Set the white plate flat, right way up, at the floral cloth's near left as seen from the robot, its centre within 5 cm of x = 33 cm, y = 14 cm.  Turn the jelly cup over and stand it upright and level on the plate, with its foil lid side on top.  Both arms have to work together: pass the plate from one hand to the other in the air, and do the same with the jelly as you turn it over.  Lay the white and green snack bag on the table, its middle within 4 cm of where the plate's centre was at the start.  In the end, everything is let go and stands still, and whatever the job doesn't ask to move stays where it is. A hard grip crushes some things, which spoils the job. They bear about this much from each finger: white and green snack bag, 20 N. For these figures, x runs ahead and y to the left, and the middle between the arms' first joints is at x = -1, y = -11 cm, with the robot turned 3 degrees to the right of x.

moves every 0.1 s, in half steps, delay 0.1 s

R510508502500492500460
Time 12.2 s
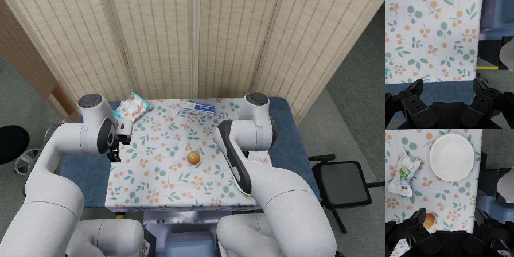C556 R551710360500600497503497400085e554624244 L426706359498600501501501400085e429624239

R519516505500486500460
R542536513500468500460
R566556518500452500460
R593586526500432500467
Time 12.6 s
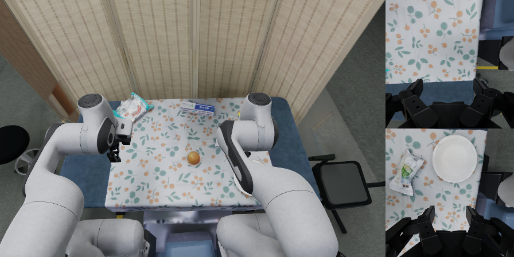C556 R555711361499600499515499401045e555623245 L426706359498600501501501400085e429624239

R611608532497418499477
R624624537496406500486
R627630540495400498500
R629632544495396498500
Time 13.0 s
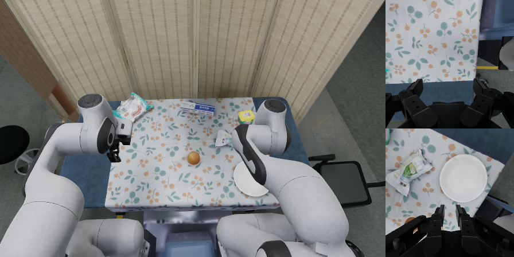C556 R575727367499600501562502422022e560620257 L426706359498600501501501400085e429624239

R631632545496394495500
R631630545496394495500
R632622547496398495500
R600590538493426494500
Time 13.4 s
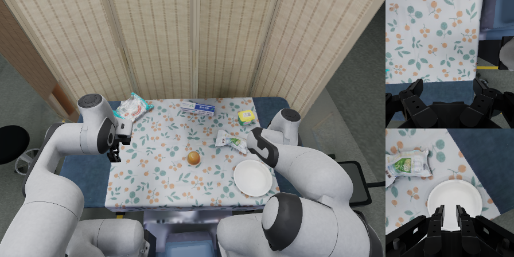C556 R592743371498600502591503459022e564617273 L426706359498600501501501400085e429624239

R583580533494440502500
R555560527496456506500
R557562522498456512500
R550554516499464509500
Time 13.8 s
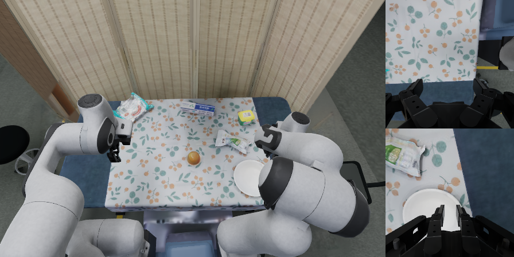C556 R602752374494600501599506486022e565617290 L426706359498600501501501400085e429624239

R554560504498466522500
R541550500498476520500
R547560489497474534500
R544562471495480556500
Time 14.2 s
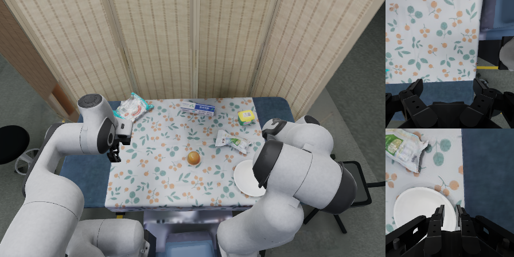C556 R607758373482598501598518501022e565620303 L426706359498600501501501400085e429624239

R542566454494484578500
R542568446491490588500
R539570447491494593500
R529570460491496584500
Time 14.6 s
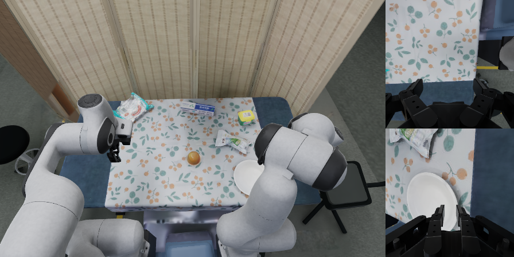C556 R611763363442582497581558506022e573629319 L426706359498600501501501400085e429624239

R521568472493498577500
R511558489496498558500
R506544500499498544500
R504528509500498526500
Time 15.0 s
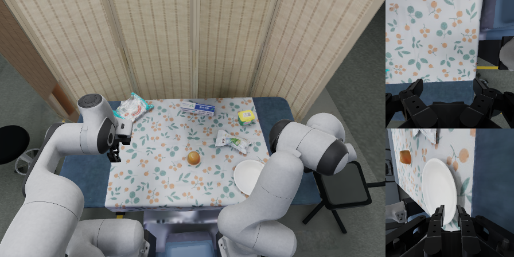C556 R614770356419558493558581503022e587644332 L426706359498600501501501400085e429624239

R502512514502498514500
R501502517504500509500
R498498516505502507500
R498500512505502507500
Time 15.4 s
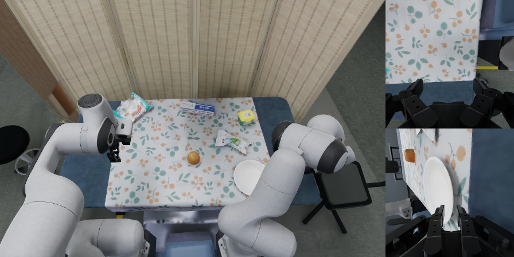C556 R614772357417555492555584503022e591649334 L426706359498600501501501400085e429624239

R499502509504502505500
R500504506504502505500
R502506504
R501506502
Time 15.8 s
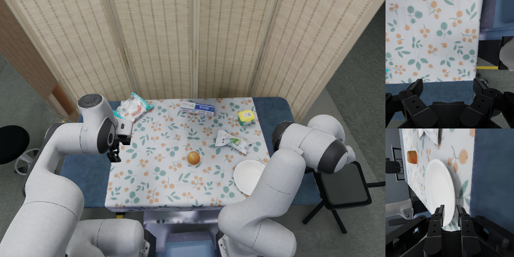C556 R614771358416553493553585504022e591650334 L426706359498600501501501400085e429624239

R502506499
R500504500
hold
hold
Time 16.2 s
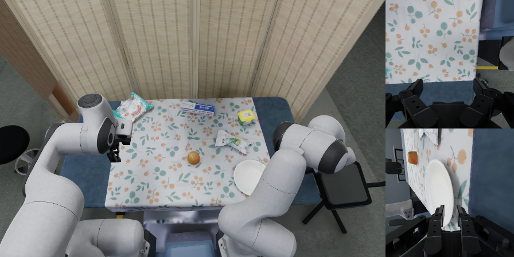C556 R614772358415553494553585504022e592651335 L426706359498600501501501400085e429624239

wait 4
R497506499
R497514499
R493524499
R488534498
R479536496
R472534496
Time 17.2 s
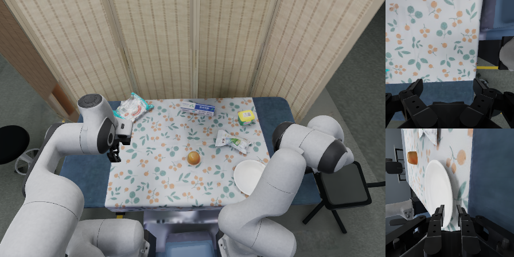C556 R612774358415552493552586504022e592652335 L426706359498600501501501400085e429624239

R476524495
R474516494
R473510492
R473506492
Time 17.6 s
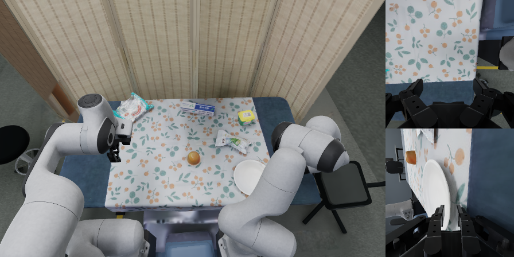C556 R610777358414551493551586504022e592653336 L426706359498600501501501400085e429624239

R471504493
R469502493
R467498494
R469496493502502495500
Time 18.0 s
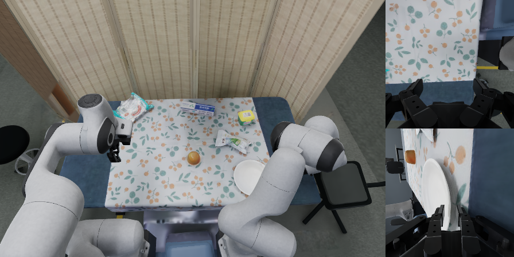C556 R607778358414551493551586504022e592653337 L426706359498600501501501400085e429624239

R474496494501502493500
R478496494501502493500
R482496494502500495500
R484496494
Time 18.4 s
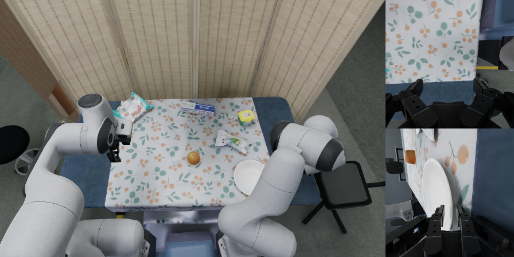C556 R606778358414551493551586504022e591652336 L426706359498600501501501400085e429624239

R485496495
R487496495
R487496495
R491496495
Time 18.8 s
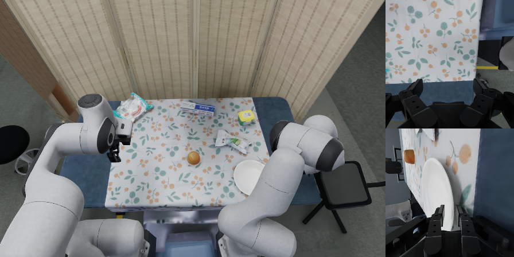C556 R604778358415553493552585504022e590650336 L426706359498600501501501400085e429624239

hold
hold
R506502500
R506502500
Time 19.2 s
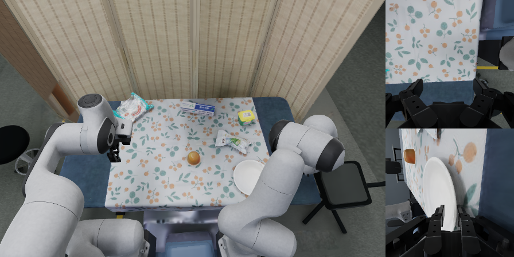C556 R604777357415553494553585505022e589649335 L426706359498600501501501400085e429624239

R506502500
R506502500
R506502500
R506502500
R506502500
R504502500
R504502500
R504502500
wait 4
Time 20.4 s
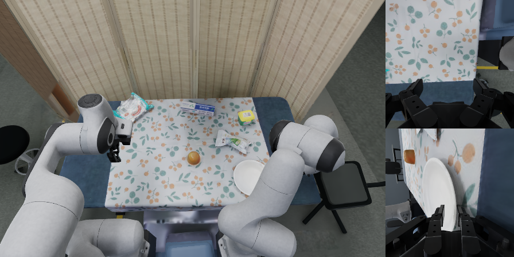C556 R604777357416553494553585505022e589649335 L426706359498600501501501400085e429624239

R499502498498500501478 L502504499497496497460
R499502498498500501478 L506508500496492495460
R497500499498500501479 L512516497488480488460
R498498501498500501493 L518524497483470481466
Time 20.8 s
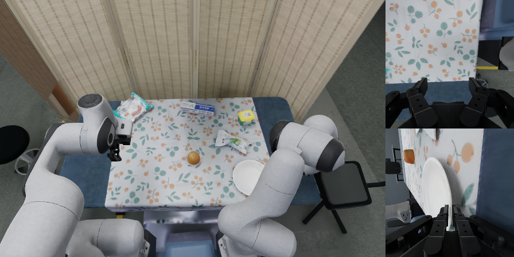C556 R604778357415553494553585504007e589649335 L426706359499600501503501400056e429624240

R498488501498500501494 L526538496473458472480
R497478499499500503494 L530546498466448466491
R496458500498500505494 L533552501462440462500
R493438499498500505494 L535554505459434459500
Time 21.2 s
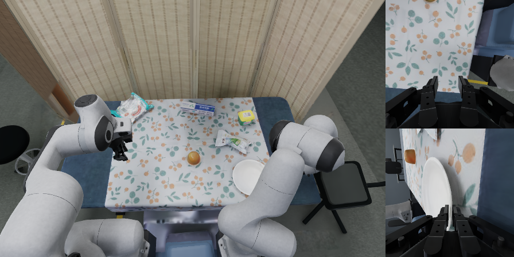C556 R604776358415552494551586505006e589649335 L431711357515599492525488404036e429622245

R480420498499500507494 L535556505456432458500
R464404496496500506494 L535554505456432456500
R433404495496500506494 L536552504456432456500
R406408493495500504494 L536552504456432456500
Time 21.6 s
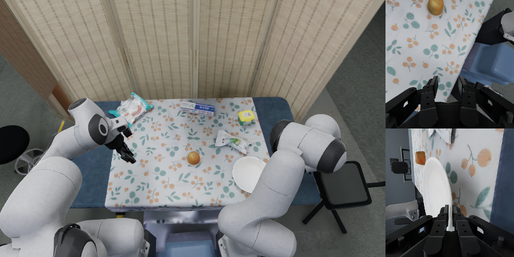C556 R602767359412547494547588505006e587645332 L437719356541590483549463421036e427618256

R366428491 L536552504456434456500
R338446490 L537554500456434458500
R316464490 L538556497456432458500
R306474492498502494494 L539558495458432457500
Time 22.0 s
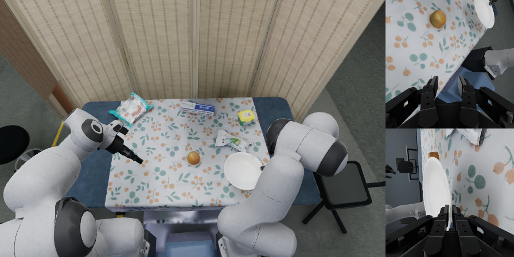C556 R584760360411544491544590505006e580637327 L443726357565575485560438450036e426616267

R303478495498506494494 L539558495459434459500
R306478496498508496494 L537562495460434460500
R309478495498508496494 L539566499464442465500
R313478493500508494494 L541570500468448470500
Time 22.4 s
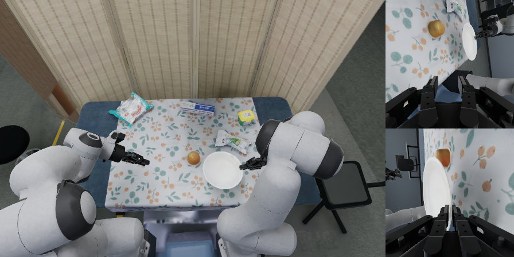C556 R557758362411544490543590506006e570629321 L450733357582557496555419483036e424616275

R321480492500508494494 L544574501476460478500
R329480489500508494494 L546576502480470482500
R354482487498508494494 L546570502487482490500
R378484483497506493494 L547568504493492494500
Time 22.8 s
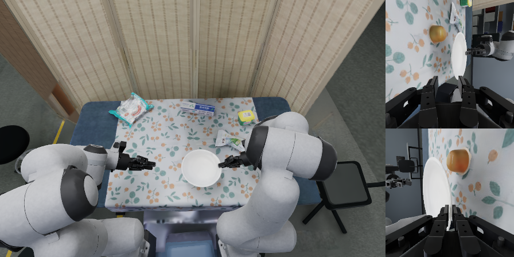C556 R531757363411544491543590506006e562625316 L456742357588548506548412502036e423616284

R413488484497508493494 L538556504
R437490485498508494494 L529546503
R465492484498508494494 L517532504
R482492484498508494494 L509522507
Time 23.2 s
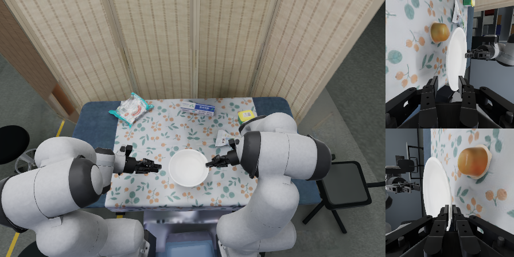C556 R520756364411544491544590506006e558623314 L461747356588547506547412503036e424617290

R490494482498508494494 L504516509
R491494484498508494494 L504514509
R490492482498508494494 L504514509
R490492482498508494494 L504514509
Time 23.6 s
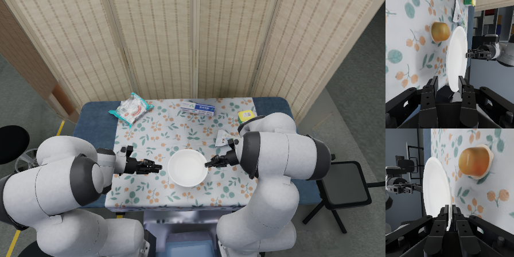C556 R520756364411545491544589505006e558623313 L461748356588547506546412503036e424617291

R490492482498506496494 L505514507
R492490486 L504512505
R495492493 L502508504
R498496501 L501504502
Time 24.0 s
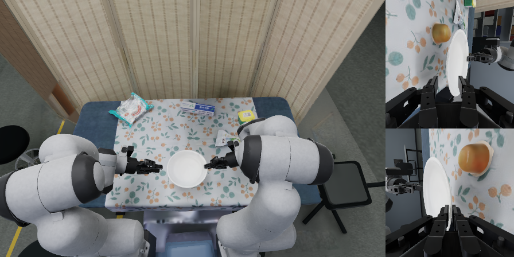C556 R519755361411546493546589503006e558621310 L462749357588547507547412503036e424617293

hold
R500504504
R501506502 L500496500
R501506502 L499496498
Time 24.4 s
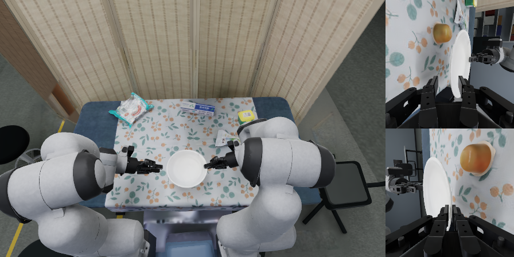C556 R518754361412546494546589503006e557621308 L462750357588547506547412503036e424618294

R501506502 L499496498
R501506502 L499496498
R501506502 L499496498
R501506502 L499496498
R501506502 L499496498
R501506502 L509496501499500503500
R502506504 L518498501498500505500
R500504504 L529502503496500506500
R500502506 L538504504496500506500
R500500504 L538504502494498507500
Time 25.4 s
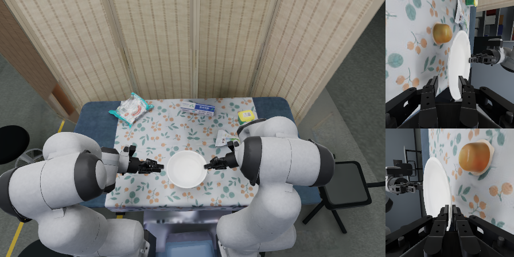C556 R518755361412546493546589503006e557621309 L465750358587548506548412503036e425618295

L532506500493498505500
L525506498494498502500
L521508498494498502500
L516510498494496502500
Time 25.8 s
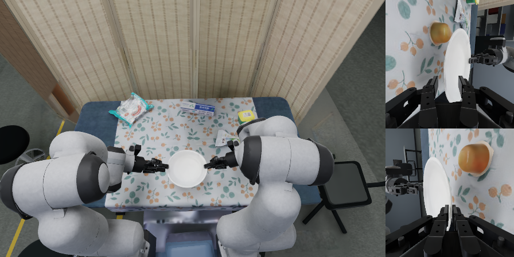C556 R519755362412546493546589503006e557621310 L469751359587549506549413503036e426618295

L514512496494498502500
L513514495494498502500
L515516494494498502500
L510516494494498500500
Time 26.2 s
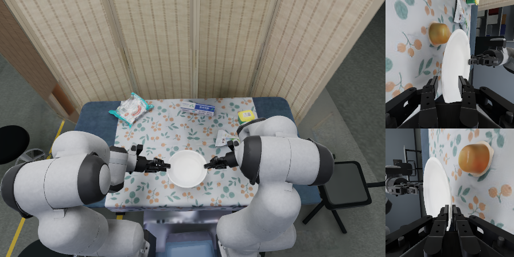C556 R519755362412546493546589504006e557621310 L471751359587550507550413503036e427618295

L508514492494500500500
L503514492
L501512493
L502510495
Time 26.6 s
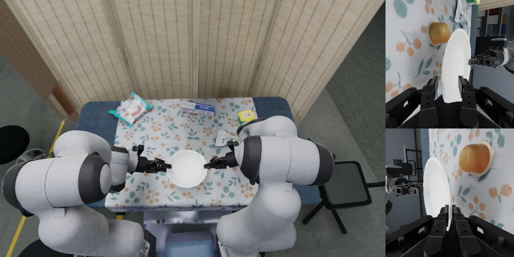C556 R518755362412546493546589504006e557621310 L472752359587550506550413504036e427618296

L502510495
L502508495
L501506497
hold
hold
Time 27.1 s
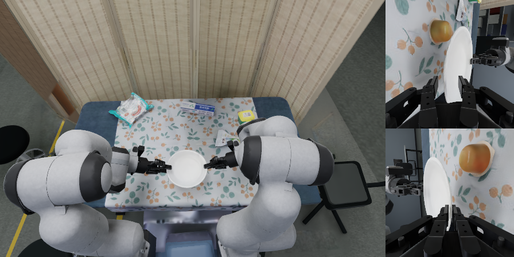C556 R518755362411546493546589504006e557621310 L472753358587550505550413505036e427618297

hold
hold
hold
hold
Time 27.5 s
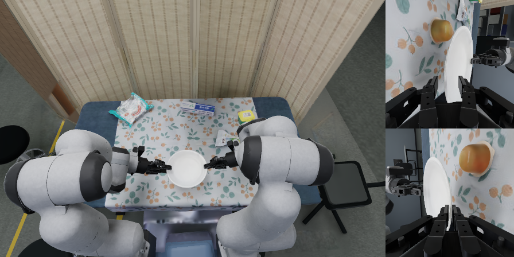C556 R518755362411546493546589504006e557621310 L472753358586550505550413506036e427618297

hold
hold
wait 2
L500500500500500500464
L500500500500500500464
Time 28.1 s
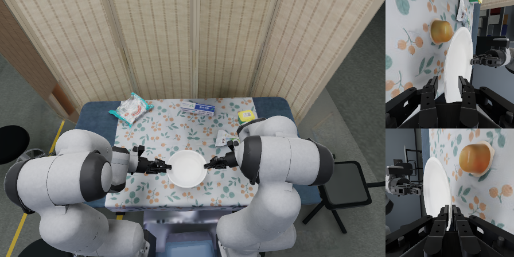C556 R518755362411546493546589504006e557621310 L472753358586550505550413505035e427618297

L500500500500500500464
L500500500500500500479
L506496498499500498493
L506496498502500499493
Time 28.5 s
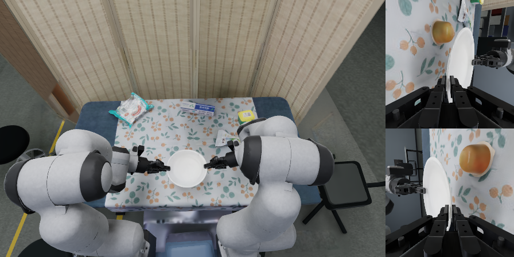C556 R518755362411546494546589504006e557621310 L471754359586551506551414506007e427618297

L506496498502500499493
L506496498
L505496496
L505496496
L503496497
L503496497
L503496497
L503496497
L503496497
L503496497
L503496497
L503496497
L503496497
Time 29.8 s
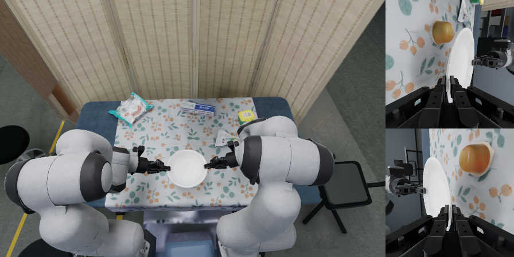C556 R519755361411546494546589504006e558621310 L472754358586551506550414506007e428618297

L504494498
L504494498
L504494498
L502494499
L502496499
L502496499
L502496499
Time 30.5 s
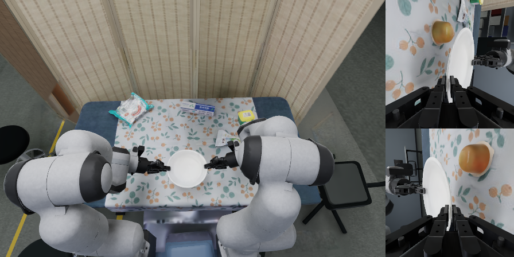C556 R519755361411546494546589503006e558621310 L472753358586551506551414505007e428618296

L502496499
hold
R498500501499498498540
R498500501499498498540
R498500501499498498540
R501498502499500498540 L496502500
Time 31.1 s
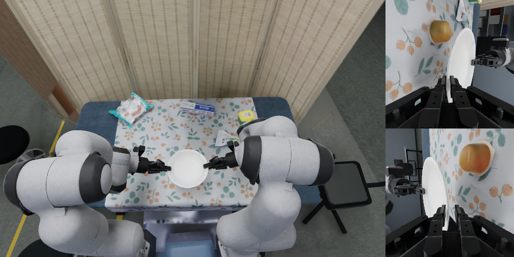C556 R518755361411546493546589504030e557621310 L474752358587549505549413504007e428618296

R506498504499502498540 L482510503
R509500505499502498540 L478512505496494502494
R507498506499502498531 L478512505497496503494
R506498504500502500519 L481512506
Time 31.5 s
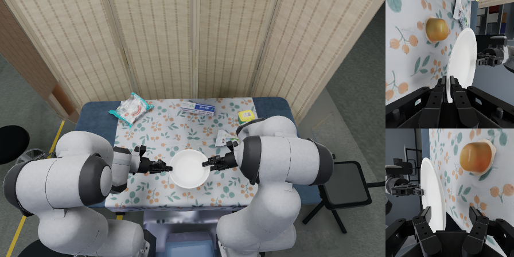C556 R518755361412546493546589504078e557621310 L474752358587549505549413504006e428618295

R506496504500502500507 L484512504
R503496503 L492510501
R503496503 L496508500
R501496502 L499508498
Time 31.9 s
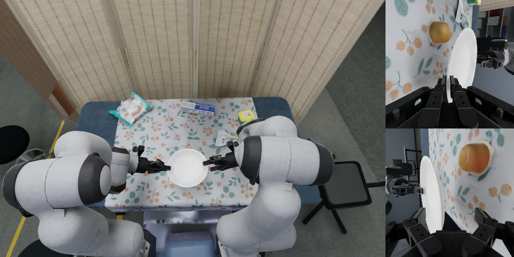C556 R519755361412546494546589503085e557621309 L472752358586550507550413505006e427618295

R499496503 L499508498
R498496501 L499508498
L499506498
L499506498
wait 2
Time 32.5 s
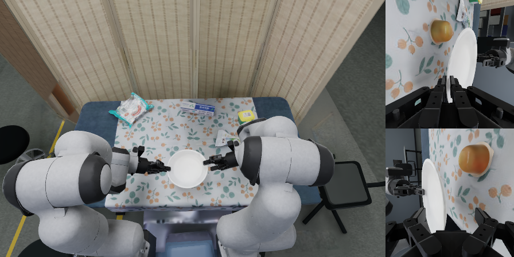C556 R519755362412546494546589504085e557621309 L472753358586551506550414505006e427618296

R504498498 L492502506
R508494499 L481502506
R518490501499498498500 L454508504
R525486503 L432512502
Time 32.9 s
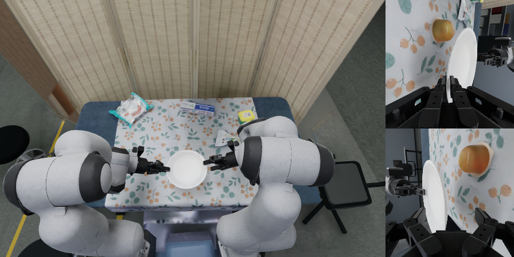C556 R519755362412547494547588503085e558621308 L470754357585552505552414505006e426618297

R525484509500498489500 L399516501
R524484516500498480500 L379520501503498497494
R512490528501498467500 L357524501505498496494
R498494536504496457500 L346530499505500496494
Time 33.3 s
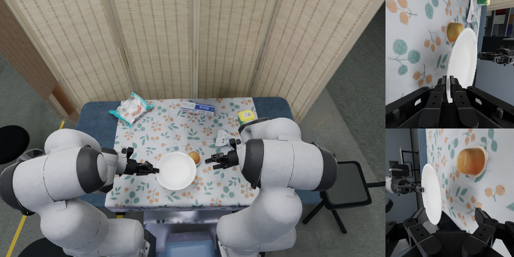C556 R523753364415553495553585502085e557620304 L452757357584554505553416507006e422620300

R472502542506494446500 L340532500505500496494
R455508543504494438500 L340534501507502497494
R447514544505494433500 L347538503507504497494
R447516544505494433500 L356540503507504497494
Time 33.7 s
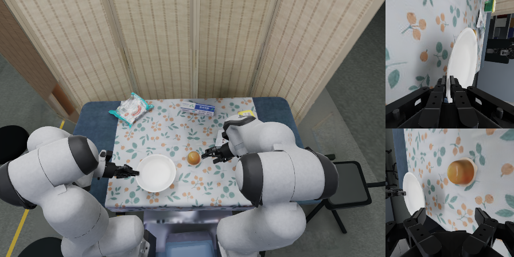C556 R518754371435576496576565504085e553617297 L426762355584555507554416507006e414624308

R451520549505496435500 L373546503505504496494
R455522553506496437500 L387550504505506496494
R458530554506498441500 L411552505505506496494
R457542553505498444500 L431552507507506495494
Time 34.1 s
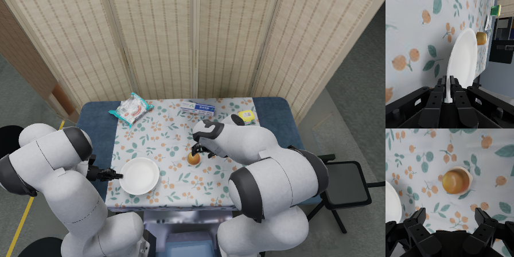C556 R510754377465594498593535506085e548617295 L406770354583555507555417508006e405631318

R462558548503498449500 L456544508507506495494
R463570546500498454500 L471536508507506495494
R469574539501498465500 L485520511507504495494
R473572535499498472500 L495508513507504495494
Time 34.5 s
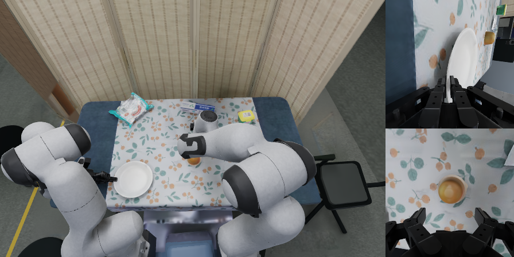C556 R505758382490600501599510506085e544619301 L399778353583555505554416508006e401638325

R482562529499496481500 L500498515509502496494
R489552526498496486500 L502496514509502496494
R494538522498496490500 L502494514510500498494
R499530518500498494500 L502494514510500498494
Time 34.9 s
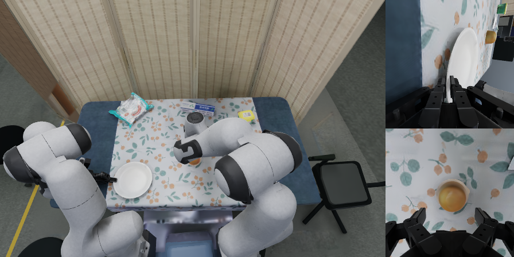C556 R502763384498600500600502507085e541621307 L399778353584554505554416507006e400639326

R499524513 L502494514508500499494
R500522511 L502494514508500499494
R500522511 L504494514507500497494
R500522511 L503494512506500498494
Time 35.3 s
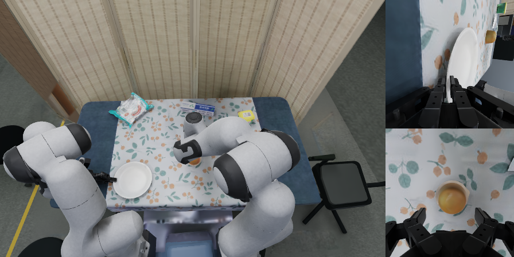C556 R503764384499600501600501506085e541622309 L399778354584554505554416505006e400639326

R498520510 L505496511
R497518508 L503498507
R496512506 L502498506
R497504503
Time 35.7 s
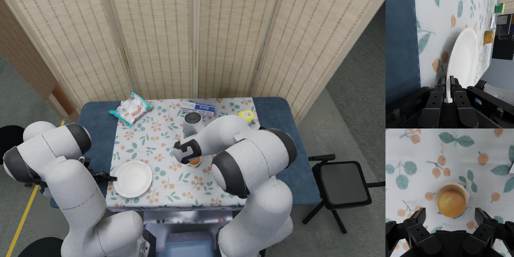C556 R502767385500600500600500507085e540623311 L399778355584553505553415504006e400639326

hold
R502494499
R502494499
R503494497
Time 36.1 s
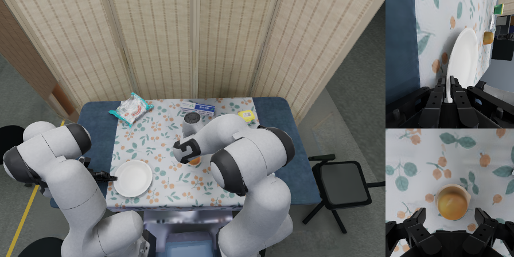C556 R502767386500600500600500507085e539624312 L399777355584553506553415504006e400639326

R503494497
R503494497
R503494497
R503494497
R503494497
R503502497 L500500500500500500514
R505510496 L500500500500500500511
R507530495 L499500498500500500511
R507548497 L497500499
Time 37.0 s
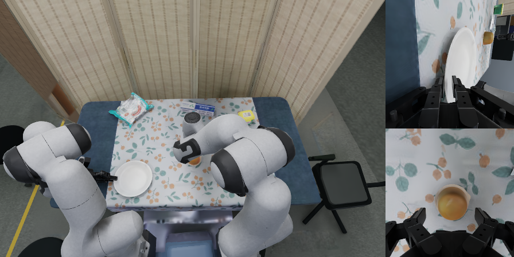C556 R502767386500600500600500508085e539624313 L399777355584553506553415504018e399639326

R507566495 L487498499
R505578496 L475494497
R503572497 L462476496
R501560497 L453460496
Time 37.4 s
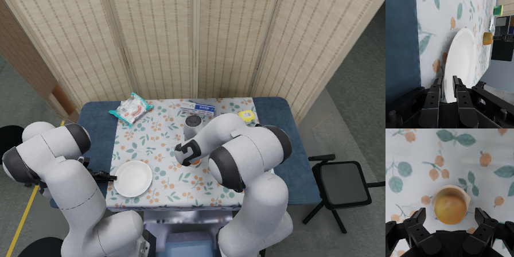C556 R503774385500600501600500508085e538626316 L398777355585553508553415504017e399639326

R498542501 L460462493
R497526503 L469456489
R496518506 L480452489496506502500
R496514506 L486448488496506502500
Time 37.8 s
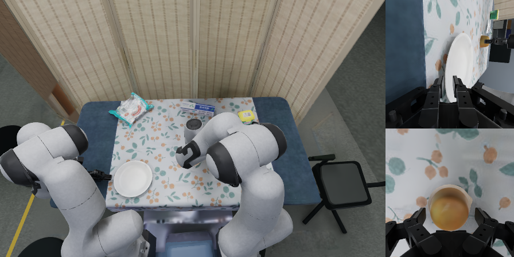C556 R504777385500600500600500508085e537627319 L392773356585552509552414503017e398639325

R496514506 L489446489494504502500
R496514506 L489448489495504504500
R496514506 L491456489493504505500
R496514506 L492458486493504503500
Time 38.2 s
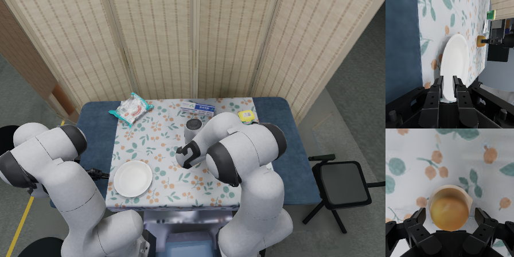C556 R504778385500600500600500508085e537628319 L391769356585552509552414502017e398637323

R498510505 L496460484493504503500
R497506503 L496460484493504503500
L494460485493504503500
L496466486493504503500
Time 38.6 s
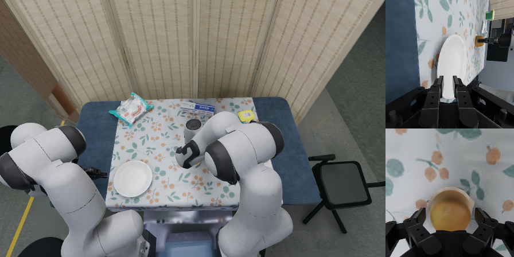C556 R503779386500600500600500507085e536629321 L390766356585552509552414502017e399636321

R500496500 L496470486493504503500
R501496497 L498476486493504503500
R501496497 L498478486493504503500
R501496497 L498478486493504503500
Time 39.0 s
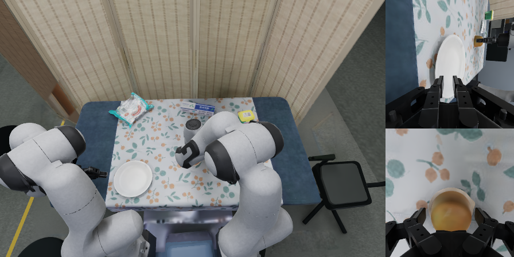C556 R503779386500600500600500507085e536629321 L390765356585551509551414502017e399635320

R503496497 L498478486493504503500
R503496497 L498480490
R503496497 L500484494
R501496497 L502492495
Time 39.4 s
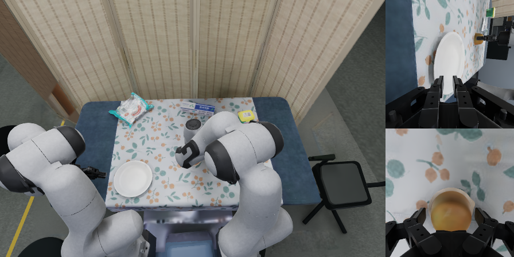C556 R503779386500600500600500507085e536629321 L389763355585553506553415504017e400634319

R501496497 L505498496
R501496497 L507504495
R501496497 L507506495
R501496497 L503506497
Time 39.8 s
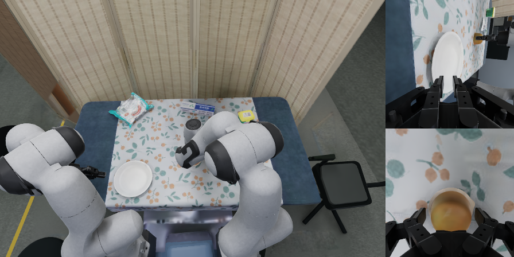C556 R503779386500600500600500507085e536629321 L390762354585553506552415505017e400633318

R501496497 L500504500
R501496497 L499504503
R503498497 L497504503
R503498497 L497504503
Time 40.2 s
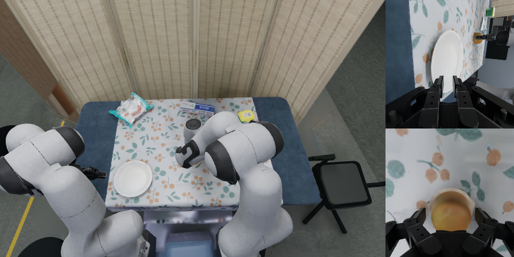C556 R503779386500600500600500507085e536629321 L390762354585552506552415505017e400633318

R502500495 L497504503
R502500495 L497504503
R503500497 L499502503
L499502503
hold
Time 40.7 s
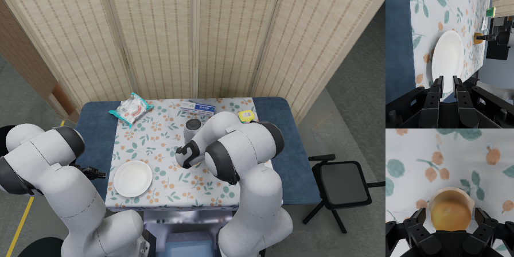C556 R503779386500600500600500507085e536629321 L390762354585553506553415505017e400633318

hold
hold
R500500500500500500460 L506490504503500501540
R500500500500500500460 L511480506503500501540
R500500500500500500460 L528462510496496500540
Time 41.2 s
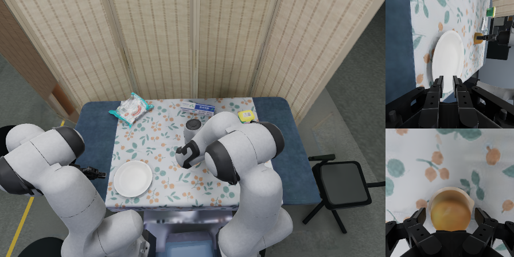C556 R503779386500600500600500507070e537629321 L390762354585553506553415504029e401632317

R500500500500500500460 L546446511490494498540
R500504500498500501460 L578432515474486496540
R500504500498500501460 L601422519463480494532
R499496503500500500460 L628426521447470492520
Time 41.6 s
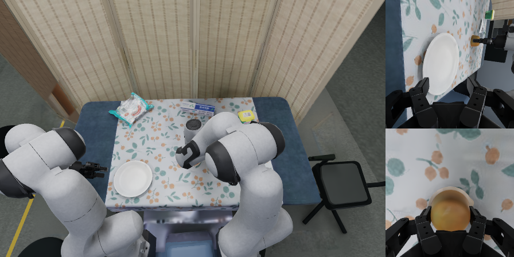C556 R503779385500600500600500507060e537628320 L396755357585552505551415514077e405628313

R499488503 L641436521435464490508
R496472502499500503490 L651452524424456490500
R496456500 L656464526419450488500
R487438495498500516490 L657472528415448488500
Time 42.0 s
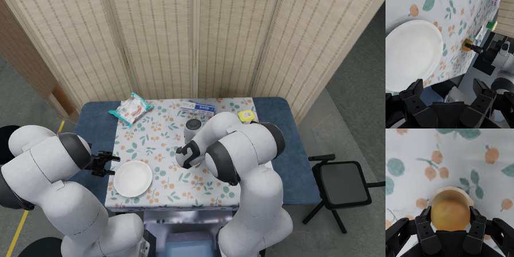C556 R504777385500600500600500507060e538627319 L417747361587550502542426552085e413623305

R478424490497500525490 L656474526414448486500
R469418478495498541490 L652474528412448487500
R465420469497498551490 L650474527412448487500
R462428462497498560490 L647476525417450489500
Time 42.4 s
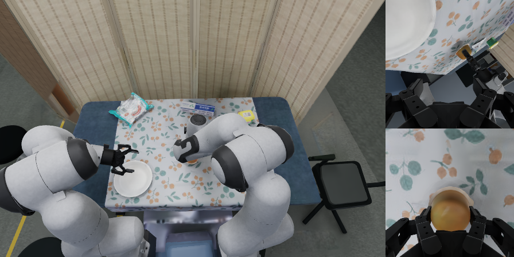C556 R498768384483599498598517506060e541624313 L440744366589545502520456588085e418620301

R472448468500498546490 L602482516444464491500
R465452469500496552490 L599484515447466492500
R454452467499498561490 L598486518453468491500
R444448465499498570490 L611490521454470493500
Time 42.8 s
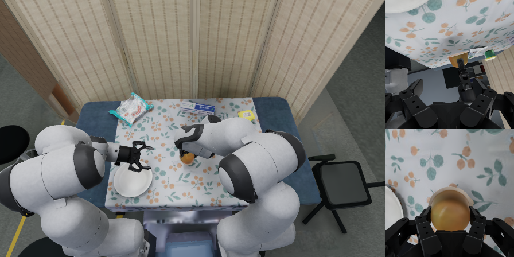C556 R493761378457590495590543505060e544621307 L457742369591542504503484599085e423619299

R452450472499498565490 L607496518465478495500
R457452479502500558490 L595498515474484496500
R464460487503502544490 L567500511484488498500
R469466493504502535490 L545500509490490498500
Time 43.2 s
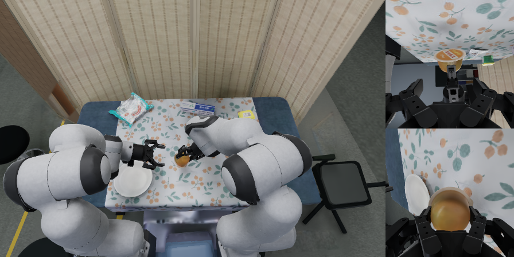C556 R488756373433574492574567504060e546620305 L472742371591541504496497600085e426619299

R478472498506502524490 L525500507493492499500
R483478505507502517490 L513500505495492498500
R489480509507502512490 L509500505495492498500
R489482509506504510490 L508498503495492498500
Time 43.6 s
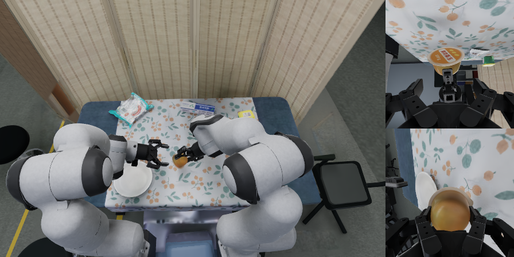C556 R486755372429570491570572504060e547620306 L474743372591542505496498600085e427619300

R491482510506504510490 L508498503495494498500
R491482510506504510490 L508498503495494498500
R492484508506502508490 L508498503495494498500
R496488506504502505490 L507500501
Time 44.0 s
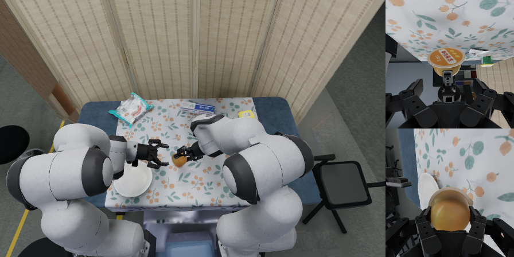C556 R485754373426567493567574504060e547620305 L474742372591541506493499600085e427619300

R499494503 L504500500
hold
hold
R498502496
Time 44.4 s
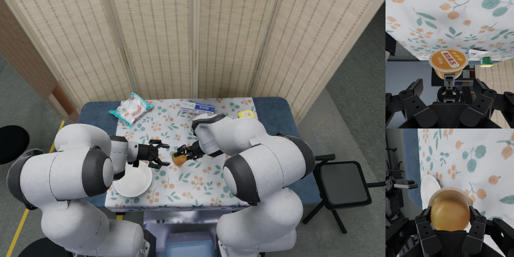C556 R485753373426567494566575505060e547620305 L475743372591541507492501600085e427619300

hold
hold
hold
hold
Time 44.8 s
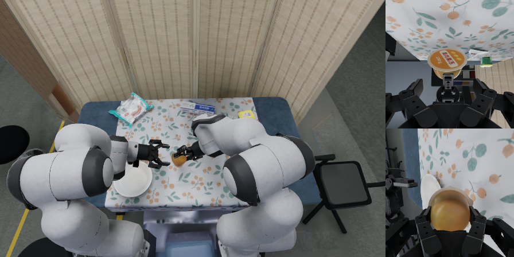C556 R485753373426567494566575505060e547620304 L475743372591541507492501600085e427619300

hold
L506504500
L513508501
L532520500
L545528499499502503500
L542530496
L540534496
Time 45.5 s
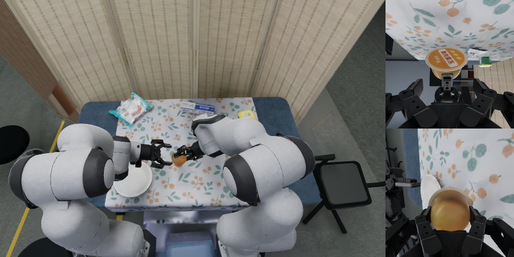C556 R485753373426567494566575505060e547620304 L479743372591541508491501600085e428619300

L533536501
L529538503
L525536503
L522536506
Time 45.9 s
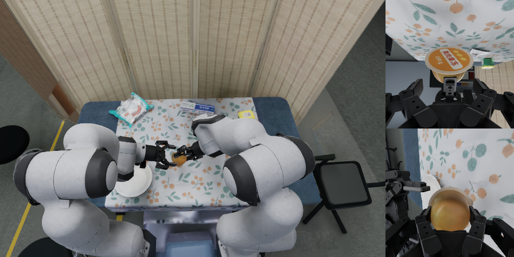C556 R485753373426567494566575505060e547620304 L484745372591542508491502600085e430619301

L520536507
L519536509504504500500
L517534510504506500500
L517534510504506500500
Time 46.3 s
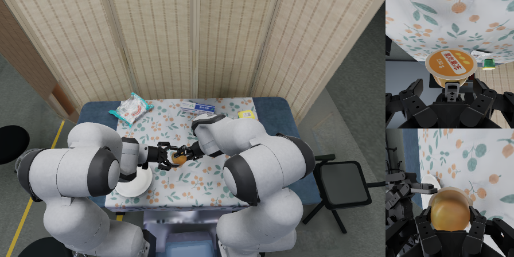C556 R485753373426567494566575505060e547620304 L486747371590542508490502600085e431620302

L516532513502506499500
L514530514
L512526514
L510524513
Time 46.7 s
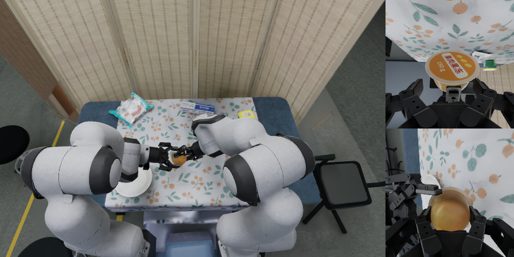C556 R485753373426567494566575505060e547620304 L486748371591542507491503600085e431620304

L509522511
L509522511
L509522511
L506520510
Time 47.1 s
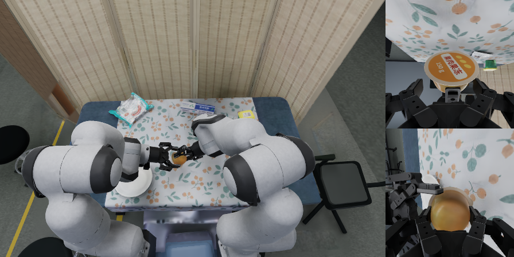C556 R485753373426567494567574505060e547620304 L487749372591542507492502600085e432621305

L505518507
L502510504
hold
L500494500
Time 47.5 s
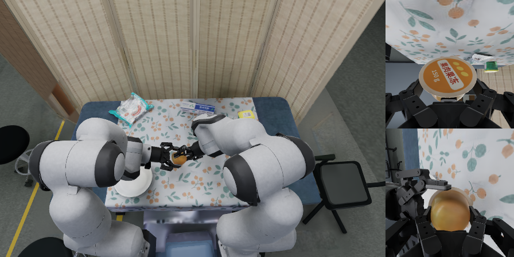C556 R485753373426567494567574505060e547620304 L488752373590542505493502600085e432622309

L499490498
L499490498
L497492497
L497492497
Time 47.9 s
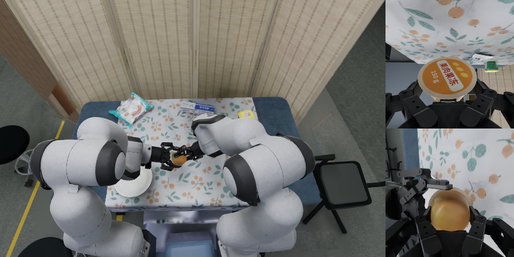C556 R485753373426567494567574505060e547620304 L488752373591542505494502600085e432623309

L497492497
L497492497
L497492497
L497492497
L497492497502498499460
L497494497502498499460
L498496494500498500460
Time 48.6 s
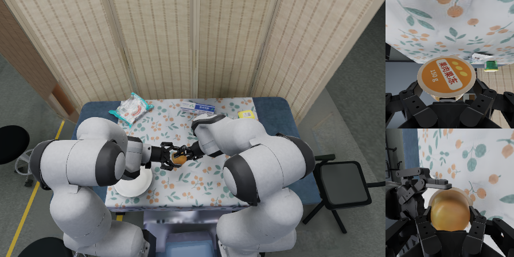C556 R485753373426567495567574505060e547620304 L488751373591541506493501600070e432622309

L498498494501500502460
R497498497 L501498497501500502460
L503498497501500502460
L503498497501500502460
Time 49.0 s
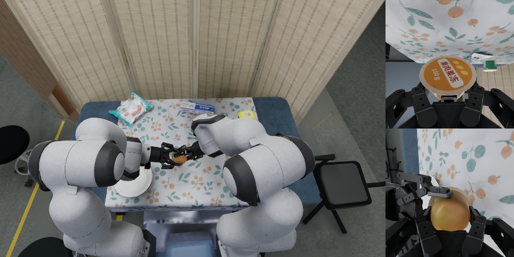C556 R485753373426567495567574505060e547620304 L487751373591541506492501600060e432622308

L504498498
L504498498
L504498498
L504500500
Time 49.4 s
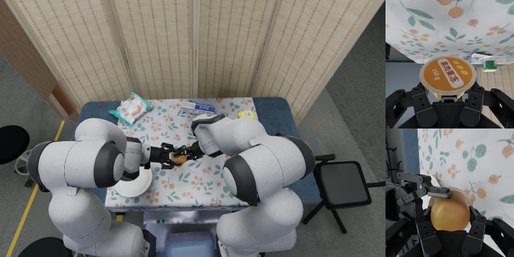C556 R485753373426567494567574505060e547620304 L487751373591542507492501600060e432622308

L504500500
L506500500
L506500500
L504500500
L504500500
L504500500
L504500500
L504500500
L504500498
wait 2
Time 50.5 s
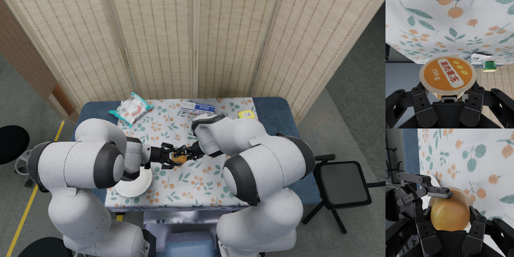C556 R485753373426567494567574505060e547620304 L487751373590542507492501600060e432622308

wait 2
R497500499500500500525
R497500499500500500525
R498500501500500500525
R498500501500500500521
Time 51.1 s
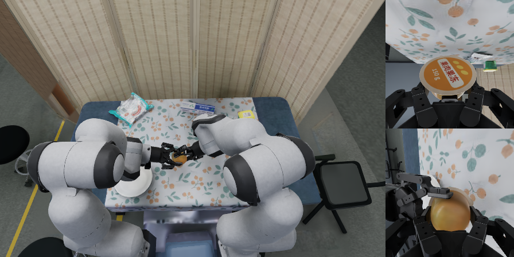C556 R485753373426567494566575504077e547620304 L489751372591542506493501600060e432622308

R498502501502498499508 L492502506
L482502510
L482502510
L482502510
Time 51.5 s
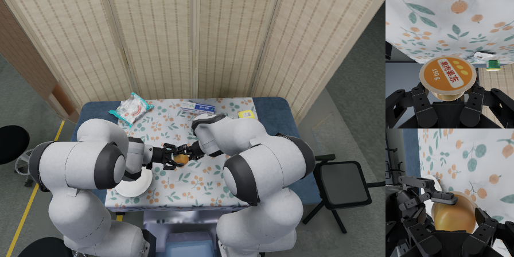C556 R485753373425566494566575504085e547620304 L489751372591542505494501600060e433622307

L486502508
L491502504
hold
hold
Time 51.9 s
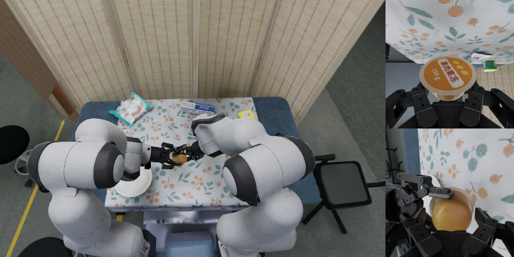C556 R485753373425566494566575504085e547620304 L487751373590542507492501600060e432622307

R509496501
R518490501
R537478506503496497500
R558468510504492494500 L501502497
R590464523510482487500 L489502494509506501490
R612462534514472481500 L477502492518510501490
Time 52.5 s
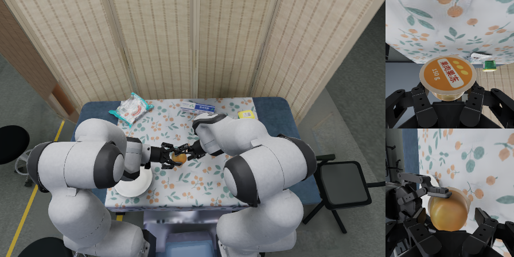C556 R490751374428569493568572510085e548619303 L487751373590542507492500600060e432622308

R632476551518458471500 L457502485538520502490
R643492562524448464500 L440500480554528504490
R648512575527436456500 L420500475576538505490
R649530583532428452500 L410498472592544507490
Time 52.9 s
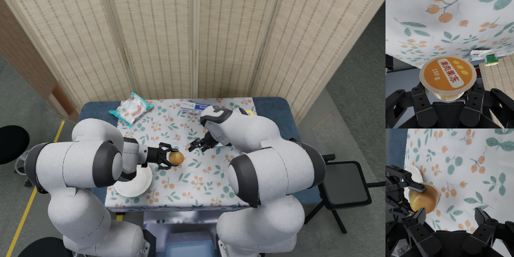C556 R511748383446583488575555538085e550619302 L481752372590542507504476597060e430622308

R650546589534422451500 L409494469604550506490
R650560596535418449500 L411492468612554508490
R648566596532422452500 L414490466616556508490
R646568595529426455500 L415488468616556508490
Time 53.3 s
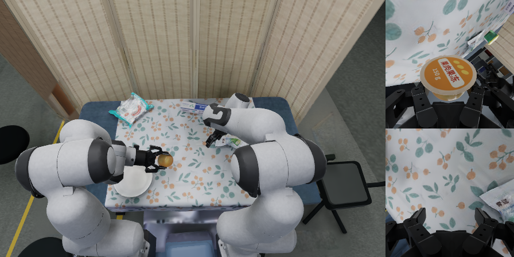C556 R533753397477597490562523575085e553621309 L467753368590542507528429565060e425622307

R636566587523438462500 L418492469618556507490
R625564578519450468500 L418494469618556507490
R602558564512464478500 L419502471618556507490
R582550551507476486500 L420510470616556508490
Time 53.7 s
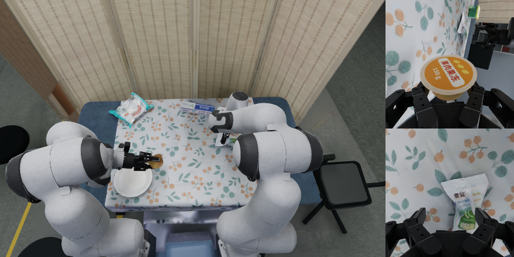C556 R551762408496600499541503591085e556625318 L454752365591542508542409501060e421622307

R558540536503486492500 L421520472616556508490
R546530526502492495500 L421530472616556508490
R534520518500496496500 L420538475616556508490
R526512511 L417544478615558506490
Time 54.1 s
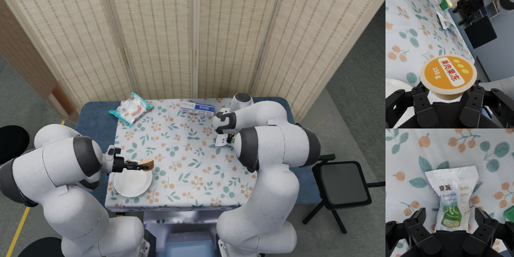C556 R557766412498600500537500593085e558628322 L443754361590541510538432437060e417623307

R521508509 L417550483607554507490
R519506505 L416556485598552507490
R521508504 L423564487580544506490
R520508502 L430568488566538503490
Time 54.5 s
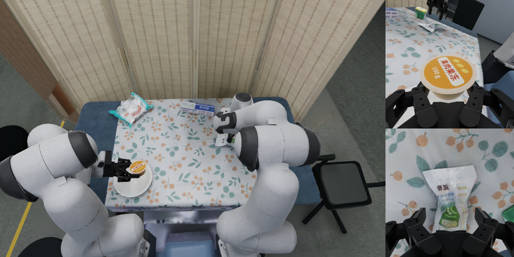C556 R557766413499600500536500593085e558628323 L432759358591541511521479405060e412626313

R519508503 L442570491544530501490
R514506503 L452570494528522499490
R507504501 L465560495513516499490
L474550496506512498490
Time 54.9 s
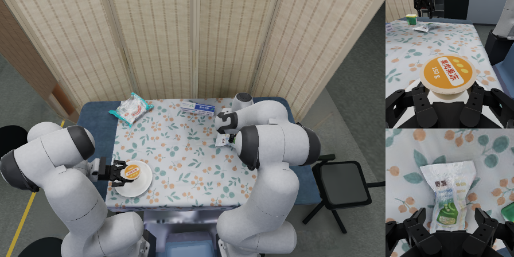C556 R560767413500600500536500593085e559629324 L425767357591541510512498401060e407631320

L483534496503510497490
L488522496501508497490
L490516498501508497490
L492512497501508497490
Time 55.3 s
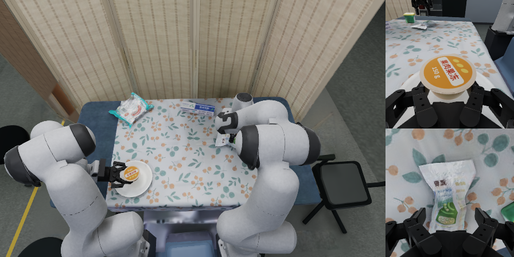C556 R560767413500600500536500593085e559629324 L423770357591540509511499401060e405635323

L492512497501508497490
L493512494501508497490
L494512496
L495512498
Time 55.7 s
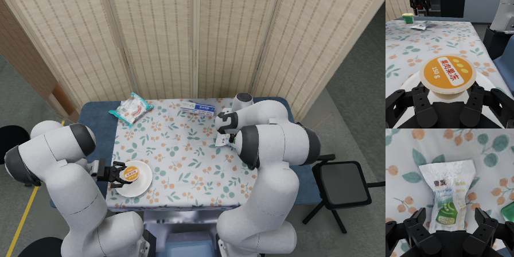C556 R560767413500600500536500593085e559629324 L423771357591540508508499400060e405635324

L497508499
hold
hold
L500496500
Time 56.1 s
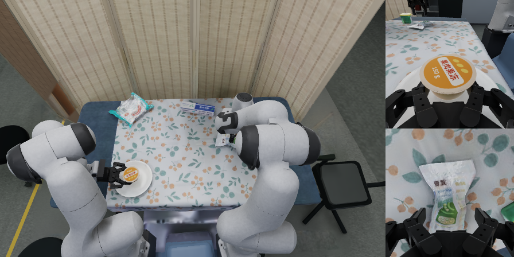C556 R560767413500600500536500593085e559629324 L422772357592539506507499400060e404637326

L500494500
L500494500
L500494500
L500494500
L500494500
L500494500
L500494500
R499504498 L500498500
R499510498 L500500500
R499526498 L500508500
R501542497 L500516500
R501556497 L500522500
R502564499 L500526500
R503564501 L500530500
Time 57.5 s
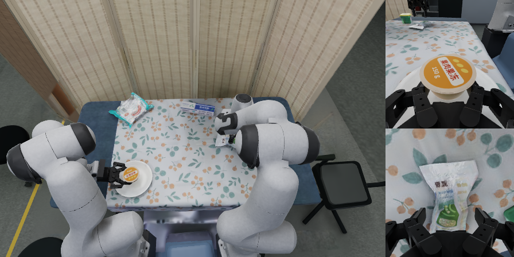C556 R559771413500600499535501594085e559630326 L422772357592539506507499400060e403637326

R503552503 L500532500
R504544505 L500534500
R505538507 L499534503
R506534508 L497534503
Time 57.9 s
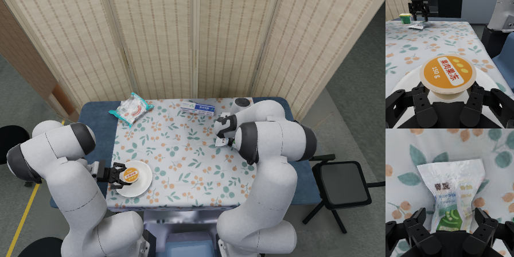C556 R559776412499600499535501594085e560633329 L423773356592539506507499400060e403638326

R506536508 L498534505
R506532508 L498532505
R506532508 L498532505
R506534508 L498530505
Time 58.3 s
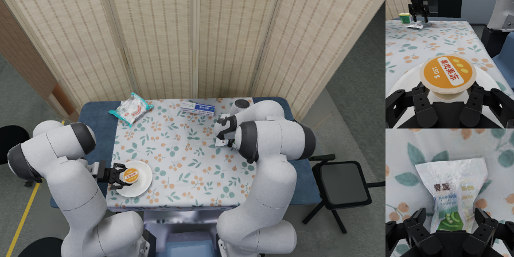C556 R559778412499600499535501594085e560634331 L422774356592538506507499400059e403639327

R505530511 L498530505
R505526511 L499528507
R505522511 L499528507
R505518511 L500524506
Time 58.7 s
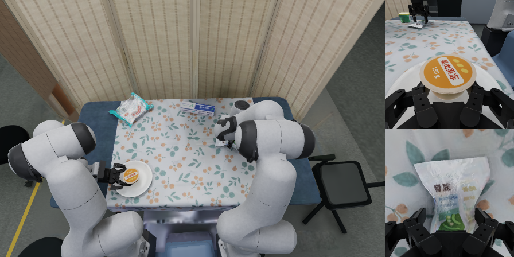C556 R559780411499600499535501594085e560635332 L422775356592539505506499400059e402639328

R505516513 L500518506
R505516511 L500510506
R504512509 L500504506
R502508506 L500502506
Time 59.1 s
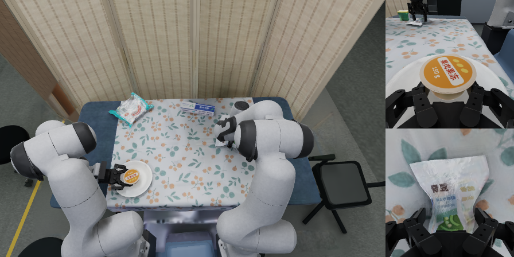C556 R559782412500600500536500593085e560636333 L422777356592539505506499400059e402641329

L500502506
hold
R499496498
R499496498
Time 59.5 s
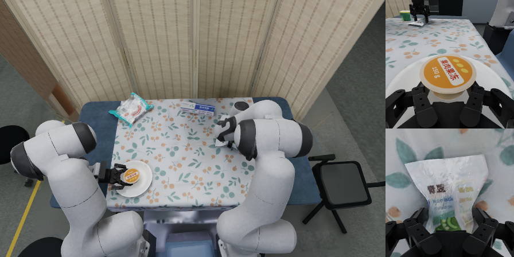C556 R559783413500600500536500593085e560637334 L422777357592539507507499400059e402641329

R499496498
R499496498
R499496498
R499496498
R499496498
R501496497
R501496497500500500476 L499502498499500503525
R501496497500500500476 L499500498499500503525
R501496497500500500476 L499500498499500503525
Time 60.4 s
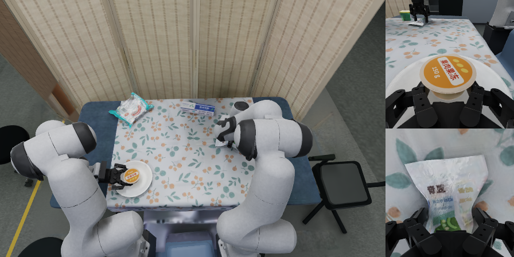C556 R559783413500600500536500593070e560636334 L422778357592539507508499400064e402641329

R501496497500500500491 L499500498499500503521
R500498494 L505494496499500498509
R500498494 L507492497
R500498494 L507492497
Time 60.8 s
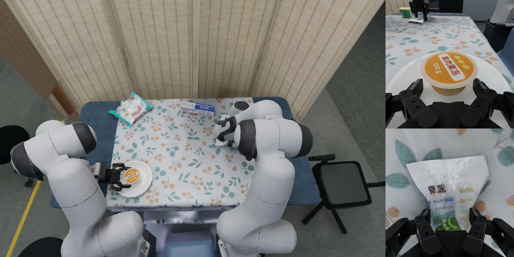C556 R560782413500600500536500593061e560636334 L422779357591541507508499400085e402641329

R500498494 L507492497
R500498494 L505492496
R500498494 L503492497
R498498494 L501492497
R498498496 L499494498
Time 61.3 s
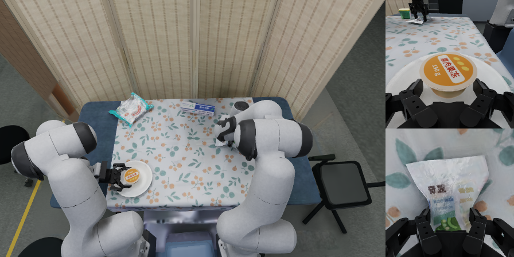C556 R560782413500600500536500593061e560636334 L422778357591540506507499400085e402641330

L497494499
L496494500
L485490500
L475486497
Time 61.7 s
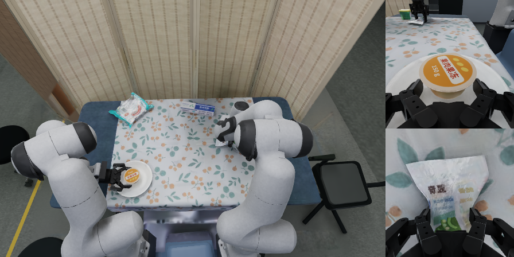C556 R560782413500600500536500593061e560636333 L422778357592540507508499400085e402641329

R498494501 L454476498
R498488501 L436464496
R500476500 L418444495
R500468500 L406428493
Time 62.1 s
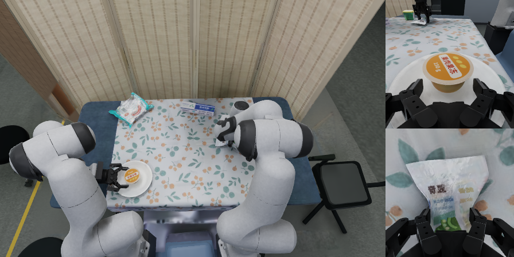C556 R559781413500600500536500593061e560635332 L416775356592539509510500400085e401640328

R500462500 L411422494
R499460498 L421422492
R499468498 L442434491
R501476497 L461446490496506502500
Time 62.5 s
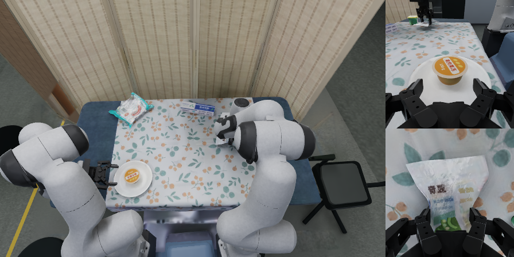C556 R559775413501600500535500594061e559633330 L405765356592539510510501401085e399637323

R501488497 L478466490496506502500
R501496497 L487480490494506502500
L489490489494506502500
L490494487494506502500
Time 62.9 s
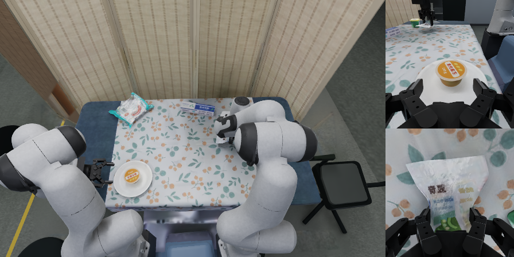C556 R560773413501600500535500594061e559632328 L403761357592539510511501401085e400634320

L490494487494508502500
L490494487494508502500
L491494493496504502500
L491494499
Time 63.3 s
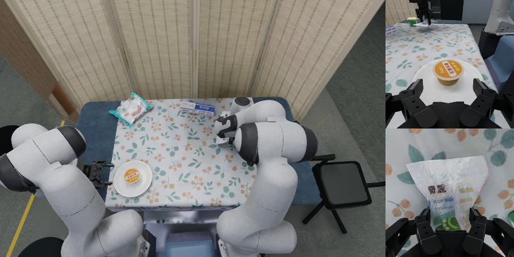C556 R560773412501600500535500594061e560632328 L402761355591540507508499400085e400634320

L496494502
R497502503
R496502502
R497502503
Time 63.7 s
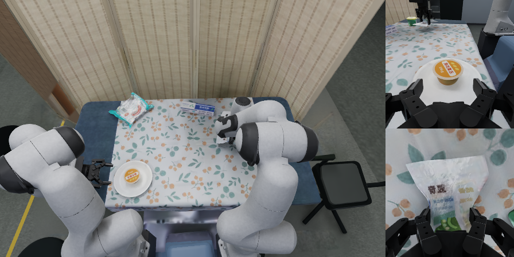C556 R560773412500600500536500593061e560632328 L402760355591540507508499400085e399634319

hold
hold
hold
hold
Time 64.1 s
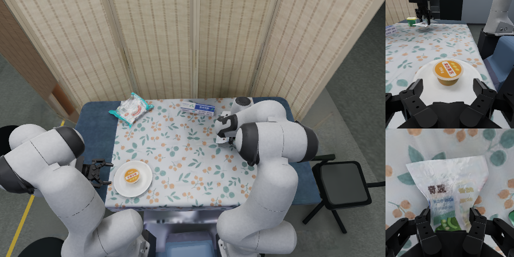C556 R559773412500600500536500593061e560632328 L402760355591540507508499400085e399634319

R503502492
R508502482
R516500456
R524498434
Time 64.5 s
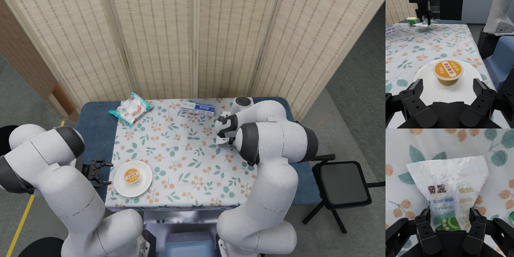C556 R560774411500600499536501593061e560631327 L402760355591540507508499400085e399634319

R535494401
R542488376
R547482353
R550478338
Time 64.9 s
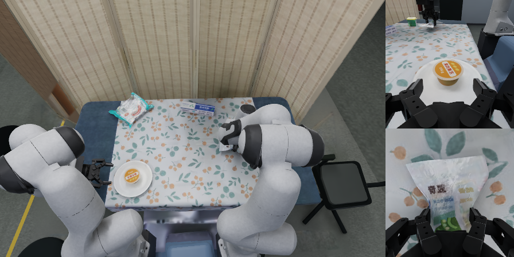C556 R566776397499600498536502593061e561627321 L402760355591540507508499400085e399634319

R550478334
R548480335
R543490352
R539498369
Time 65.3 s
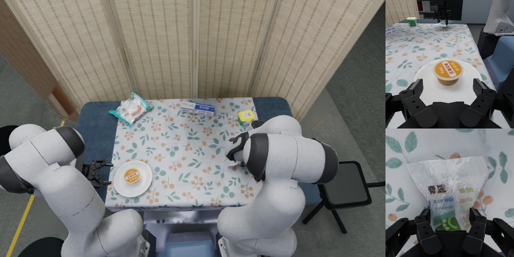C556 R574775373499600498536502593061e561622310 L402760355591540507508499400085e399634319

R531510396
R525518418
R517524447
R512528467
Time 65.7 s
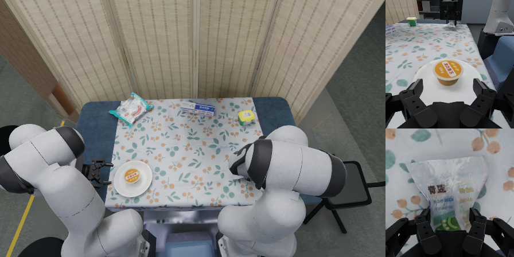C556 R577778358499600499536501593061e561620304 L402760355591540507508499400085e399634319

R508524484
R508526492
R506522498
R504520500
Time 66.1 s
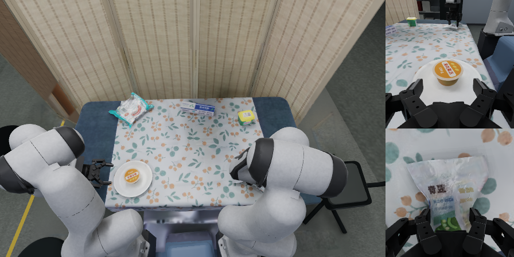C556 R578780356499600500537500593061e562620305 L402760355592540507508499400085e399634319

R503516503
R503514503
R504512505
R504512505
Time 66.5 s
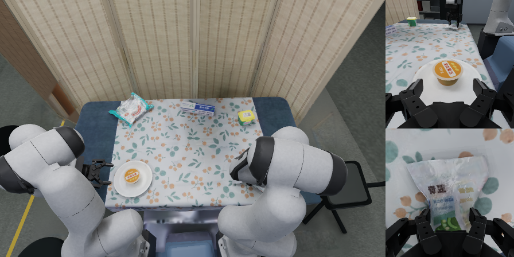C556 R578780356499600500537500593061e563621306 L402760355591540507508499400085e399634319

R502510504
R500508504
R496506506
R497502508
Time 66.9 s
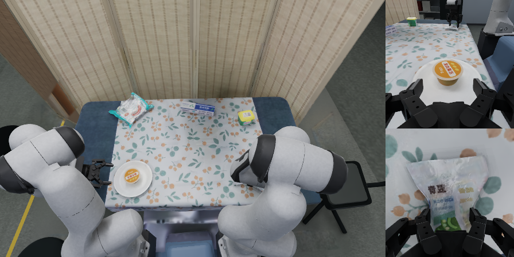C556 R579782355500600500535500594061e564621308 L402760355591540507508499400085e399634319

R497498508
R498498505
hold
hold
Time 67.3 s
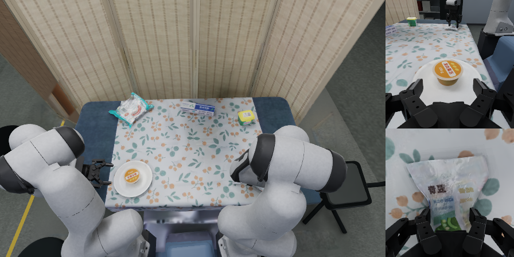C556 R578782357500600500536500593061e564621308 L402760355591540507508499400085e399634319

hold
hold
R501498497500500500524
R499498498500500500524
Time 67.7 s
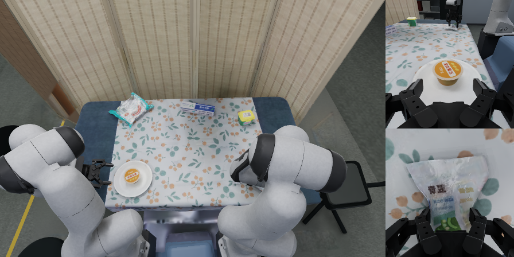C556 R579782357500600500536500593061e564621308 L402760355591540507508499400085e399634319

R499498498500500500524
R499498498500500500512
hold
hold
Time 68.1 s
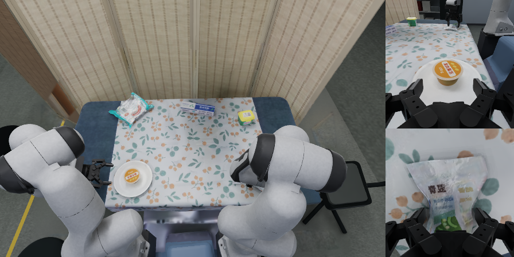C556 R579782357500600500536500593085e564621307 L402760355592540507508499400085e399634319

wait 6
R499496498
R499484498
R499472498
R499448498
R502428499
R504406498
R505392496
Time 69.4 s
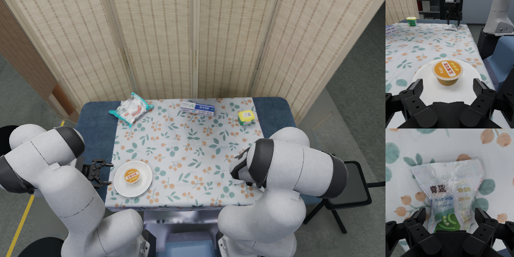C556 R578776357500600498536501593085e560619300 L402760355592540507508499400085e399634319

R503396492
R500404489
R493428488
R491448489
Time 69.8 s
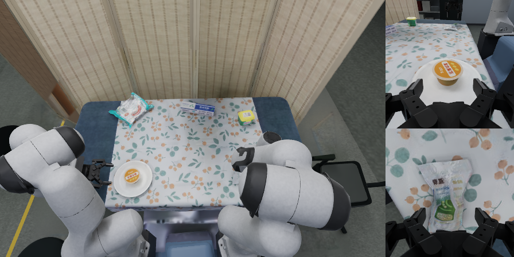C556 R580761358502600499537501593085e553616285 L402760355591540507508499400085e399634319

R487472490
R485488491502496506500
R486496493502496506500
R487500495502498506500
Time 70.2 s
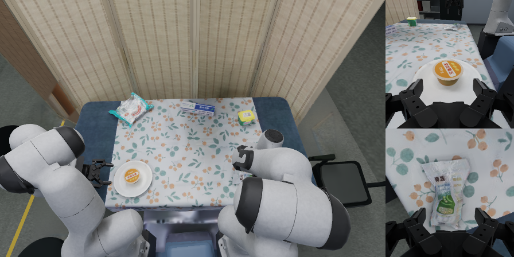C556 R580758357503600499537500593085e550616278 L402760355591540507508499400085e399634319

R487498495502498506500
R488498496502498506500
R490498498
R493496499
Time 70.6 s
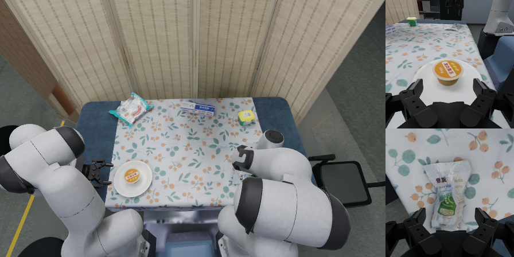C556 R579758357501600499536500593085e550616278 L402760355592540507508499400085e399634319

R495496498
R497496499
hold
hold
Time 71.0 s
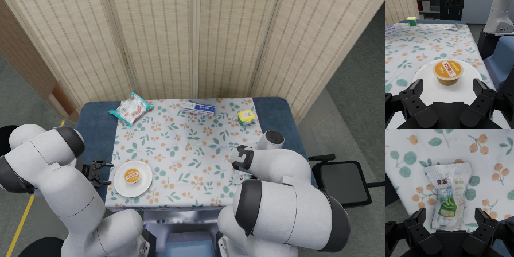C556 R579758356500600500536500593085e550616277 L402760355591540507508499400085e399634319

hold
hold
hold
hold
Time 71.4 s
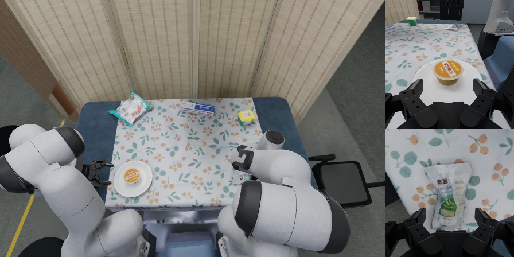C556 R578758356500600500536500593085e550616277 L402760355591540507508499400085e399634319

hold
hold
hold
hold
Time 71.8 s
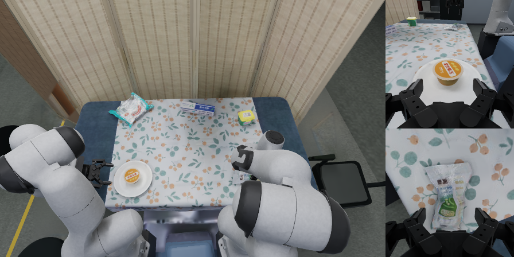C556 R578758356500600500536500593085e550616277 L402760355591540507508499400085e399634319

hold
hold
hold
hold
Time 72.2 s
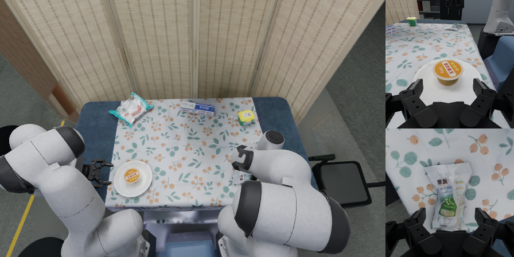C556 R578758356500600500536500593085e550616277 L402760355591540507508499400085e399634319

hold
hold
hold
hold
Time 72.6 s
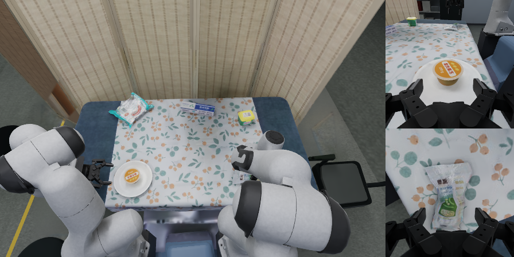C556 R578758356500600500536500593085e550616277 L402760355591540507508499400085e399634319

done
